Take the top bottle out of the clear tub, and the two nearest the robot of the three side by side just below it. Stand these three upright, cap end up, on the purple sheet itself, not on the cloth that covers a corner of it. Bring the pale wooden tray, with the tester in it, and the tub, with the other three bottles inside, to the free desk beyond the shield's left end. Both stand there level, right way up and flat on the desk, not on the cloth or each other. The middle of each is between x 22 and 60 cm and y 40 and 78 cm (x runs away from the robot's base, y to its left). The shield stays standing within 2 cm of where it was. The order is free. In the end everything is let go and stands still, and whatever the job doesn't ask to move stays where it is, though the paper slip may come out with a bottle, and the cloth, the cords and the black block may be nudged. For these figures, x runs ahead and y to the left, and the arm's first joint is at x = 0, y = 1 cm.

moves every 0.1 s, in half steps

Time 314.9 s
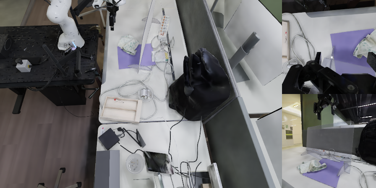C562 R455690473490598485501515599089e347600509

R510514478503512499493
R520528455506522499493
R531540432507532497494
R539548418508538498500
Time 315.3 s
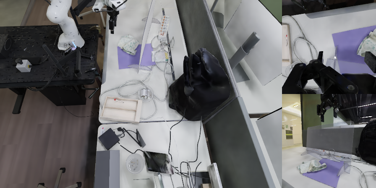C562 R456694468490599488510513599081e350599508

R542542422508538498500
R546542423508540498493
R549540422508540498493
R547536425508538498495
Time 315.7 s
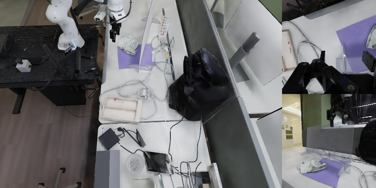C562 R460701457489599494528509595074e361599506

R549538422508538498493
R549540418508540498492
R548538424507538500495
R548540419507538500500
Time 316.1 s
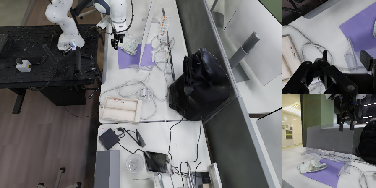C562 R464706448490599499543505590067e371599503

R549542418507540500500
R548538419506538499500
R549540418506538499493
R551542414508538498493
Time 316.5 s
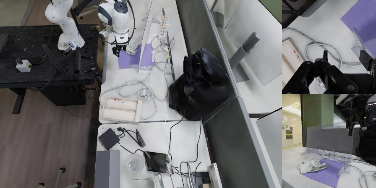C562 R470713437491599506561501579062e384603498

R548540419508536498494
R549542415506538499493
R548544412506540499492
R547540418506538499492
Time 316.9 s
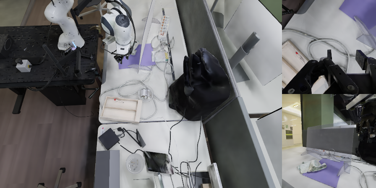C562 R474719427493599510573498569052e394607493

R549542415507538500493
R550544413508538498493
R547540418507536500495
R545544420509538501500
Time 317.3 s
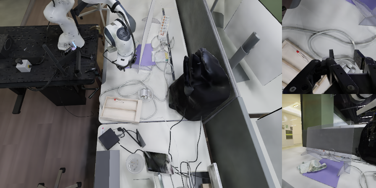C562 R480727415498599514585495552045e404615486

R548546424511538502500
R545542431512536500500
R548550434512536500492
R553554437512538500493
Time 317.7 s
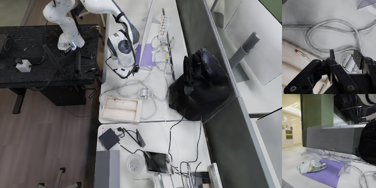C562 R484733406501599517592493538043e411622480

R553554444512536500495
R556558451512536500500
R556558458512532500500
R555554464512530500500
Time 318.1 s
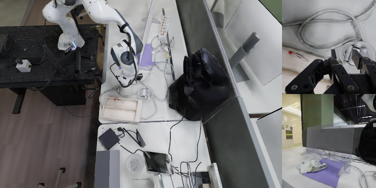C562 R491743398505598520598491519038e417633473

R549546470510526499500
R538530479510518499500
R532522485508514498500
R529516488508512498500
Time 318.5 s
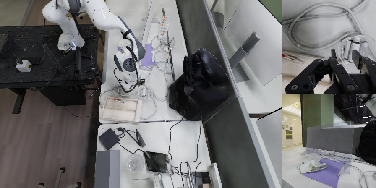C562 R495749396507598521599491510038e420640469

R527512491508512498500
R526512493508512498500
R522512495507510500500
R522512495507510500500
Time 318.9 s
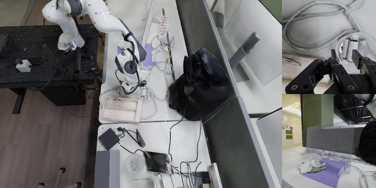C562 R497752395508597521599490505038e421643468

R520512494507510500500
R519510496508508498500
R517504497508506498500
R512500496508504498500
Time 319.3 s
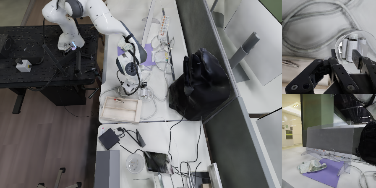C562 R499755394509597522599490503038e422646467

R511496498507504500500
R510494499506504499500
R509494501506504499500
R509494501506502499500
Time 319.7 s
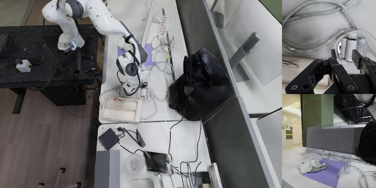C562 R499754394509597522599490502038e422646466

R507494500
R504498498
hold
hold
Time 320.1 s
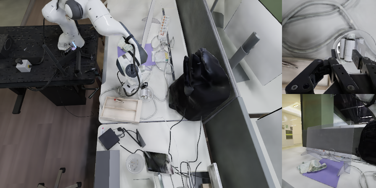C562 R500754394510596524599489501038e422648465

hold
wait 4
R496514499
R492530497
R489544495
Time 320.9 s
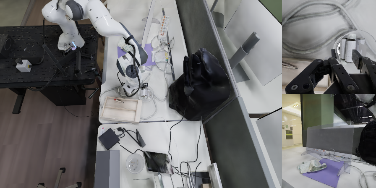C562 R500755394510596525599490501038e422648465

R490556493
R494544491
R500540488
R503536488496498495500
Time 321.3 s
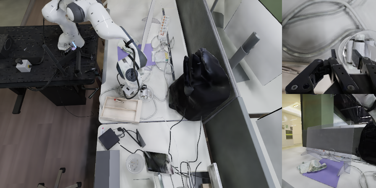C562 R498762395508596526600492499038e423651464

R506534487496498495500
R506526487496498495500
R507524486494498494500
R507522486493496496500
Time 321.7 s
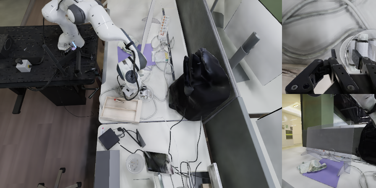C562 R498766395508596527600492499038e423653463

R508524488493496496500
R508526488493496496500
R506526487494496494500
R506522487496496495500
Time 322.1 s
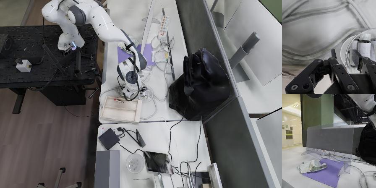C562 R498768395508596527600492499038e424655463

R506516487496496495500
R506510487494496494500
R506506487494496494500
R506504487494496494500
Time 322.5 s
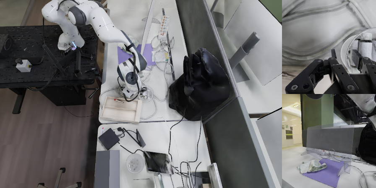C562 R498769394509596526600491499038e424656463

R505504489495496497500
R503506492495496497500
R501506496
R499504497
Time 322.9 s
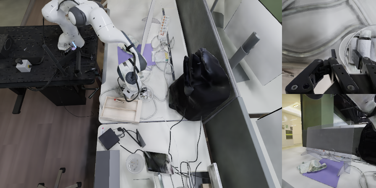C562 R499770393510596524599490501038e424656463

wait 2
R498498503
R498498503
R498498503
R498498503
R498498503
R498498503
R498498503
R499496502
R499496502
R499496502
R499496502
R499496502
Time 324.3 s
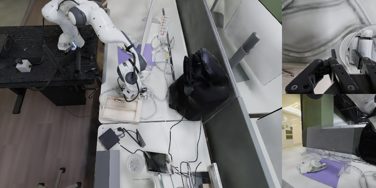C562 R499770393510597524599490501038e424656463

hold
R499498502502500501463
R499500502502500501463
R499500502502500501466
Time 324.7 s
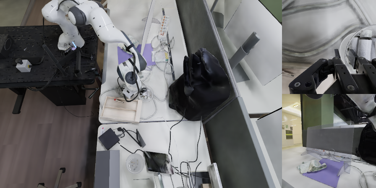C562 R499770393510597524599489501025e424656463

R499500502502500501475
R499500502502500501485
R499500502502500501494
R499502502502500501495
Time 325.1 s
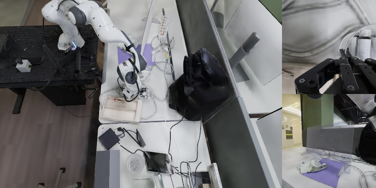C562 R499770393510597524599489501005e424656463

R499502502502500501495
R499502502502500501495
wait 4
R499476502501500498495
R501452503
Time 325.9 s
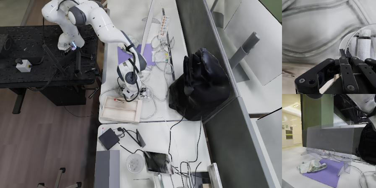C562 R498769393510596525599490501005e423655463

R499418504499500494495
R499386504498500492495
R498380503498500492495
R494384506498500492495
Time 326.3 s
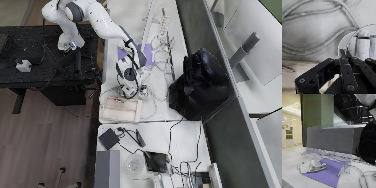C562 R500760394512596525599487501005e422650464

R491418506497500493495
R488450504
R489474502
R492486502
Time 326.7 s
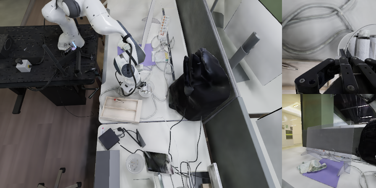C562 R499752395514595526599485500005e420644465

R496488499
R498486496
R502486494
R503490492
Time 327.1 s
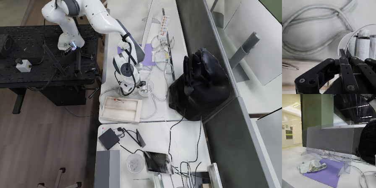C562 R498750395515595526599485500005e419642466

R502496494
R501502496
R499506497
R499506497
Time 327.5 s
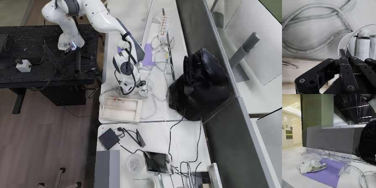C562 R499750395515596524599484501005e419641467

R499504497
R501502496
R501500496
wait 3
R478496515
R454490530
R448488535
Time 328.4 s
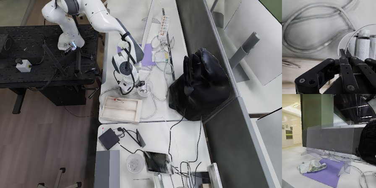C562 R496750395515596524599485501005e418639467

R431480550
R423474559
R412472569
R426476562
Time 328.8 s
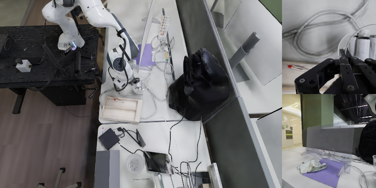C562 R487748400514596524599485501005e414631472

R424474565
R422476568
R417476572
R431478562
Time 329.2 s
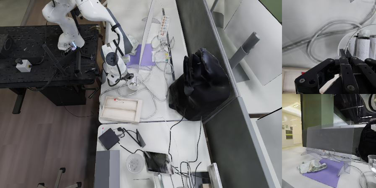C562 R477747408514596524599485501005e409622477

R433476569501498498496
R435476574501496498496
R431476584
R444478571501496498496
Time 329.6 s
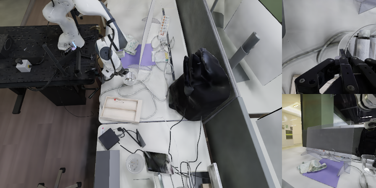C562 R468745416514596525599485502005e402615482

R448478576499494497496
R451478582499492497496
R450478591498490499496
R460480576499492497496
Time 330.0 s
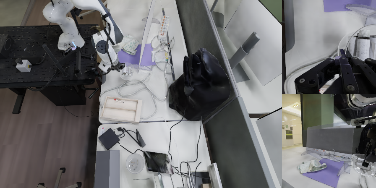C562 R462744427512596526599486507005e396610487

R466480581499492497496
R470482586499490497496
R471484596499488497496
R479484579499490497496
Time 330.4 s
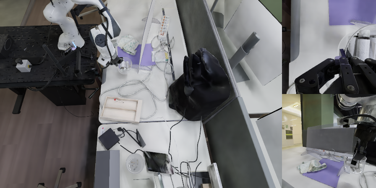C562 R458743438510596527598486512005e390606491

R484484583499488497496
R488484588498488496496
R491486597498486496496
R493488579499490497496
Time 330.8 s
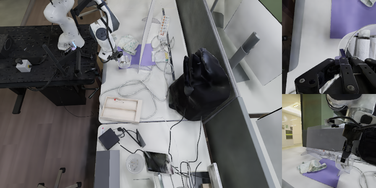C562 R457743451509596527597485520005e385603495

R494488582499490497496
R493488584498488499496
R493488594498488499496
R496488576498492499496
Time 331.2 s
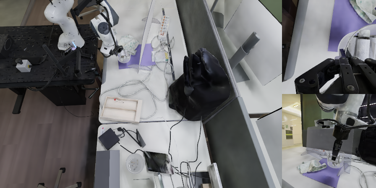C562 R456743463507596528595485528005e381602499

R496486579498492499496
R494486582498490499496
R495488592498490499496
R496488576498494499496
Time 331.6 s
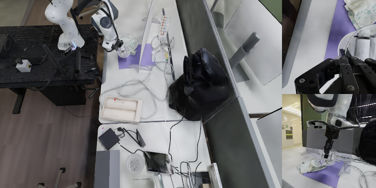C562 R456743473505596529593485535005e378601502

R496488579498492499496
R497488582499492497496
R496488590499490497496
R497488574499494497496
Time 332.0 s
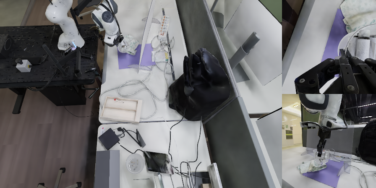C562 R455743487502596529589485543005e375600505

R498488580499494497496
R500488584499494497496
R500490595499492497496
R501490579
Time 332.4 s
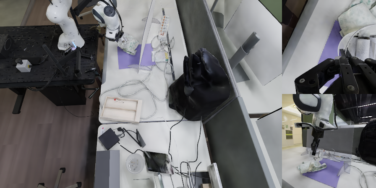C562 R455743498500596528585486550005e373599507

R501490582502496497496
R502490585502494497496
R501490597502492497496
R501490579
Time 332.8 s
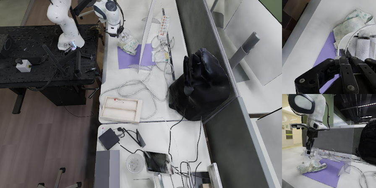C562 R454743509498596528582486556005e372599509

R501490582501494498496
R500492584503494499496
R501492597504492498496
R502492580
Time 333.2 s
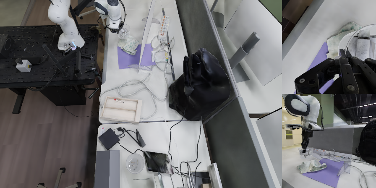C562 R454743522496596528576485563005e371599511

R501494582501494498496
R502498585501494498496
R502498595501492498496
R503500579503494499496
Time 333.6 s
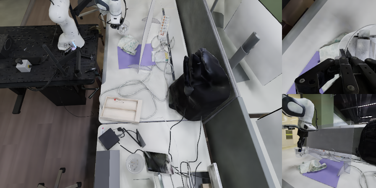C562 R453743534494596527571485569005e371599513

R506502583503494499496
R508504586503492499496
R511506600502490501496
R513506585503494502496
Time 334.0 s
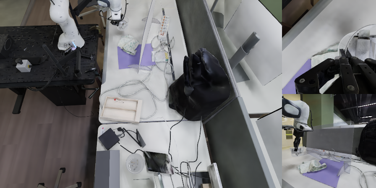C562 R451743545492596526565485575005e372599515

R513508590503494502496
R516510592503492502496
R514512603503490502496
R514510588503494502496
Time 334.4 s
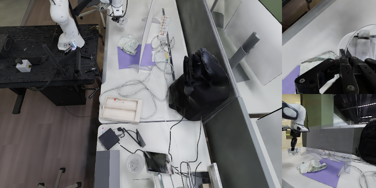C562 R451744556490596525558485580005e375600518

R513512593503492502496
R514514595503490502496
R513514604503488502496
R514512588503492502496
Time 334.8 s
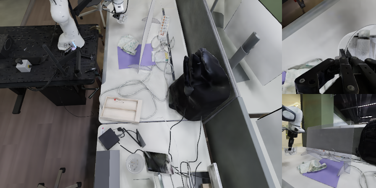C562 R451746568488596525551484584005e380601521

R513516590503490502496
R513516593501488503496
R511518603501486503496
R512516587501490503496
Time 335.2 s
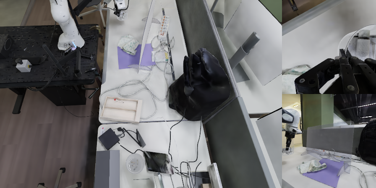C562 R450747580486596524543484589005e385603524

R510518590501490503496
R511518593501488503496
R511520603501486503496
R511516589501490503496
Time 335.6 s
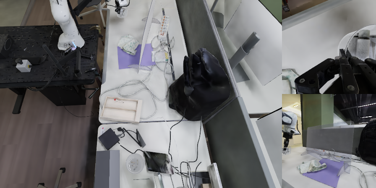C562 R450749590484596523536484592005e390605527

R510524590501490503496
R511532593501490503496
R511538600501488503496
R511534586501494503496
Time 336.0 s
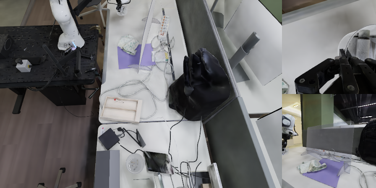C562 R450752601482596521528485595005e396609532

R514552574
R515562560501502503496
R515568550
R515562543
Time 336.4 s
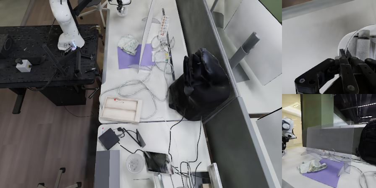C562 R450759609482596520525484596005e402614537

R513556535
R513546528
R515538522
R512530518
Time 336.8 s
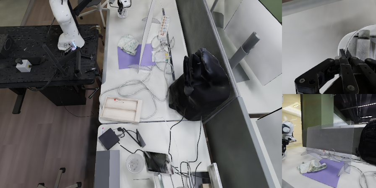C562 R450766611481596521525484596005e407619540

R511526517
R509524515
R509524515
R510524514
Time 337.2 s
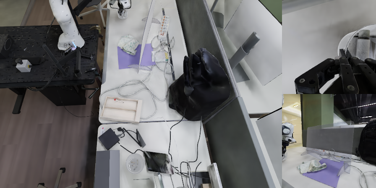C562 R451769612481596521525484596005e409621541

R510522514
R510518514
R508512513
R507512512
R507512512
R507512512
R507512512
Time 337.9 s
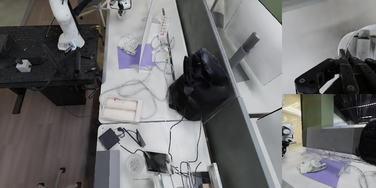C562 R451770612481596521525484595005e410622541

R505512511
R504512508
R502512504
R502512501
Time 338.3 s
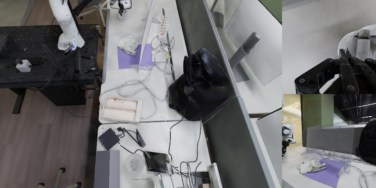C562 R452770613481596521527484595005e410622542

R500512500
R498512499
R498512499
R498512499
R498512499499500502530
R498512499499500502530
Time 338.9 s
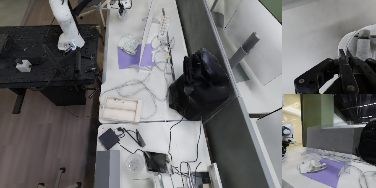C562 R452771614481596521527484595012e410623542

R497512498499500502527
R498506496499500502518
R499498497500500500509
R501492498
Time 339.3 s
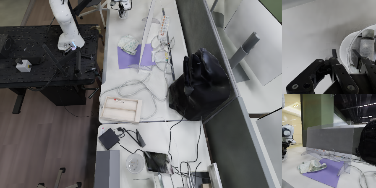C562 R452773613481596521527485595035e412624543

R498490499
R498490499
R497490498
R497492498
R497492498
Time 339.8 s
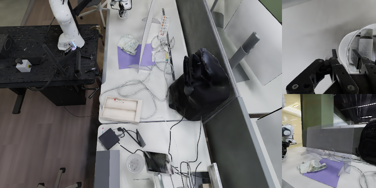C562 R453773614481596521527484595035e412624543

R495494497
R493494496
R493496496
R492498495
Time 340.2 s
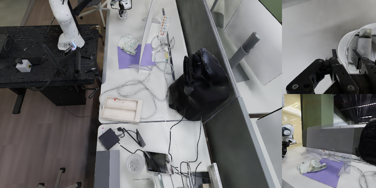C562 R453772614481596521527484595035e411624542

R493500496
R495500497
hold
hold
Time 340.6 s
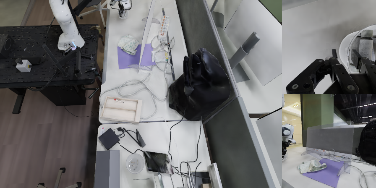C562 R452772613481596521527485595035e411623542

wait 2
R500468500
R501436503
R499426509489502488500
R497430512480504475500
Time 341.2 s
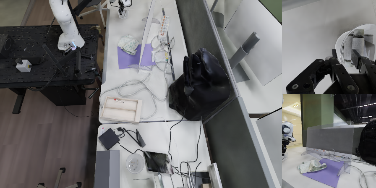C562 R453765615485597519527485595035e407620542

R492452516471506467500
R489472521469506463500
R495488523469506460500
R502498523470506459500
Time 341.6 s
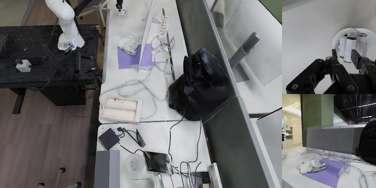C562 R451760618500600506528495596035e397616547

R509504523471508457500
R512504525471508460500
R517506521478506469500
R521508523477504473500
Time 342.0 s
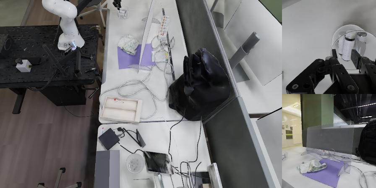C562 R449759620520598492531501595035e387616554

R526512522477504473500
R525512524475504472500
R523514527475502472500
R521514530475502472500
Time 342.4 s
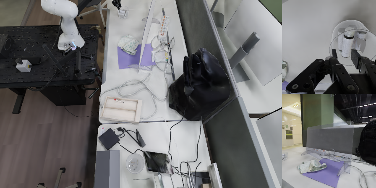C562 R450759621531593482534506594035e383618559

R521514526483500479500
R522512521488500485500
R525512514491498492500
R525510509492498495500
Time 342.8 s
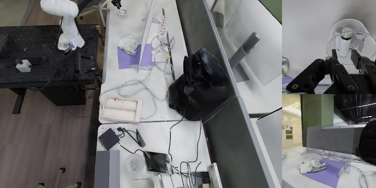C562 R450759623537590477536509593035e381621563

R522508510493498496500
R518508509493496496500
R512510510495496497500
R507508507
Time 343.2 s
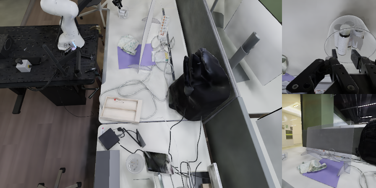C562 R452760624539589475536510593035e381623565

R504506505
hold
hold
R499496497
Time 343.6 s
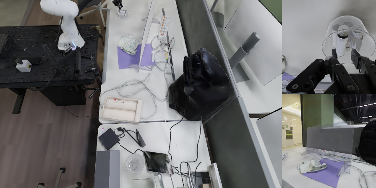C562 R453761625540588475536511593035e381624566

R498496496
R497496498
R497496498
R497496498
R497496498
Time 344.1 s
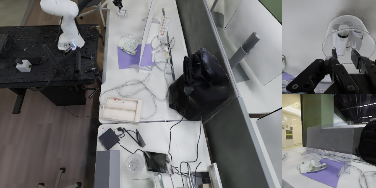C562 R453761625540588475535511593035e381624566

R497496498
R497496498
R497496498
R497498498
R496498495
R496500495
R496500495
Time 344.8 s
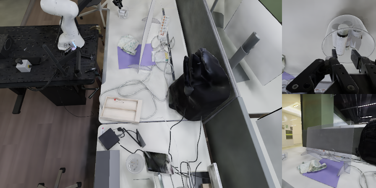C562 R453760625540588475535511593035e381624566

R496502495
R497500498
hold
hold
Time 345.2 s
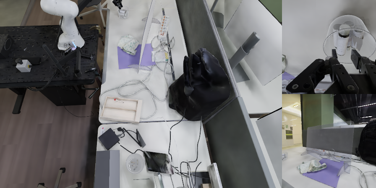C562 R452760624539588475535511593035e381623566

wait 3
R503514499498498496500
R505526496498498492500
R507538497497496491500
R510546499498498489500
R511540505501500491500
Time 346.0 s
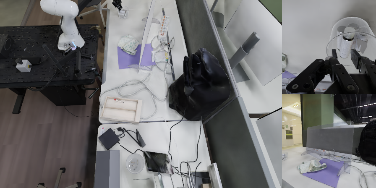C562 R451763622541587473533513593035e380624567

R513540509503500492500
R515536514504500493500
R518534517506500494500
R517534518506500494500
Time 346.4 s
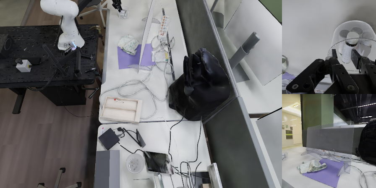C562 R451766621541587472533514593035e380626568

R518536519506500494500
R517540518504500493500
R515540517504502493500
R515538514504502493500
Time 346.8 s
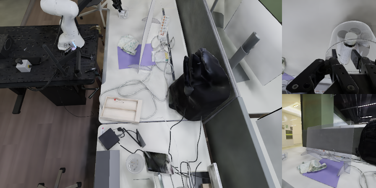C562 R452767622542587473533513593035e381627569

R513536513503502495500
R514536512503500495500
R512534510
R512534510
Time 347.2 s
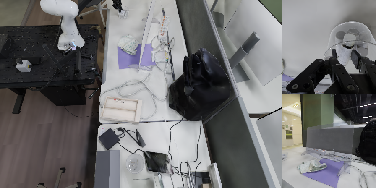C562 R452768623542587474533512594035e381627569

R512528508
R511518509
R508504510
R504502505
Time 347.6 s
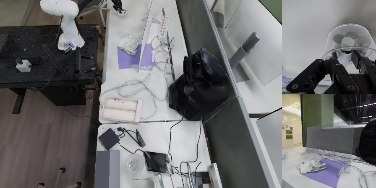C562 R453771623544586474534511593035e381630572

R504502505
R503500502501500498466
R503500502501500498466
R502500501500500500469
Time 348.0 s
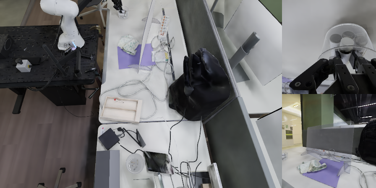C562 R453771624544586475534510594023e381630572

R499502497499500502477
R498502496499500502478
R498502496499500502478
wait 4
R501472498
R504444501
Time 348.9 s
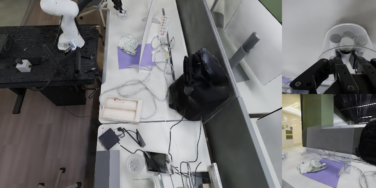C562 R453771624544586475534510594022e381630572

R505422503
R507400504
R502408504
R497428501
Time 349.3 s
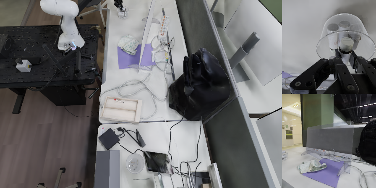C562 R455764626545586475534509594022e380627569

R493450496
R491466492
R489470491
R491472492
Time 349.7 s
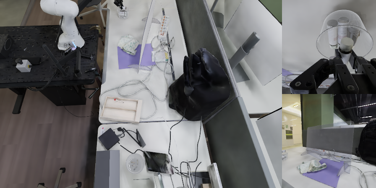C562 R456762626546585475534510594022e380626568

R490472493
R489478495
R491488496
R493496496
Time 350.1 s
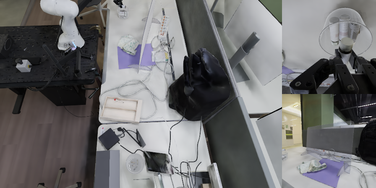C562 R455758625544586474533511594022e380623566

R497504498
R498506499
R502506501
R502504504
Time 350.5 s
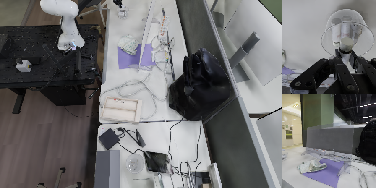C562 R454758624543586474534511594022e380623565

R504504505
R504504505
R504502505
R504502505
R504502505
R504502505
R504502505
R504502505
R504502505
R502504504
R502504504
R502504501
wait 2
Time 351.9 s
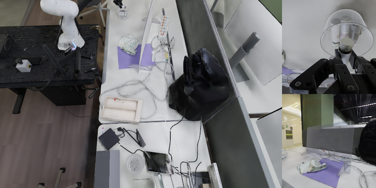C562 R454759625544586474533511594022e380623566

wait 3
R501498484495494504490
R501496469487486508490
R501494448477476516490
R498492427469468522490
R492488414464466526490
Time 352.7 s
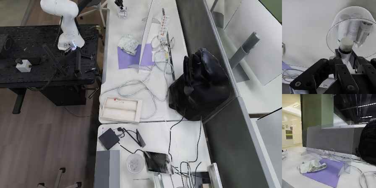C562 R457760620542586470522522595023e382623565

R487482407462464528490
R482476407462464528490
R479474408462462528490
R478472406462462528490
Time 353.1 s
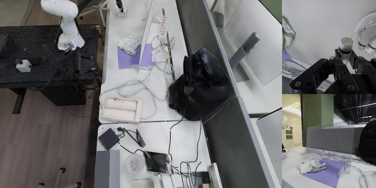C562 R458759609537585462502540592023e384622562

R479472405462462528490
R482472404462462528490
R483470405461460527490
R486470405461460527490
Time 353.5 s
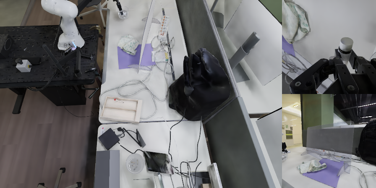C562 R457759597533582454481554582023e386620559

R488470406461460527490
R489470407462460525490
R492468406462458525490
R492468406462458525490
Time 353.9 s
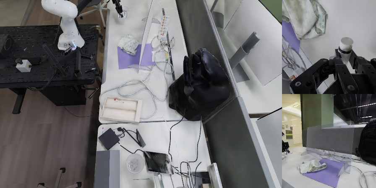C562 R457758587531578446462562569022e387618558

R492468406462458525490
R491468408462460525490
R491468408462460525490
R493468409462460525490
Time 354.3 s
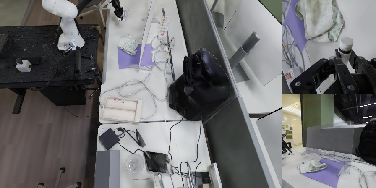C562 R457757574532572438441566546022e387617555

R493466409462458525490
R493466409462458525490
R493466409463458524490
R494466410463460524490
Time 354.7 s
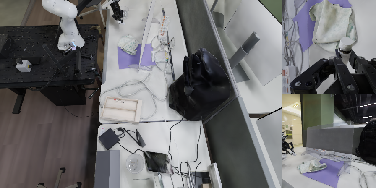C562 R457756563536564433426564521022e388616554

R494466410463460524490
R496466411462460525490
R496464411462460525490
R496464411462460525490
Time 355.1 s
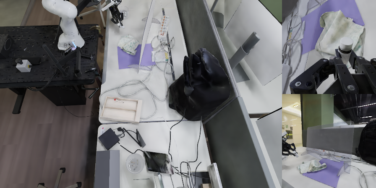C562 R457755552541557429417555496022e388615552

R496464411465458525490
R497466410465458525490
R497466407465460525490
R498466405464460526490
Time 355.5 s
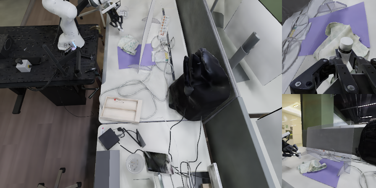C562 R458753540548550428414542471022e388613549

R497466402464460526490
R498468398465460525490
R498468394465462525490
R496472418475470517490
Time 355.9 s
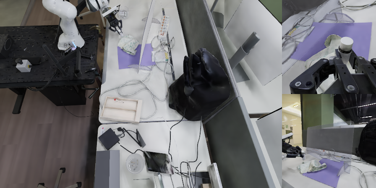C562 R459752526555543429417524451022e389612546

R495472420477474516490
R498474420479472517490
R500476416479472517490
R498478405481476514490
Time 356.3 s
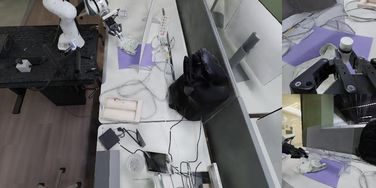C562 R460751514560540431422512439022e390611542

R497482402484480513490
R495484401486480515490
R493486426491484511490
R493490426495488508490
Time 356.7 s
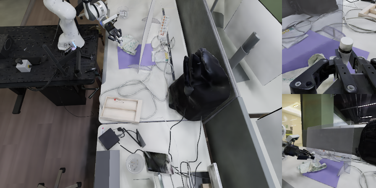C562 R461751500563537432426503433022e393610538

R496492426498492506490
R497496414501494506490
R493498431503496502490
R491508430506498502490
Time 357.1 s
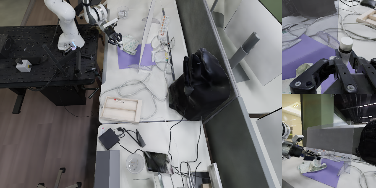C562 R463750488564536432427499431022e396610534

R493518431508496503490
R495526420508496503490
R491526434508498503490
R492544440506500502490
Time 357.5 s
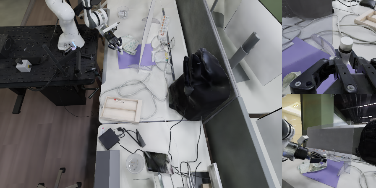C562 R463751477564536432427500431022e400612532

R496562447506498502490
R503578447506496502490
R504570457505498503490
R505576467505498503490
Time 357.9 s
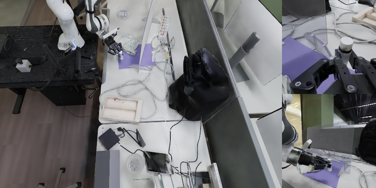C562 R464758469564536432427500431022e409619535

R504574479505498503490
R504572486507496504490
R502558489507496504490
R499542494506498502490
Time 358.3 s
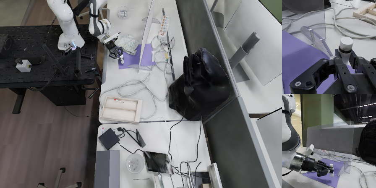C562 R465765467564536433428499431022e416626539

R498526499506498502490e514518507
R497516505506498502490
R497510505506498502490
R496508507506498502490
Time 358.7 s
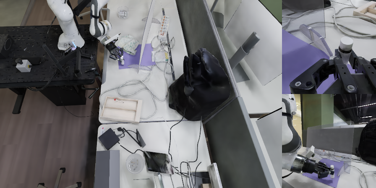C562 R465768466564536433428499431022e418629540

R493508507506498502490
R494518506506500502490
R495522504
R496526502
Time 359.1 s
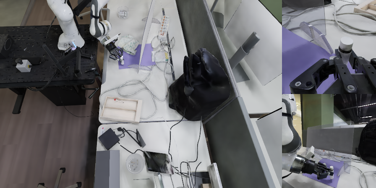C562 R465769466564538433428501431022e418630540

R497522501
R499524497
R501522496
R501524496
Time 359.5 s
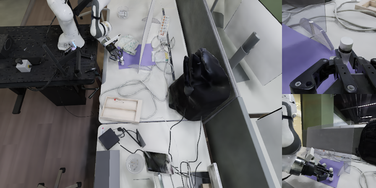C562 R464772467565538434428501430022e420632542

R501524496
R501520496
R501514496
R501512496
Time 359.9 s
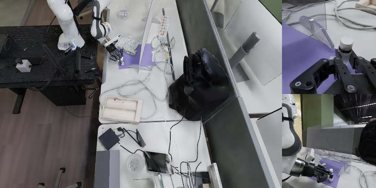C562 R464774467565539434428501430022e421634542

R501512496
R501512496
R501512496
R501512496
R501512496
R499512497
R499512497500500500525
R499512497500500500525
R499512497500500500524
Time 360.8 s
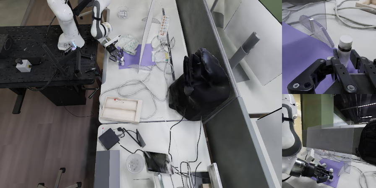C562 R464775467565539434428501430035e422635543

R501508496498500499516
R501502496498500499507
R502496497
R501492498
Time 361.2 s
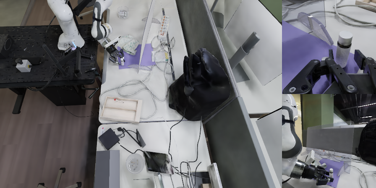C562 R464776466564539434428501430047e423637543

R502490501
R500490500
R499492502
R499494502
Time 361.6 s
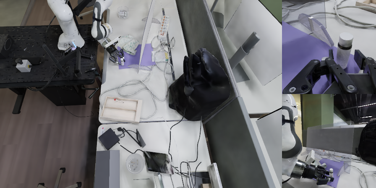C562 R465776466565538434428501430047e423637543

R497494501
R496494502
R496494502
R496494502
R496494502
R497496501
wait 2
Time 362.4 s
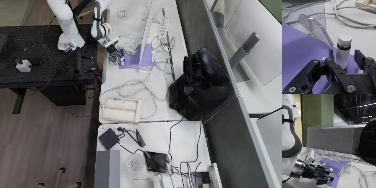C562 R464775466565538434428501430047e422636542

R487484516
R473468530
R473436549505496511500
R476408566510492521500
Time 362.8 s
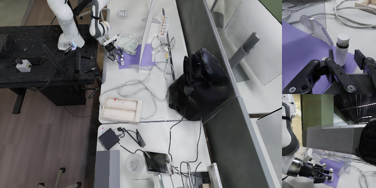C562 R462772470565540435429500430047e418630540

R486386579517488533500
R491374590526486541500
R491394602529486540500
R494412615533486534500
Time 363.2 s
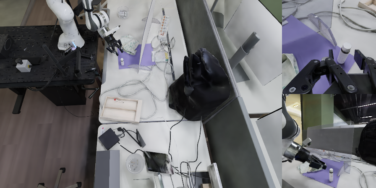C562 R461758479559555441433492426047e399609526

R495430624531484530500
R490458592521488523500
R485478586517490521492
R483494587515490522492
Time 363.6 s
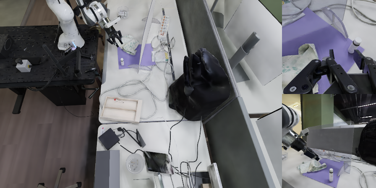C562 R460750493555567450437494423041e382601511

R485502600515490524495
R492504585511490519500
R494504589511490519493
R496504593512488522492
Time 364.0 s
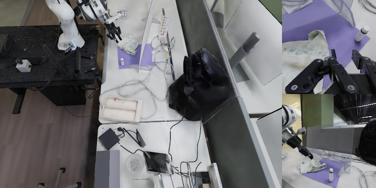C562 R457750505550574455440492420034e378600510

R496504605515488524493
R503500586512490518500
R507500591512490518500
R507500595512488518500
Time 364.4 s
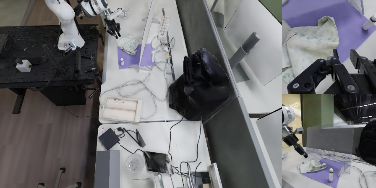C562 R455750515544580460443491419031e377600510

R505500609515488522500
R510500590512488515500
R511500593512488515493
R508502596512488518493
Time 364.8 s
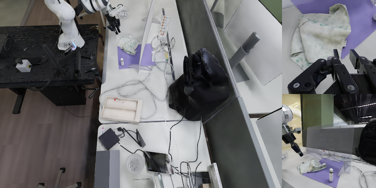C562 R454750528537587467447491416026e376600511

R507502610515488522495
R512502591512490515500
R512502594512488515500
R510506598511488517500
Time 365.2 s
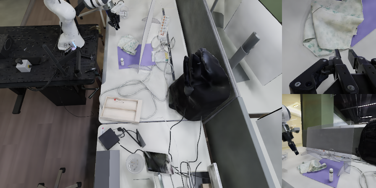C562 R452749539531591472450491414023e376600513

R510508609511488519500
R515508591510490514500
R517510595510488514492
R516512599511488517492
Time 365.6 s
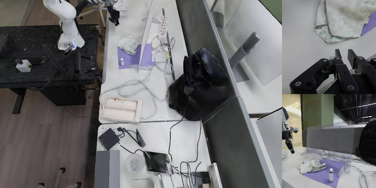C562 R450749552522595480454492412019e377600516

R516512611512488518494
R520512594508490513500
R520512594507490512500
R517514597508490513500
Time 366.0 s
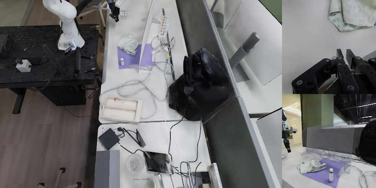C562 R449748564514598487458494409015e378601521

R517512609509488515500
R517512590506490513500
R516512592503490514492
R514512595505490515492
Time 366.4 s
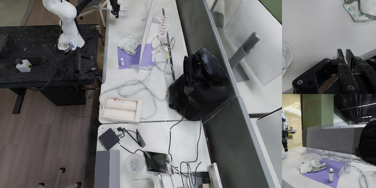C562 R448748576507599493462496408010e380602527

R512512609507490519495
R516512589505490515500
R516514592505490515500
R516516596506490516500
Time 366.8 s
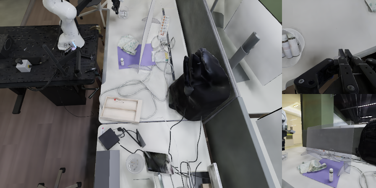C562 R447748587500600497466497406008e381604531

R514516607507490519500
R517518588506492516500
R517526590505492515492e550538559
R517532595505494515492
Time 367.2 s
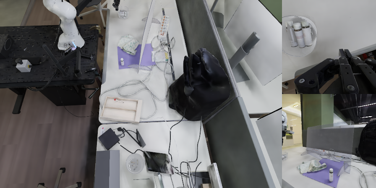C562 R446747599492600501469499405006e384606537

R515536605506494516494
R517534590504494512500
R516544592503496509500
R516552589502496508500
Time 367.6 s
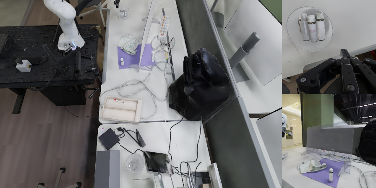C562 R445749611487599504472500404000e389610543

R513554590502496508500
R514554584502498508500
R515548568501498506500
R517544559
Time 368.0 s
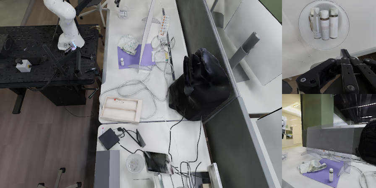C562 R445753619485599505473500404000e392615548

R514540552
R511538548
R509536544
R509536542
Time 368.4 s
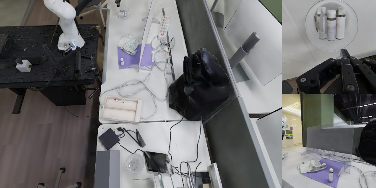C562 R446756623485599505474501404000e394617551

R509536542
R507536540
R507536540
R506532535
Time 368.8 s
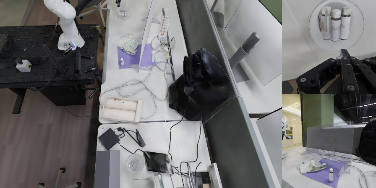C562 R446757625484599505474501403000e395619552

R506528530
R504526527
R505524525
R504524524
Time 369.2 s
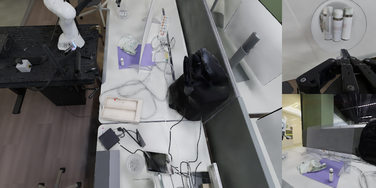C562 R446758627484599505474501403000e395620553

R505524522
R504524519
R506518513
R507510507
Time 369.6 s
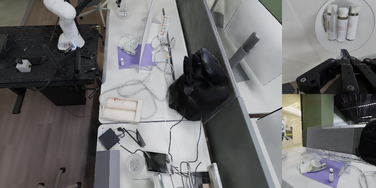C562 R446761629483598505473500404000e396622556

R506502502
R504496498
R501494496
R498494496
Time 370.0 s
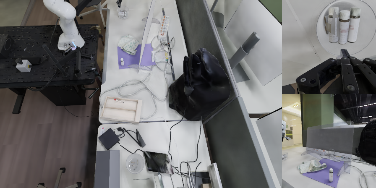C562 R447761630484599505473500404000e397623557

R496494495
R495494497
R496494495
R496494495
R496494495
R496496495
R496496495
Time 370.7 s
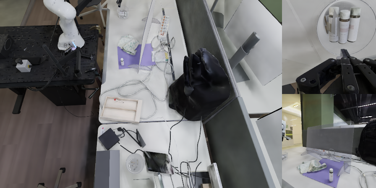C562 R447761630484599505473500404000e397623557

R496498495
R496500495
R498502496
hold
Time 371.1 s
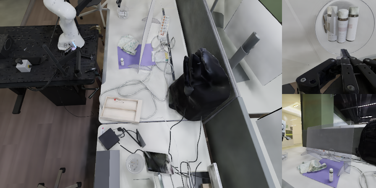C562 R447761629483599504473500404000e396622556

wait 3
R503516499500498500500
R502534497500496500500
R502548497
R506558499503494499500
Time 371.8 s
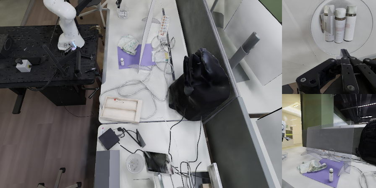C562 R446763628482598503473498404000e397623557

R509552504504494498500
R510550507504494498500
R511546509
R511542512
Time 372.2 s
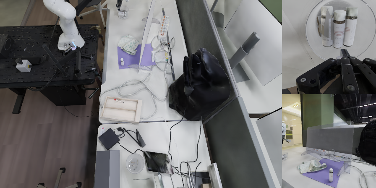C562 R446768626483598502474498403000e398625558

R510536514
R509534515
R511534517
R510534518
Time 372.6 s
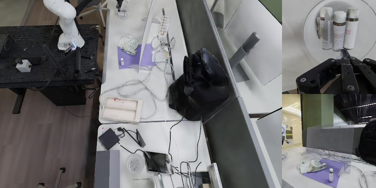C562 R446771626483599502474498403000e399626559

R510538518
R510536518
R510530518
R508526520
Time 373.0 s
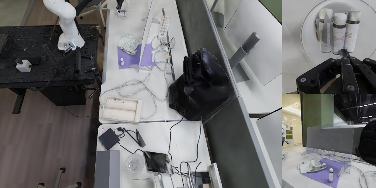C562 R446773626483599502474498403000e399627560

R510522521
R510520521
R510520521
R510518518
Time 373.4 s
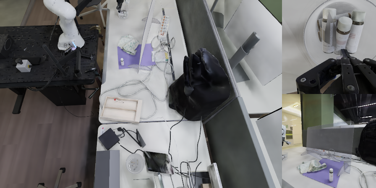C562 R446774627483599503475499403000e400628561

R510514511
R508508505
R506504502
R504504501
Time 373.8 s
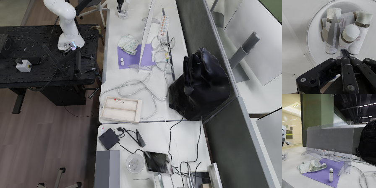C562 R446775628483598504476500403000e401629561

R503504499
R503504499
R501504498
R504484498
R505464496
R508446496
R508428491
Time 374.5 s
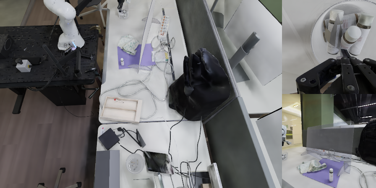C562 R448773630484599506475502403000e401629561

R518432483495502497514
R523440477494502494507
R519454472492500495505
R515466469489502488518
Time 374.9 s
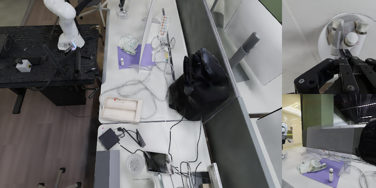C562 R453768629487599507475503403009e400627559

R513472473487502484523
R511474476486504481519
R509474479490504479510
R505474482490504482500
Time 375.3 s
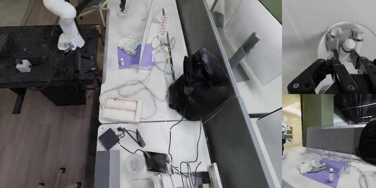C562 R456768628493600503475502403030e399627560

R504476479490506482507
R506476476492506480507
R505476474492506480505
R498478477493506486500
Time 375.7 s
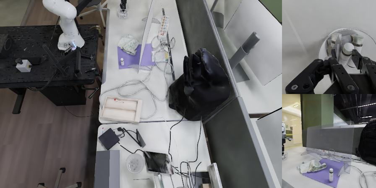C562 R459768628501600501474501403037e397627562

R493478478494506491500
R492476480494504494500
R492476480496504495500
R492476480496504495500
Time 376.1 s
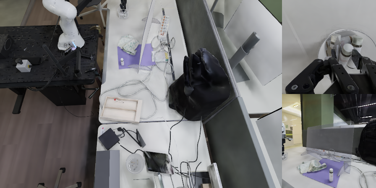C562 R460768627503600500474501404037e396627562

R489476481496504495500
R488478485496504495500
R489480488
R491488492
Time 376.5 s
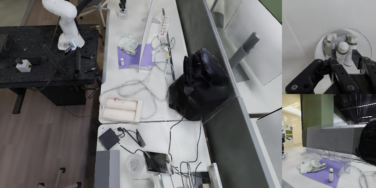C562 R459766626505600498472500404037e394625561

R496494495
hold
R504504501
R503506502
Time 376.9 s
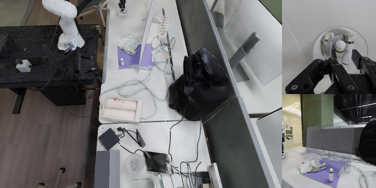C562 R458764625505600498472500404037e393624560

R504506505
R504504505
R502504504
R502504504
R502504504
R502506504
R502506504
R502504504
R502502504
R504500505
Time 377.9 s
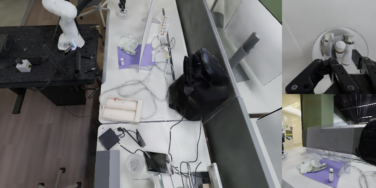C562 R458765625505600498472500404037e393624560

R504500505
R502500504
hold
hold
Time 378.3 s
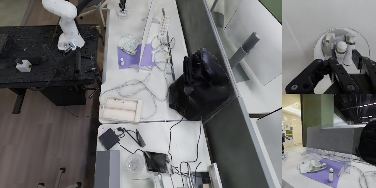C562 R458765625506600498472500404037e393624561

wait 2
R501508498503502507500
R503516499504504512500
R503524499505504515500
R503526499504502512500
R499526502502502511500
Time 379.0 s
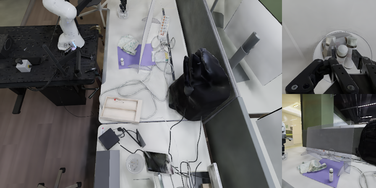C562 R460768625502600500470500405037e396626561

R495516504502500508500
R492514504502500508500
R492514504503498507500
R493516503503498507500
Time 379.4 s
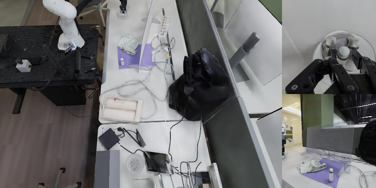C562 R459770625501600499469500405037e397628562

R494514501503498507500
R496508502
R498504503
R498504503
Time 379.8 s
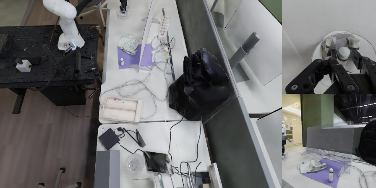C562 R459772625501600499470500405037e398628562

R496504502
R496504502
R496504502
R496502502
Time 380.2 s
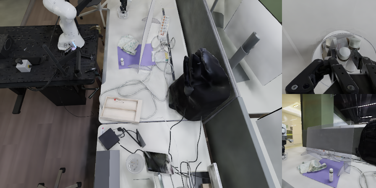C562 R459772625499600501470500405037e398629562

R496502502
R497502501
R496502499
R496502499
R497502498
R497502498
R497502498
R497502498
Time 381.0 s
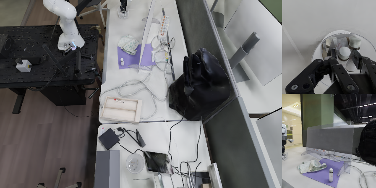C562 R459772625499600501470500405037e399629562

R497502498
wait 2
R498502499498500499463
R498502499498500499463
R498502499498502499466
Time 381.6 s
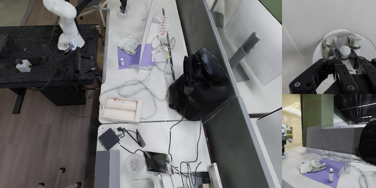C562 R459772626498600501470500405023e398629562

R501502496498502499476
R502502497498502499479
R502500497498502499479
R502500497498502499479
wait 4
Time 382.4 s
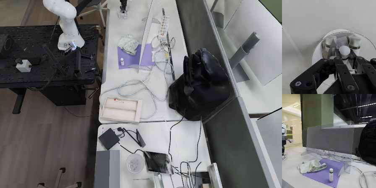C562 R459772626498600501470500405021e398629562

R502472497
R504442498
R507400497
R510360499
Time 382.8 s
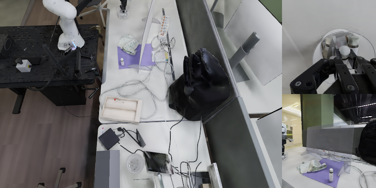C562 R459770625498600499469498405021e398628562

R510348499
R506354499
R502394494
R498434492
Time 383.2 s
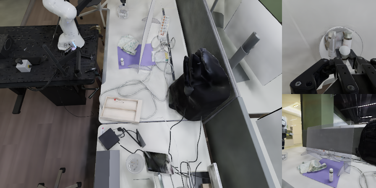C562 R460752627497600500469499405021e394620556

R497464491
R498478489
R498480489
R498478492
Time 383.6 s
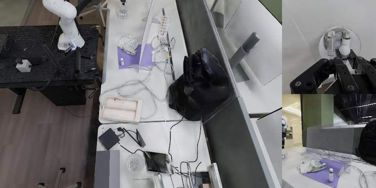C562 R460750626498600499469499405021e393619555

R497480493
R498484496
R498492499
hold
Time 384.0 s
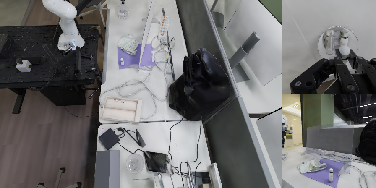C562 R460748625499600500470499405021e392617553

R502504501
R503506502
R502504504
R504504505
R504504505
R504504505
R504504505
R504504505
R504504505
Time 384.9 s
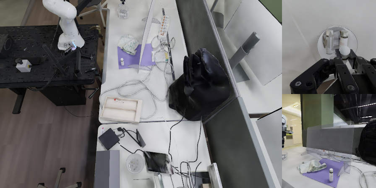C562 R460748625499600500470499405021e392617553

R502504504
R502504504
R502502504
R501502503
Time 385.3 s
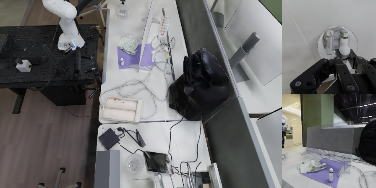C562 R460748625499600500470500405021e392617553

hold
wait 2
R504498472497504493490
R507496442493508486490
R504496436491508485490
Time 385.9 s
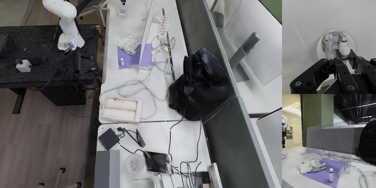C562 R462749622503600498468499405021e391617553

R497490417489510483490
R490484405489512481490
R489480392488514478490
R483480412493510486490
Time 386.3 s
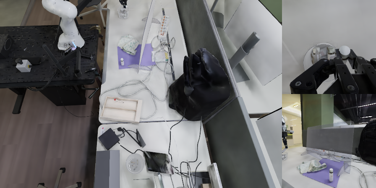C562 R464749611514599490462496408021e388614551

R480480410493510486490
R482480404492512483490
R485480392490514479490
R480484413493510486490
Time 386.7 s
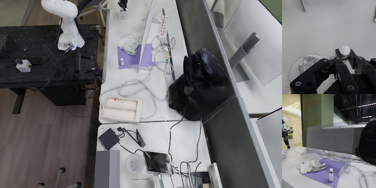C562 R465748599523596483457494410021e385611547

R479484412493510486490
R481484409494512484490
R484484396492514480490
R482488419494510487490
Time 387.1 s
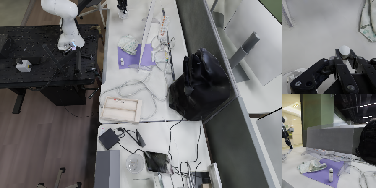C562 R466747587532592475451494413021e383608543

R478488416494512487490
R482486411494512484490
R483486398492514480490
R480488417494512487490
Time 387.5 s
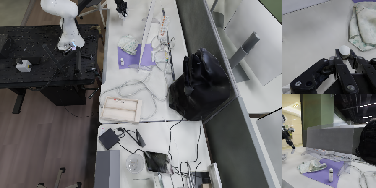C562 R467746577539587470446495416021e381607540

R478486414492512487490
R479484408490514486490
R484482394486516481490
R480484413490512486490
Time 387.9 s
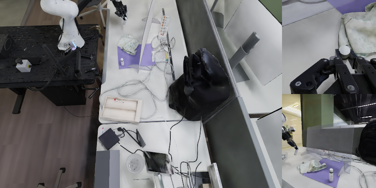C562 R468746566545582464441496419021e381605537

R482484411490512486490
R482484407489512483490
R485482395488514482490
R481486416492512487490
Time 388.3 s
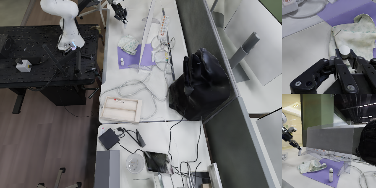C562 R469745552551574456436498423021e381604533

R482486414492512487490
R485486409492510487490
R488486394490512486490
R487490415492510490490
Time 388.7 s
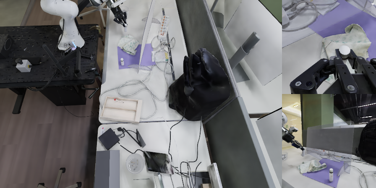C562 R469744541554568450433499426021e381604531

R487490410494510491490
R489490407494508491490
R493490395493510488490
R489492414496508492490
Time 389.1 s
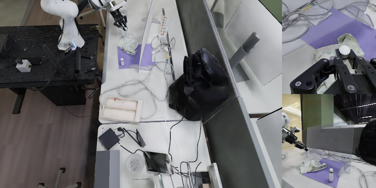C562 R471744529556562446430501428021e382603530

R489494411498508496490
R491494408498506496490
R494496396498506496490
R490496417
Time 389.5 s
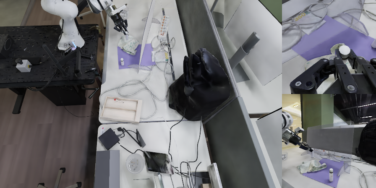C562 R473744517557559443429501430021e384603527

R489500419
R492504418
R494506407
R489508426505502503490
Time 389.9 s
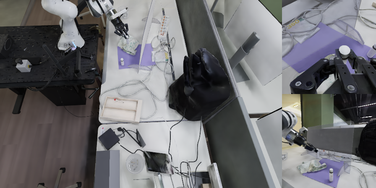C562 R475743507558557442428501430021e385603525

R489518426505502503490
R492526425505502503490
R494534415505502503490e533510493
R491530430504502505490e529510495
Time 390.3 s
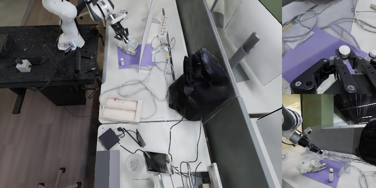C562 R475745494558557442428502430021e388604524

R497546436504502505490
R503560445
R507574445
R505566456
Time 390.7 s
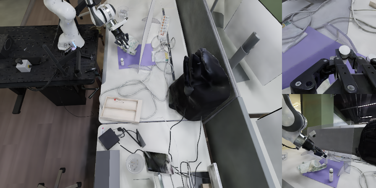C562 R476751485558558443428504430021e395607527

R504570464
R503570473
R503568478
R499554483
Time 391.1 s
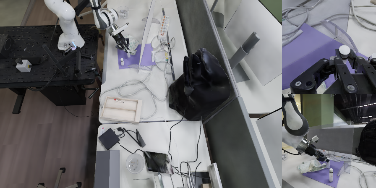C562 R477759482558558443428503430021e403614535

R497536486
R496522492
R496512495
R493508496
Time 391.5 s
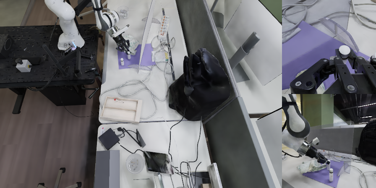C562 R478762481558558442428502430021e406617538

R493508496
R493506496
R495514497
R497520501
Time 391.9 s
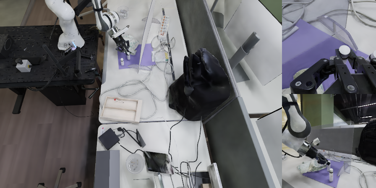C562 R477763480556559443428502431021e407618537

R499524502
R501520503
R502520501
R503520499
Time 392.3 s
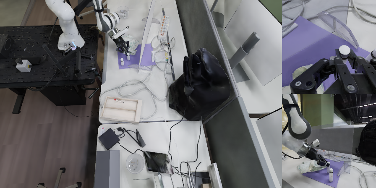C562 R477766481556560443428502431021e409619538

R503522499
R502522497e520520506
R502520497e518516505
R502512497
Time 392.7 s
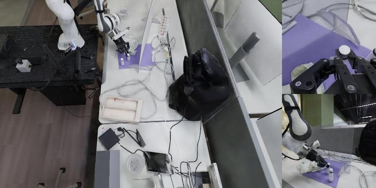C562 R477768481556561443427503431021e411621538

R502512497
R501510498
R501510498
R501510498
R501510498
R501510498
R501510498
R501510498496500499525
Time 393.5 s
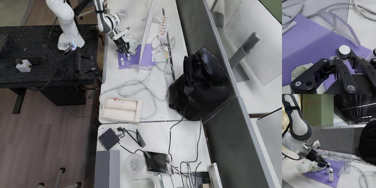C562 R477768481556561443427503431021e411621538

R501510498496500499525
R500510500496500499525
R499508497496500499516
R501502496497500498507
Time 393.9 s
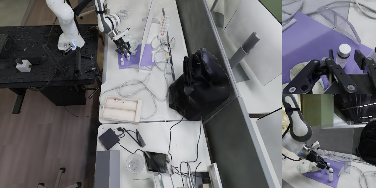C562 R477770481556561443428502431047e412622539

R501498496
R502494497
R501494498
R500494500
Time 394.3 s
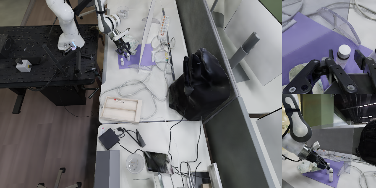C562 R477770480556560443428502431046e413623539

R499496502
R497496501
R499496502
R499496502
R499496502
R499496502
R499496502
R499496502
R499496502
R499498502
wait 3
R496498499
R496498499
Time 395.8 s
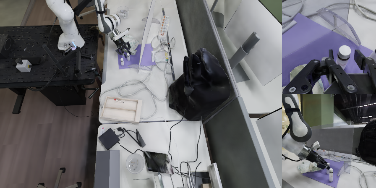C562 R477770480556560443427502431046e412623539

hold
hold
hold
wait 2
R490482512
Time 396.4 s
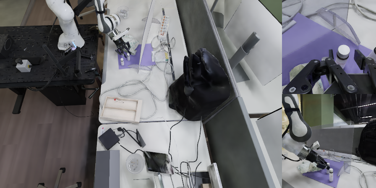C562 R477770480556560443427502431046e412622539

R480464523
R476434540502498508500
R476408551506496516500
R484386568512492529500
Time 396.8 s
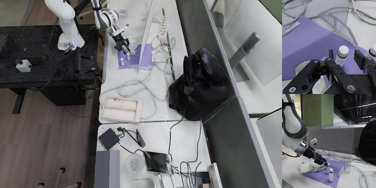C562 R475761485555560442428498430046e403615535

R488376581520490539500
R486396594523490541500e365410335
R484416604525488543500e383434354
R482436608523484541500
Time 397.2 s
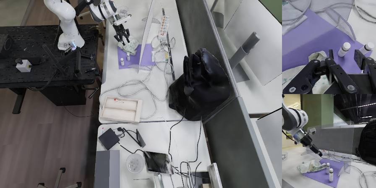C562 R474749495544572446429491430046e389604520

R485458603519482536500
R485476596514486530500
R486492594511488527500
R493498565505492518500
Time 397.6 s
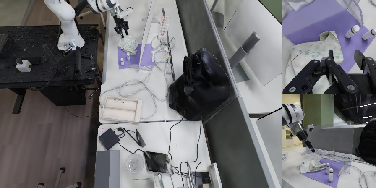C562 R470745513533584457437486423046e381601512

R497500567503492517500
R499500571503494517500
R501500587506494520500
R509496566503494514500
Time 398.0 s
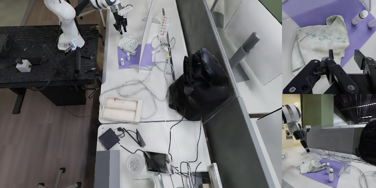C562 R466746524524589462441483421046e380601514

R514496569500494514500
R514500574501494517500
R514502588501494520500
R519502570500496514500
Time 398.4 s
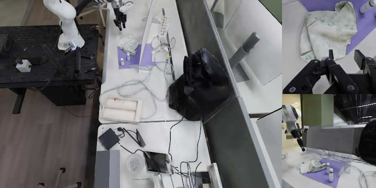C562 R463745533517593466445480419046e380601516

R519506573500494514500
R519508577501494517500
R516508589501494520500
R522508572498496513500
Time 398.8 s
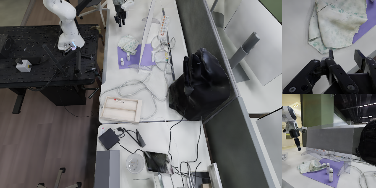C562 R461745546508595470450478416046e382602522

R522510576498496513491
R519512580501494517491
R516512592503494521494
R521510574500496514500
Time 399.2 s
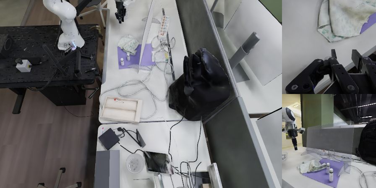C562 R459746557500596474455476414037e383603527

R521512578500496514500
R519514584501494517500
R515516598503494521500
R521516578501496517500
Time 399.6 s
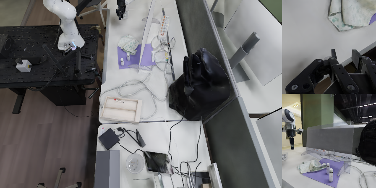C562 R457746566493597476459475412037e385605532

R519518580501496517500
R519520584501496520500
R515520598503494521500
R521520578502496516500
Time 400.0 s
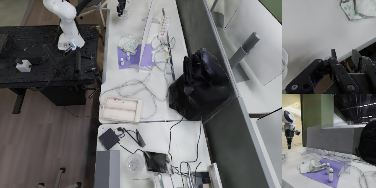C562 R455746579483596478465474410037e389609539

R521522581502496518500
R519524584503496521500
R517524597505496522500
R521526578503498517500
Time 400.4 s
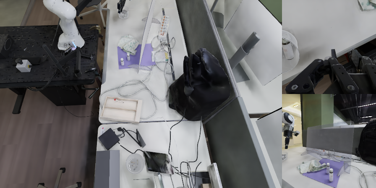C562 R453746589475595480470473408037e392612544

R521534581502498516500
R521540585502498516500
R519544599503498517500
R522540579501500513500
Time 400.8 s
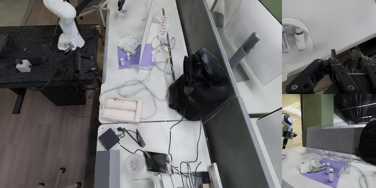C562 R452748601468593482474473407037e396618550

R522548579501500510500
R524552576499500509500
R524554576500502507500
R523554570500502507500
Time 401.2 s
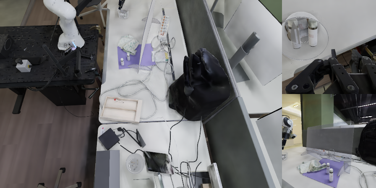C562 R452751609466592482477473406037e399623555

R523548556499504504500
R523544549498504503500
R523540541498506503500
R521538538498506503500
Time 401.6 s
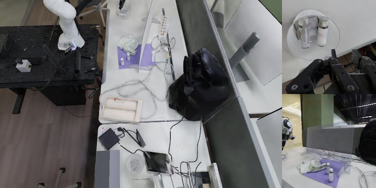C562 R452755616465592482479474406037e402628559

R520536535498506503500
R520536532497508501500
R520536532497508501500
R518536531497508501500
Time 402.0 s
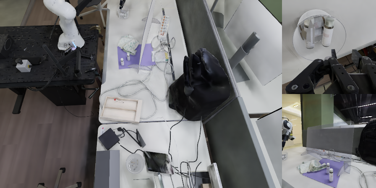C562 R452756619465592482479474406037e403630561

R516534530497508501500
R515532524497508501500
R516528520496508502500
R516526515496508502500
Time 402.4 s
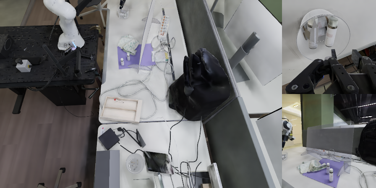C562 R452757620465592482479474406037e403632562

R516524515497508501500
R517524514497508501500
R516524513497508501500
R514524512497508501500
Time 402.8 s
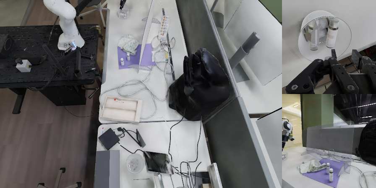C562 R453758621464592482478473406037e404633562

R512518510
R509508508
R504500508
R501494506
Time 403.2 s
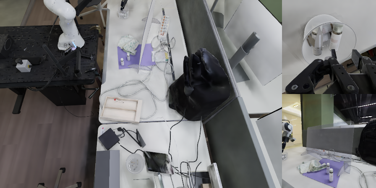C562 R455761622463591482475472407037e406636563

R499492502
R497494498
R498496496
R496498495
R496498495
R496498495
R496498495
R496498495
R496498495
R496498495
R498498496
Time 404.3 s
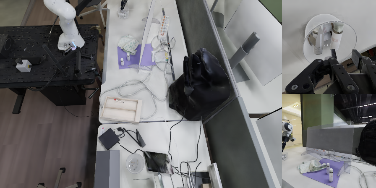C562 R455761622463591482475472407037e406636563

R498496496
hold
hold
hold
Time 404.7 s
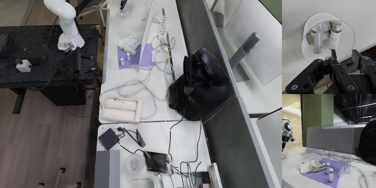C562 R454760622463591482475472407037e406636563

hold
R503504502
R503504502
R501518503501504498500
R496532502501508498500
R496546502501512498500
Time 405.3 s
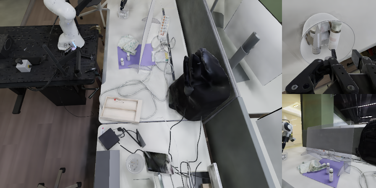C562 R454761621463591482475472407037e405635563

R495552504501512498500
R498556506501510498500
R502556508501508498500
R503544509
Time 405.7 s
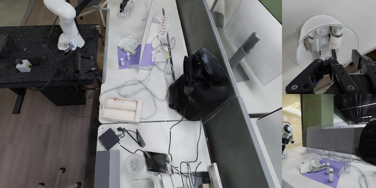C562 R452767620463591484471472408037e406637564

R505540511
R505536511
R507534512
R505530511
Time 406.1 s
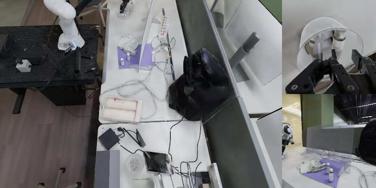C562 R452770620463591484471472409037e407638564

R505532511
R505534511
R506536509
R506536509
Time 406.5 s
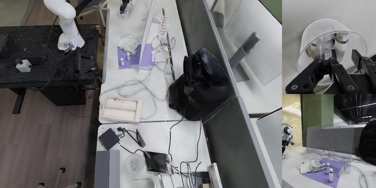C562 R452773620463591484471472409037e407639565

R506530509
R508524510
R507520512
R507518512
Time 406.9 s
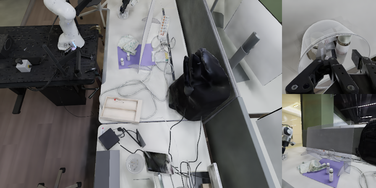C562 R452774620463591484471472409037e407640565

R507516512
R508516513
R508516510
R508510510
R508506510
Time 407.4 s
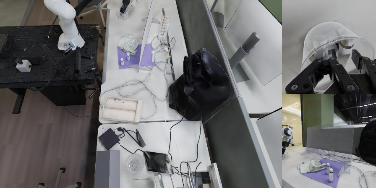C562 R452776621463592485469472409037e408641565

R504502508
R501502506
hold
hold
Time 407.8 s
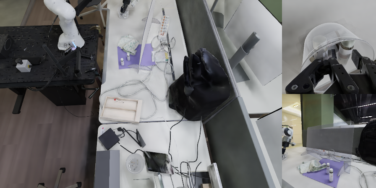C562 R453776621463592485469473409037e408642565

hold
R498500499499500502463
R498500499499500502463
R498500496499500502466
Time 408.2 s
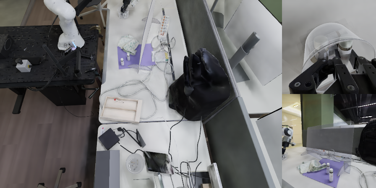C562 R453776622463592486469473409024e409642565

R496500495499498502476
R497500493499498502478
R497500493499498502479
R497500493499498502479
R497500493
R497500493
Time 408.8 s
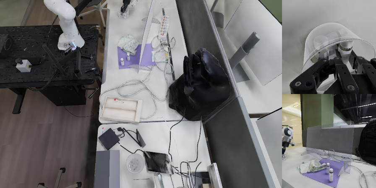C562 R453776622463592485469473409022e409642565

R499500494
R499500494
R500476500
R502452504
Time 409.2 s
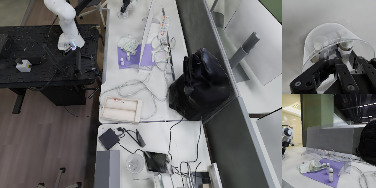C562 R453776622462591485469472409022e409642565

R505418511
R510386518
R511378517
R510384514
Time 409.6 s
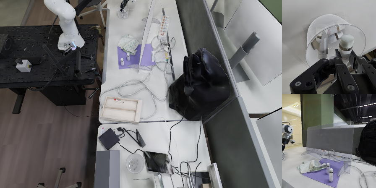C562 R453767624461591485471472408022e408639564

R508416505
R506448499
R505470496
R503480495498502496490
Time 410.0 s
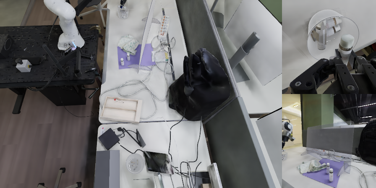C562 R453759625461591486471473408022e406636562

R505482496498502496490
R505482496498502496490
R504482498
R501482498
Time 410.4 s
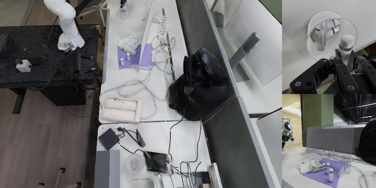C562 R454758625462591485470472409022e406635562

R498486499
R497492498
R497500498
R496504495
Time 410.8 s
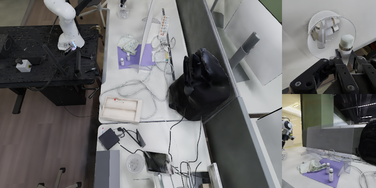C562 R454756625462591485470473409022e406634562

R496506495
R499504497
hold
hold
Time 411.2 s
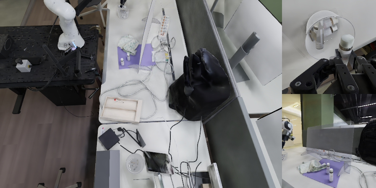C562 R454757624462591485470472409022e406634562

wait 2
R503500478496500488490
R504498454494502477490
R502496427490502465490
R497492410487502458490
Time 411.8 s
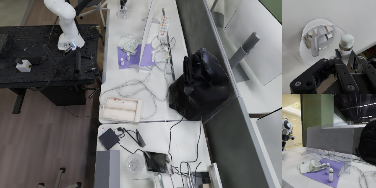C562 R456757618471594481467472410022e403630559

R492488421490502465490
R490486417490502465490
R493486412487504461490
R497490424491504466490
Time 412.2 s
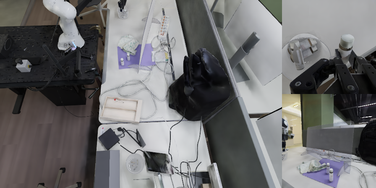C562 R455756606488596474462472412022e395621555

R495490420491502463490
R497488414490502460490
R498490427491502466490
R496488423493504464490
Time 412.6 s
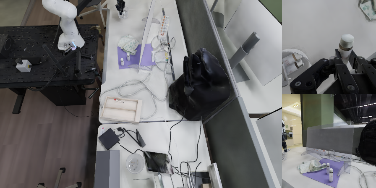C562 R455756595503595468457473414022e389615552

R498486420492504461490
R501486433495502468490
R498486430494502465490
R500486423494502462490
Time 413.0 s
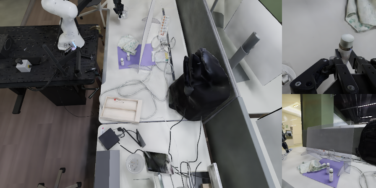C562 R456755582522590462452475416022e384611547

R501486436495502468490
R497488431496504466490
R501486426495504463490
R502486439496502469490
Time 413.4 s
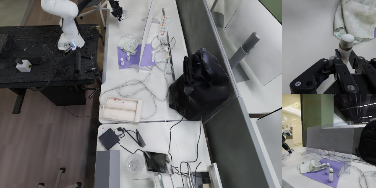C562 R456754570537582456448479417022e381608544

R501486433496502466490
R501484429495502463490
R505484438495504468490
R504482428493504467490
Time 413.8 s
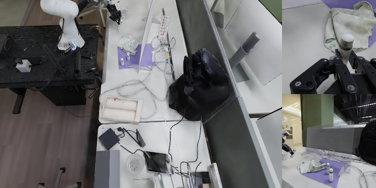C562 R455754559549574454445485418022e380607542

R508478422490504465490
R509478424490504465490
R508480419490504465490
R509478417490504465490
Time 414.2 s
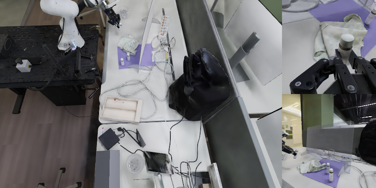C562 R455753547560562449442490419022e379607542

R512480409490504465490e503500499
R512482405490504467490e508502503
R513486403492504468490
R514488402493504471490
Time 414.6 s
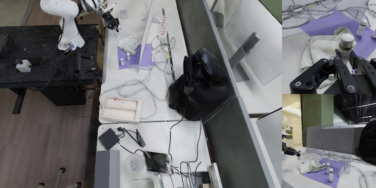C562 R455751535567551446441494420022e379607541

R516492429493502478490
R517494427495502482490
R521494421495502482490
R522494404495504482490
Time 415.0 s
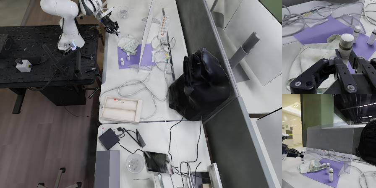C562 R455751524571544446441498420022e381608543

R520494422494504487490
R519496419495504489490
R522498416496502492490
R523498403497502493490
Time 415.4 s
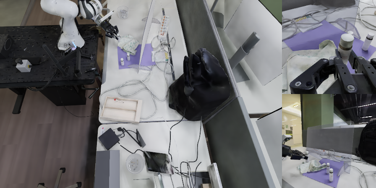C562 R456752511573541445441499420022e384609543

R520498418497504493490
R520504418499504494490
R520512418499504494490e542526520
R522520404
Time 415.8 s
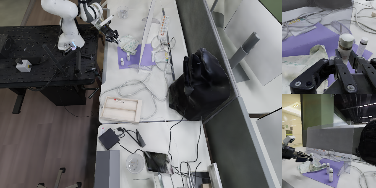C562 R457753500573540445440500420022e388610544

R520516422
R521532428
R523548436
R528564435
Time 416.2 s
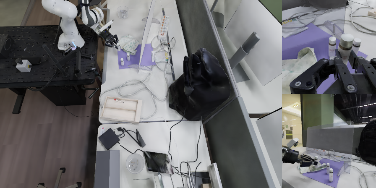C562 R457757491573540445440501420022e394615548

R530558448
R530564455
R530564465
R530564469
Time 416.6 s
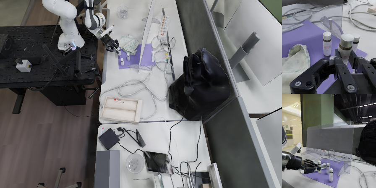C562 R458764486573539444440500420022e401624555

R526550474
R524534478
R523520484
R522510488
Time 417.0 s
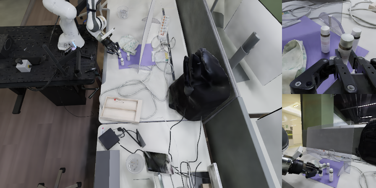C562 R458769484573539444440499420022e406632560

R521506490
R519504489
R517504489
R511514490
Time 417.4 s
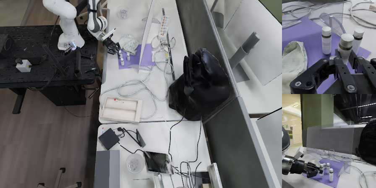C562 R460770483573538444440500420022e406633560

R507520493
R503524495
R500522500
R497522501
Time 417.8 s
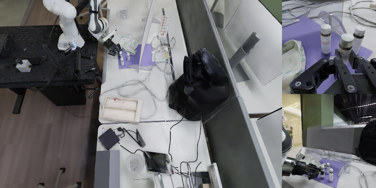C562 R461772482573538444439500421022e409637561

R496520502
R496520502
R498520503
R498518503
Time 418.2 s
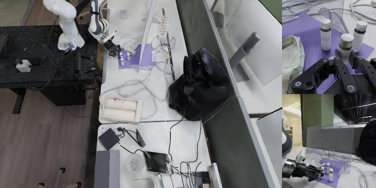C562 R461775482573539444439500421022e410640563

R498512503
R498512503
R496510502
R496510502
R496510502
R496510502
R496510502
R496510502
R496510502500500500525
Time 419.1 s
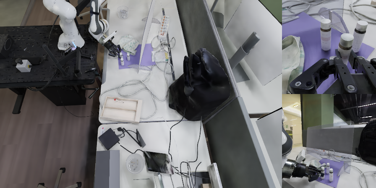C562 R461775482573539444439500421022e410640563

R496510502500500500525
R496510502500500500525
R498508503498500499516
R498502503498500499507
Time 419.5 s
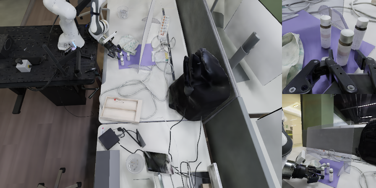C562 R461777482573539444439500421047e411641563

hold
R500494500
R500492500
R500492500
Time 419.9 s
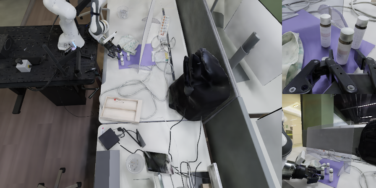C562 R461777482573539444439500421047e411642563

R502494501
R501494503
R501494503
R501496503
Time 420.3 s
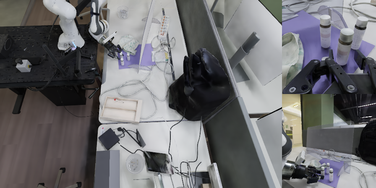C562 R461777482573539444439500421047e411642563

R499496502
R499496502
R499496502
hold
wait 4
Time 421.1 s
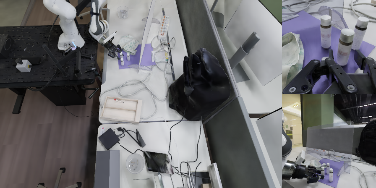C562 R461777482573538444439499421047e411642563

hold
hold
hold
R484482513
R467466524503502499500
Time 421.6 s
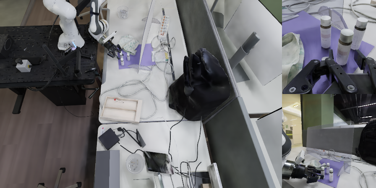C562 R460776483573538443439499421047e409640563

R462444528509514497500
R464426529517526492500
R474418521524536489500
R480420513531542489500
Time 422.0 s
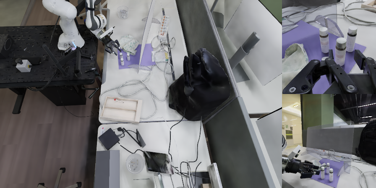C562 R456768486570537439433505426047e403631560

R483426508534546491500
R483430503535548490500
R486434500537548491500
R488440497538546489500
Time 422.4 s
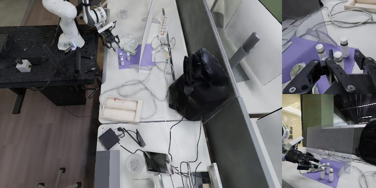C562 R455755486556541428418522448047e395613542

R490446486538546489500
R491452477539546487500
R494460462538546486500
R500466450538546486500
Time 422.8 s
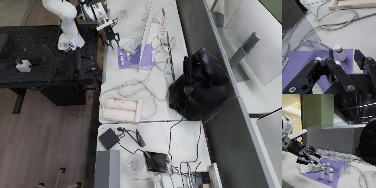C562 R453748482543549424410534472047e387604525

R503472433536546485500
R507478423536546485500
R510484416536546485500
R518486411535546483500
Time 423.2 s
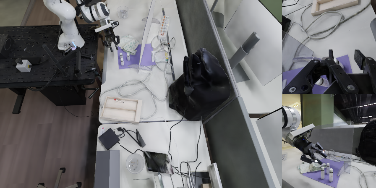C562 R451745472530557423409542495047e382601511

R524484408534546481500
R526482405534544481500
R529482402532544480500
R530480400532544480500
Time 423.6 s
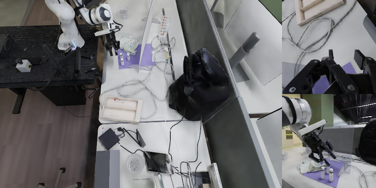C562 R451744458515569429416547527047e378600502

R532480397529544481500
R534480393529544481500
R536482387526542481500
R537484381522542481500
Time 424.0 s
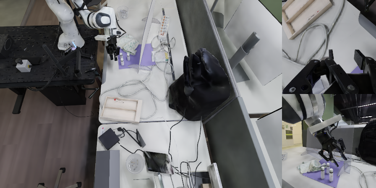C562 R452743446505580440430545555047e378601500

R535486403512530486500
R537488400508528488500e580518538
R537492395509530487500e588524534
R535492406507524490500
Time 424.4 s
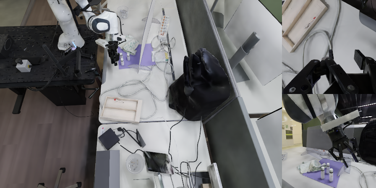C562 R453742437500585448442542570047e383602502

R536496394507524490500
R538500391508526488500
R538500398507524490500
R541504390507524490500
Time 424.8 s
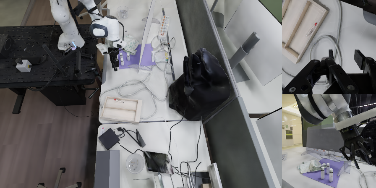C562 R455742424497590457457537582047e391604502

R541508386507526490500
R541510390507524490500
R541516383505524492491
R542522382507526493491
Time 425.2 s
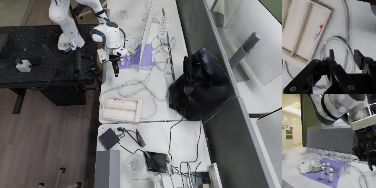C562 R459742413498594465472533590040e397608497

R541524383509526494493
R540528380512528496500
R540530378514530497500
R540532380514528497500
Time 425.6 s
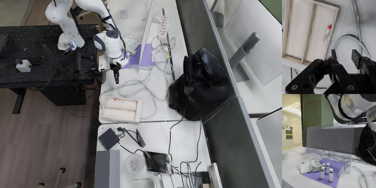C562 R462743401498596472485527595037e402612491

R541536379514528497500
R540542380514528497500
R540544380515530495500
R540556380514526497500
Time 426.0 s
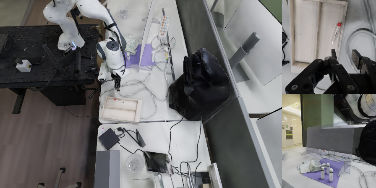C562 R465745386499598482502518598037e408620480

R539564387511520498500
R535568396507514500500
R530568410506512502500
R527558429503508502500
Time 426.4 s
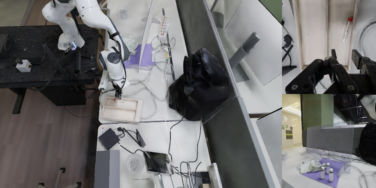C562 R468750375500599487510513599037e412628472

R522554440502506501500
R520550448
R516548453
R511546457
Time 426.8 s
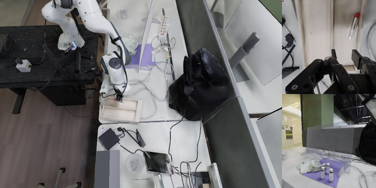C562 R470753371500599487512513599037e414633468

R510544459
R509544461
R508542462
R510542463
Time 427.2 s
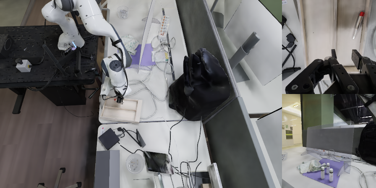C562 R471755368500599487512513598037e415636466

R508538467
R507536471
R505532474
R504530479
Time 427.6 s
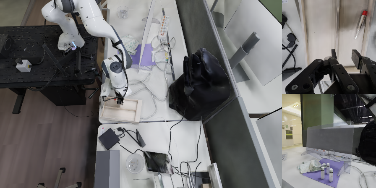C562 R471756367500599487512513598037e415637465

R504530479
R503530481
R503526481
R505518482
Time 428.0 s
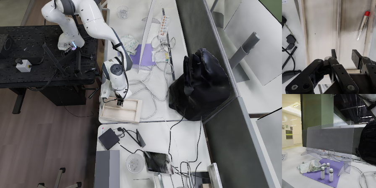C562 R471760365499599488512512599037e416640464

R508508488
R506498494
R506494499
R501494503
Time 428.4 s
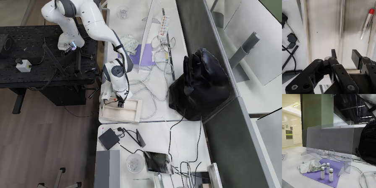C562 R472761364499599487512513599037e417642463

R498496503
R497498505
R497498505
R497498505
R497498505
R497498505
R497498505
R497498505
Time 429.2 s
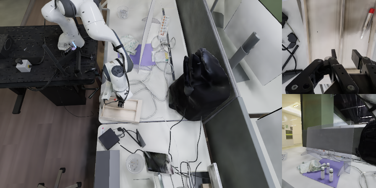C562 R472760364499599487512513598037e417642463

R497498505
R497498505
R497498505
R498496503
R498496503
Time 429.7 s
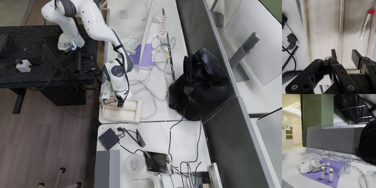C562 R472761364499599488512512598037e416642463

R499496502
hold
hold
hold
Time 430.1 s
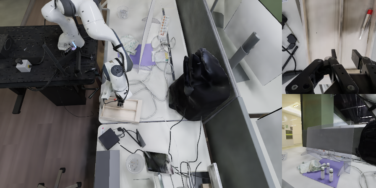C562 R472760364499599488513512598037e416641463

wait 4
R501530496
R502554494
R503566492
R505572484497498501500
R506570480
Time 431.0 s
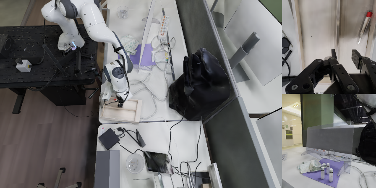C562 R471766366497599489512511599037e417644462

R509562475
R511552472
R514536471
R515532469
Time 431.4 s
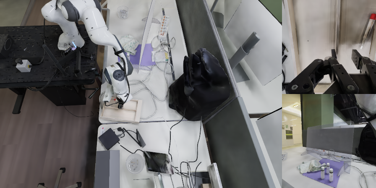C562 R470773367496599489511511599037e419647461

R517530470497500493500
R516532472497500493500
R516534472
R514534471
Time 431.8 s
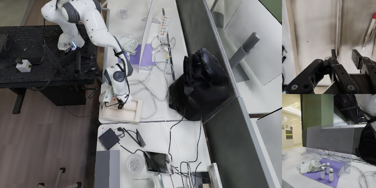C562 R470775366497599489511511599037e419649460

R516532472
R515526474
R516522475
R516518475
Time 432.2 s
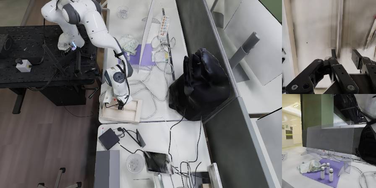C562 R470777366497599489511512599037e419651460

R515516477
R515516477
R514516475
R511514479
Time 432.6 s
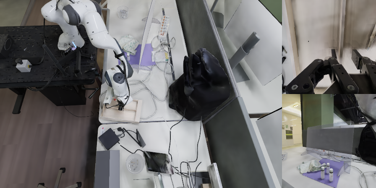C562 R471778364498599488512512599037e419652459

R510512485
R507506493
R507500497
R502496501
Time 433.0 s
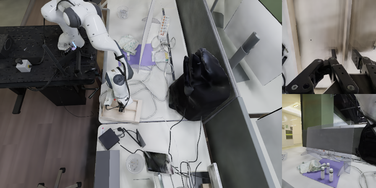C562 R472779362499599487512513598037e419654458

R499496502
R498496503
R495498504
R495498504
R495498504
R495498504
R495498504
R497498505
R497498505
R497498505
R497498505
R497498505
R498496503
R498496503
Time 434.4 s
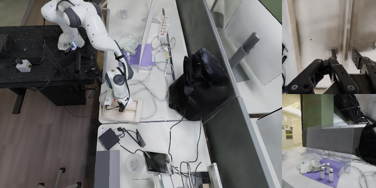C562 R472780362499599488512512599037e419654458

R499496502502500501463
R499496502502500501463
R499498502502500501466
R498498503501500503476
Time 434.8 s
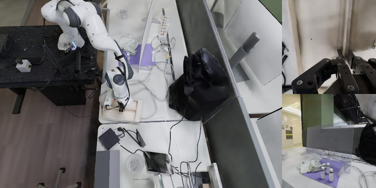C562 R472779362499599487512513599011e419654458

R498500503501500503485
R498500503501500503495
hold
hold
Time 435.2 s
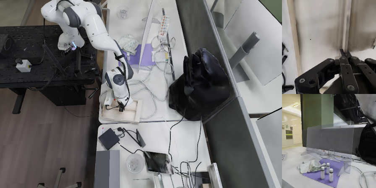C562 R472779363499599488512512599005e419654458

hold
hold
hold
hold
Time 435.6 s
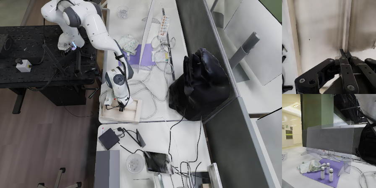C562 R472779363499599488511512599005e419654458

hold
R498476499500500500496
R499452502503500499496
R497416508508500498496
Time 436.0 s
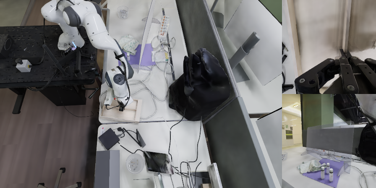C562 R472777363498599489511511599005e419652458

R498390513511500498496
R497390515511500498496
R496402514509498497496
R493438510507498497496
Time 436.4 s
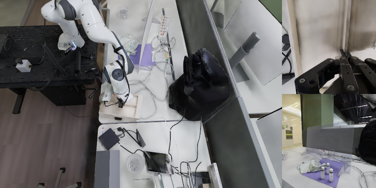C562 R473761365499600494512506599005e416644460

R492472504
R492494502
R494504498
R495504497
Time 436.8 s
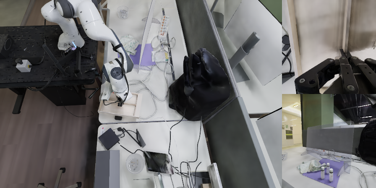C562 R471759366499600495513505599005e415642461

R499500494
R502498494
R503498495
R505498496
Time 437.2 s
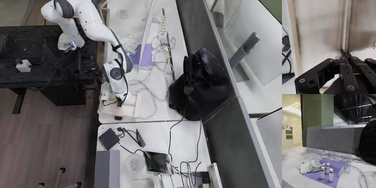C562 R471759366499600496512504599005e415642461

R507496497
R507498497
R505498496
R505500496
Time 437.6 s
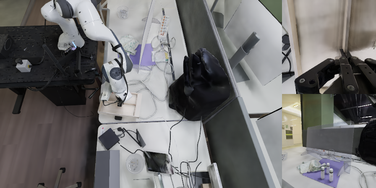C562 R471759366500600496511504599005e414642460

R502502497
R502502497
R501502496
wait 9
R490498527500498500496
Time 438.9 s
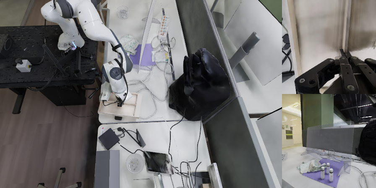C562 R471759365500600495511505599005e414641461

R481492555500496500496
R477490564502494501496
R467478586503492502496
R463468600504492501496
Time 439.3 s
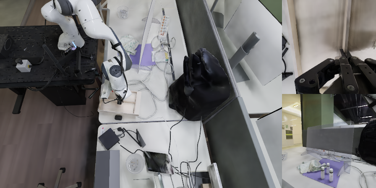C562 R470760370500600495509505599005e414639462

R455462612503490499496
R458466597503492499496
R455466602503492499496
R453468605503492499496
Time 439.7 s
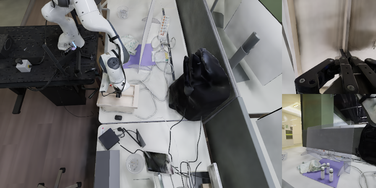C562 R467756382500600496505504600005e410629469

R450470613503492499496
R455472597503492499496
R457472601503492499496
R456472603503494499496
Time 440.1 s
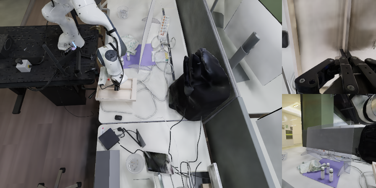C562 R463754394500600497501503600005e406621475

R455472612503494499496
R460476593
R462476597503496499496
R462476602
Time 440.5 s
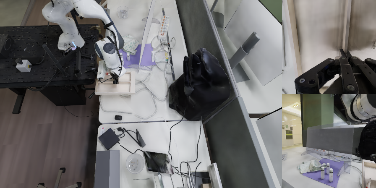C562 R460753406500600498497502600005e402615481

R461478611503498499496
R465480594
R465480597
R469482599
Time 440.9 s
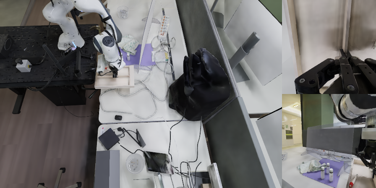C562 R458752416500600499495501600005e398611485

R468482608500502500496
R470484593
R472484597
R471486598
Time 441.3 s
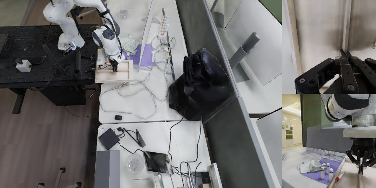C562 R456751430499600499493501600005e393607491

R473488607
R474488591
R475488593
R475488596
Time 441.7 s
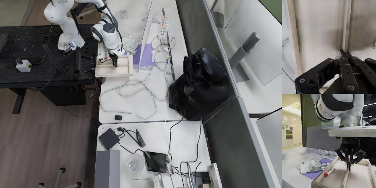C562 R455751442499600499493501600005e389605495

R476490606
R477490593
R478490596
R477490597502504497496
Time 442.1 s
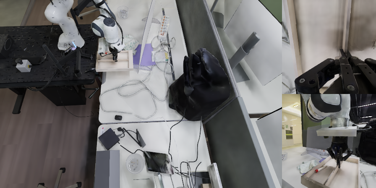C562 R455750454499600498493501600005e385603499

R476490606
R477490590
R476490592
R475490593
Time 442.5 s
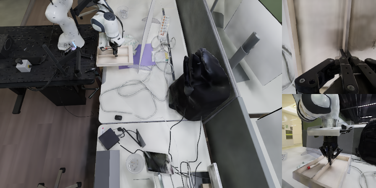C562 R454750466499600499492501600005e381601502

R475492603
R476492587
R477492590
R476492592
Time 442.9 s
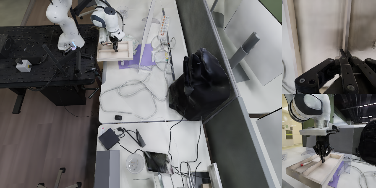C562 R454750479500600499492501600005e378600505

R475494601
R476494585503504499496
R475494586
R473494588
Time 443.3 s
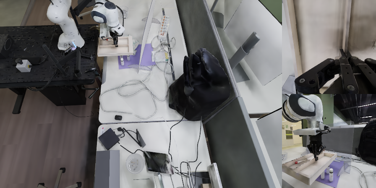C562 R453750491500600499492501600005e376600507

R474494598
R474494583
R476494585
R476496587503506499496
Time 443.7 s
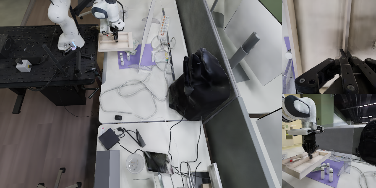C562 R452750503500600499491501600005e374599510

R474496598503506499496
R475496582503506499496e473496523
R476496585503506499496e474498521
R477496583503508499496
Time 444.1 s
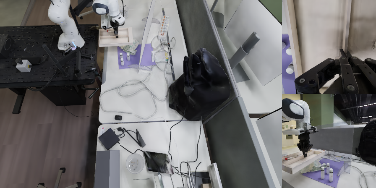C562 R452750517500600499489501599005e373599513

R476496587503508499496
R477498568503508499496
R478498574503508499496
R481498581503508499496
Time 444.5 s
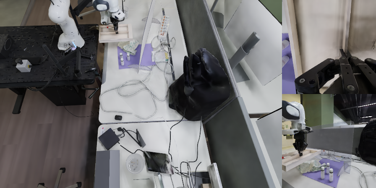C562 R451750527501600498489502599005e373599515

R480498592504508501496
R483498577503508502496
R486498579503508502496
R488502583502508504496
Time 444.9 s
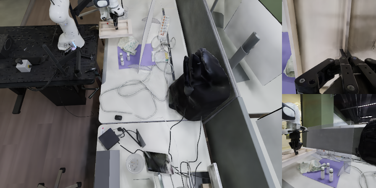C562 R450749540502600499489501599005e372599517

R489504593502508504496
R487506578501508506496
R487508578501508506496
R488508581501506506496
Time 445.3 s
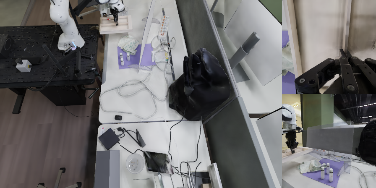C562 R449749552503600500490500599005e374600519

R490508589500506507496
R489508572500506507496
R489510574498506506496
R489510574497506508496
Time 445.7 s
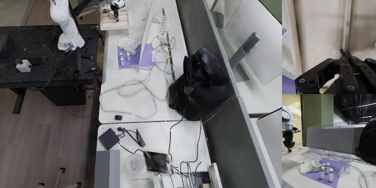C562 R449749563503600501490499599005e377601521

R489508586497506508496
R488508569497506508496
R487508571496506509496
R488510573495506508496
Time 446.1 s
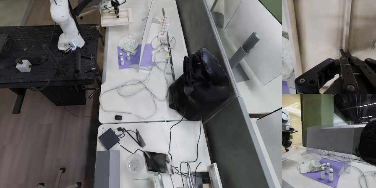C562 R449749577504600502490498599005e382602524

R488510583495506508496
R489510567495506508496
R490510570495506508496
R492510571493506507496
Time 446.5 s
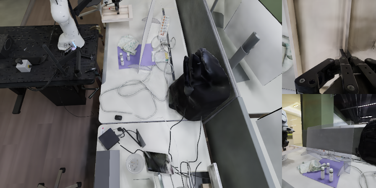C562 R449749589503600503490497599005e387604527

R492510581493506507496
R491510566493506507496
R491512568493504507496
R492512571493504507496
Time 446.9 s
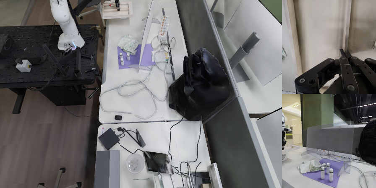C562 R449749602503600503490497599005e392607531

R492512581493506507496
R493512565493506507496
R494512568492506504496
R494512570492504504496
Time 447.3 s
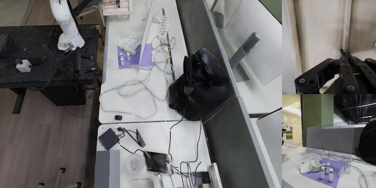C562 R449749614502600504490496599005e396610535

R496512579492504504496
R495512562489504505496
R498514565489506505496
R500516569491506503496
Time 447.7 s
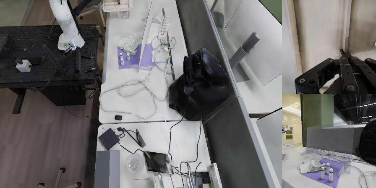C562 R449749626502600504490496599005e400614540

R501514579491506503496
R500516562491504503496
R498516565491504503496
R500516569489504502496
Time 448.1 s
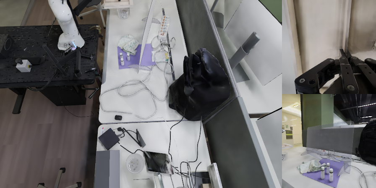C562 R448749636501600505490495599005e402618545

R501516579489504502496
R500514565489504502496
R500516569489504502496
R501516572489504502496
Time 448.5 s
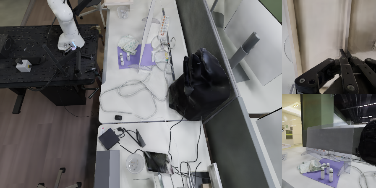C562 R449749649501600504490496599005e405625552

R501516582490504501496
R499516567490504501496
R499524571490504501496
R499530574490504501496
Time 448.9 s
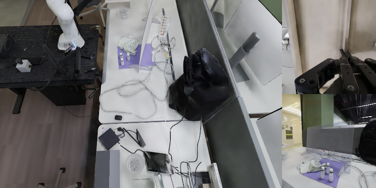C562 R449750661500600504491496599005e406632559

R500534584490504501496
R498532568490504501496
R499554557490504501496
R498574547490504501496
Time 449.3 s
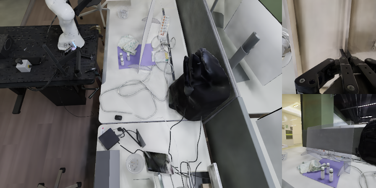C562 R449752670500600504491496600005e407640565

R498590544490504501496
R496576531490504501496
R495582523491502499496
R494584513491502499496
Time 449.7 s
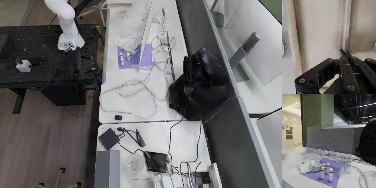C562 R449765676499600503492496600005e408652571

R493584510491502499496
R493574510492502497496
R493566510493502496496
R493556510495502497496
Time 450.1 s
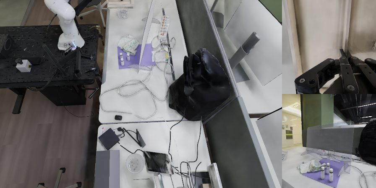C562 R449774676498600502492498600005e409659574

R493548510
R495542508
R496536507
R494534506
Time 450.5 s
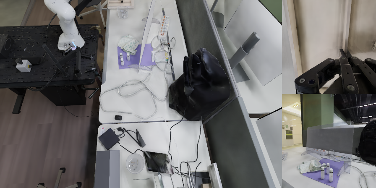C562 R449779676498600502493498600005e409663575

R494532506496500495496
R492532504496500495496
R491532506496500495496
R492526504
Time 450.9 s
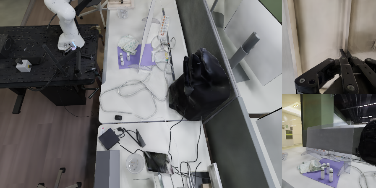C562 R450782676498600502492498600005e409665575

R492522504
R492520504
R491520503
R492518502
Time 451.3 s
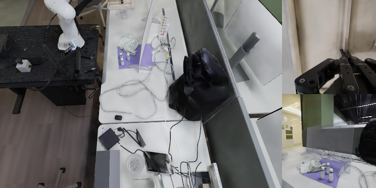C562 R450782677499600501492498600005e408666576

R492518502
R490518501
R491518499
R489518498
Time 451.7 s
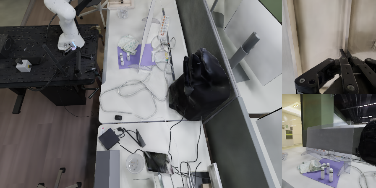C562 R450782677501600501492499600005e407666576

R489518498
R489518498
R489518498
R489518498498500503536
R489518498498500503536
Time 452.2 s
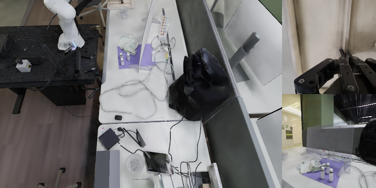C562 R450783677501600501492499600012e407666577

R491518496498500503533
R492510497499502502524
R494510491496502502515
R495510489496502502506
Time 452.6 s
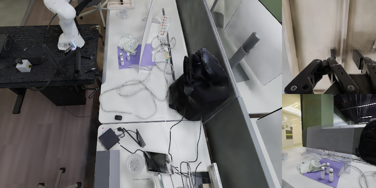C562 R449784678501600501492499600041e407667577

R498508489
R498508489
R498508489
R498508489
R498508489
R498508489
R498508489
R498478489
R498448489
R497404486
R496362481
R494334465
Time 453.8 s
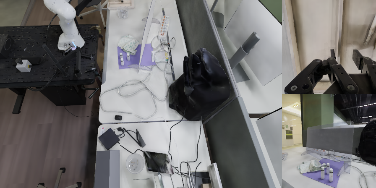C562 R451775680502600502493498600040e406663576

R486366460495500504500
R481368442494500506500
R478372428495498508500
R478360421495498508500
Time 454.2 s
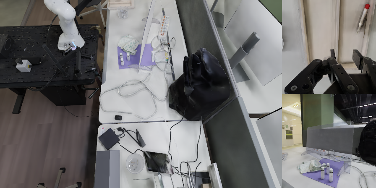C562 R452758677503600502494498600040e405651572

R478364421496498507500
R475374421496496507500
R472412434496496507500
R469448446496494507500
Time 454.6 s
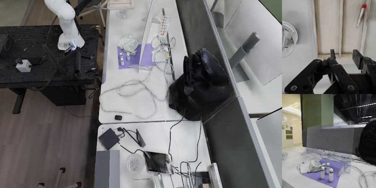C562 R453742672503600502495498600040e404639567

R469472456496494507500
R471484464496494507500
R475484469496494507500
R478480471496494507500
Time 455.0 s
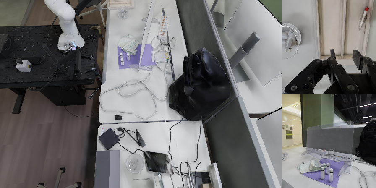C562 R451742670502600501494499600040e404637565

R481480474497496505500
R485486478
R489494483
R494502491
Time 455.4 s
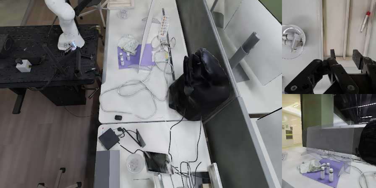C562 R449739667500600500493500600040e403634563

R497506498
R501506503
R504504505
R504502508
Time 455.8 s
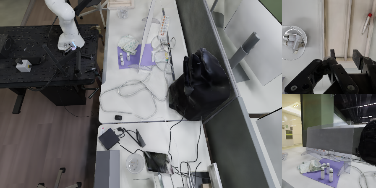C562 R449740666500600499492501600040e403633563

R504502508
R504502508
R504502508
R504502508
R504502508
R504502508
R503502507
R504504505
R502504504
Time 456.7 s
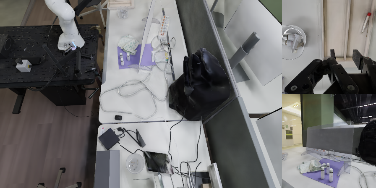C562 R449740667500600500493500600040e403634563

hold
hold
hold
hold
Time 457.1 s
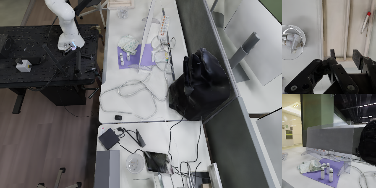C562 R450740667500600500493500600040e403634563

hold
hold
hold
hold
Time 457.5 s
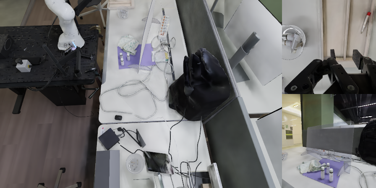C562 R450740667500600500493500600040e403634563

hold
hold
hold
hold
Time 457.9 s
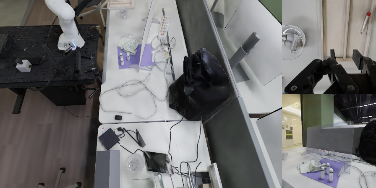C562 R449740667500600500493500600040e403634563

hold
hold
hold
hold
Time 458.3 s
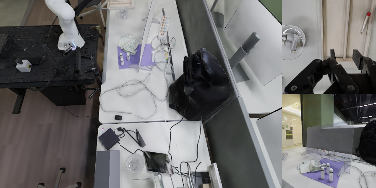C562 R449740667500600500493500600040e403634563

done
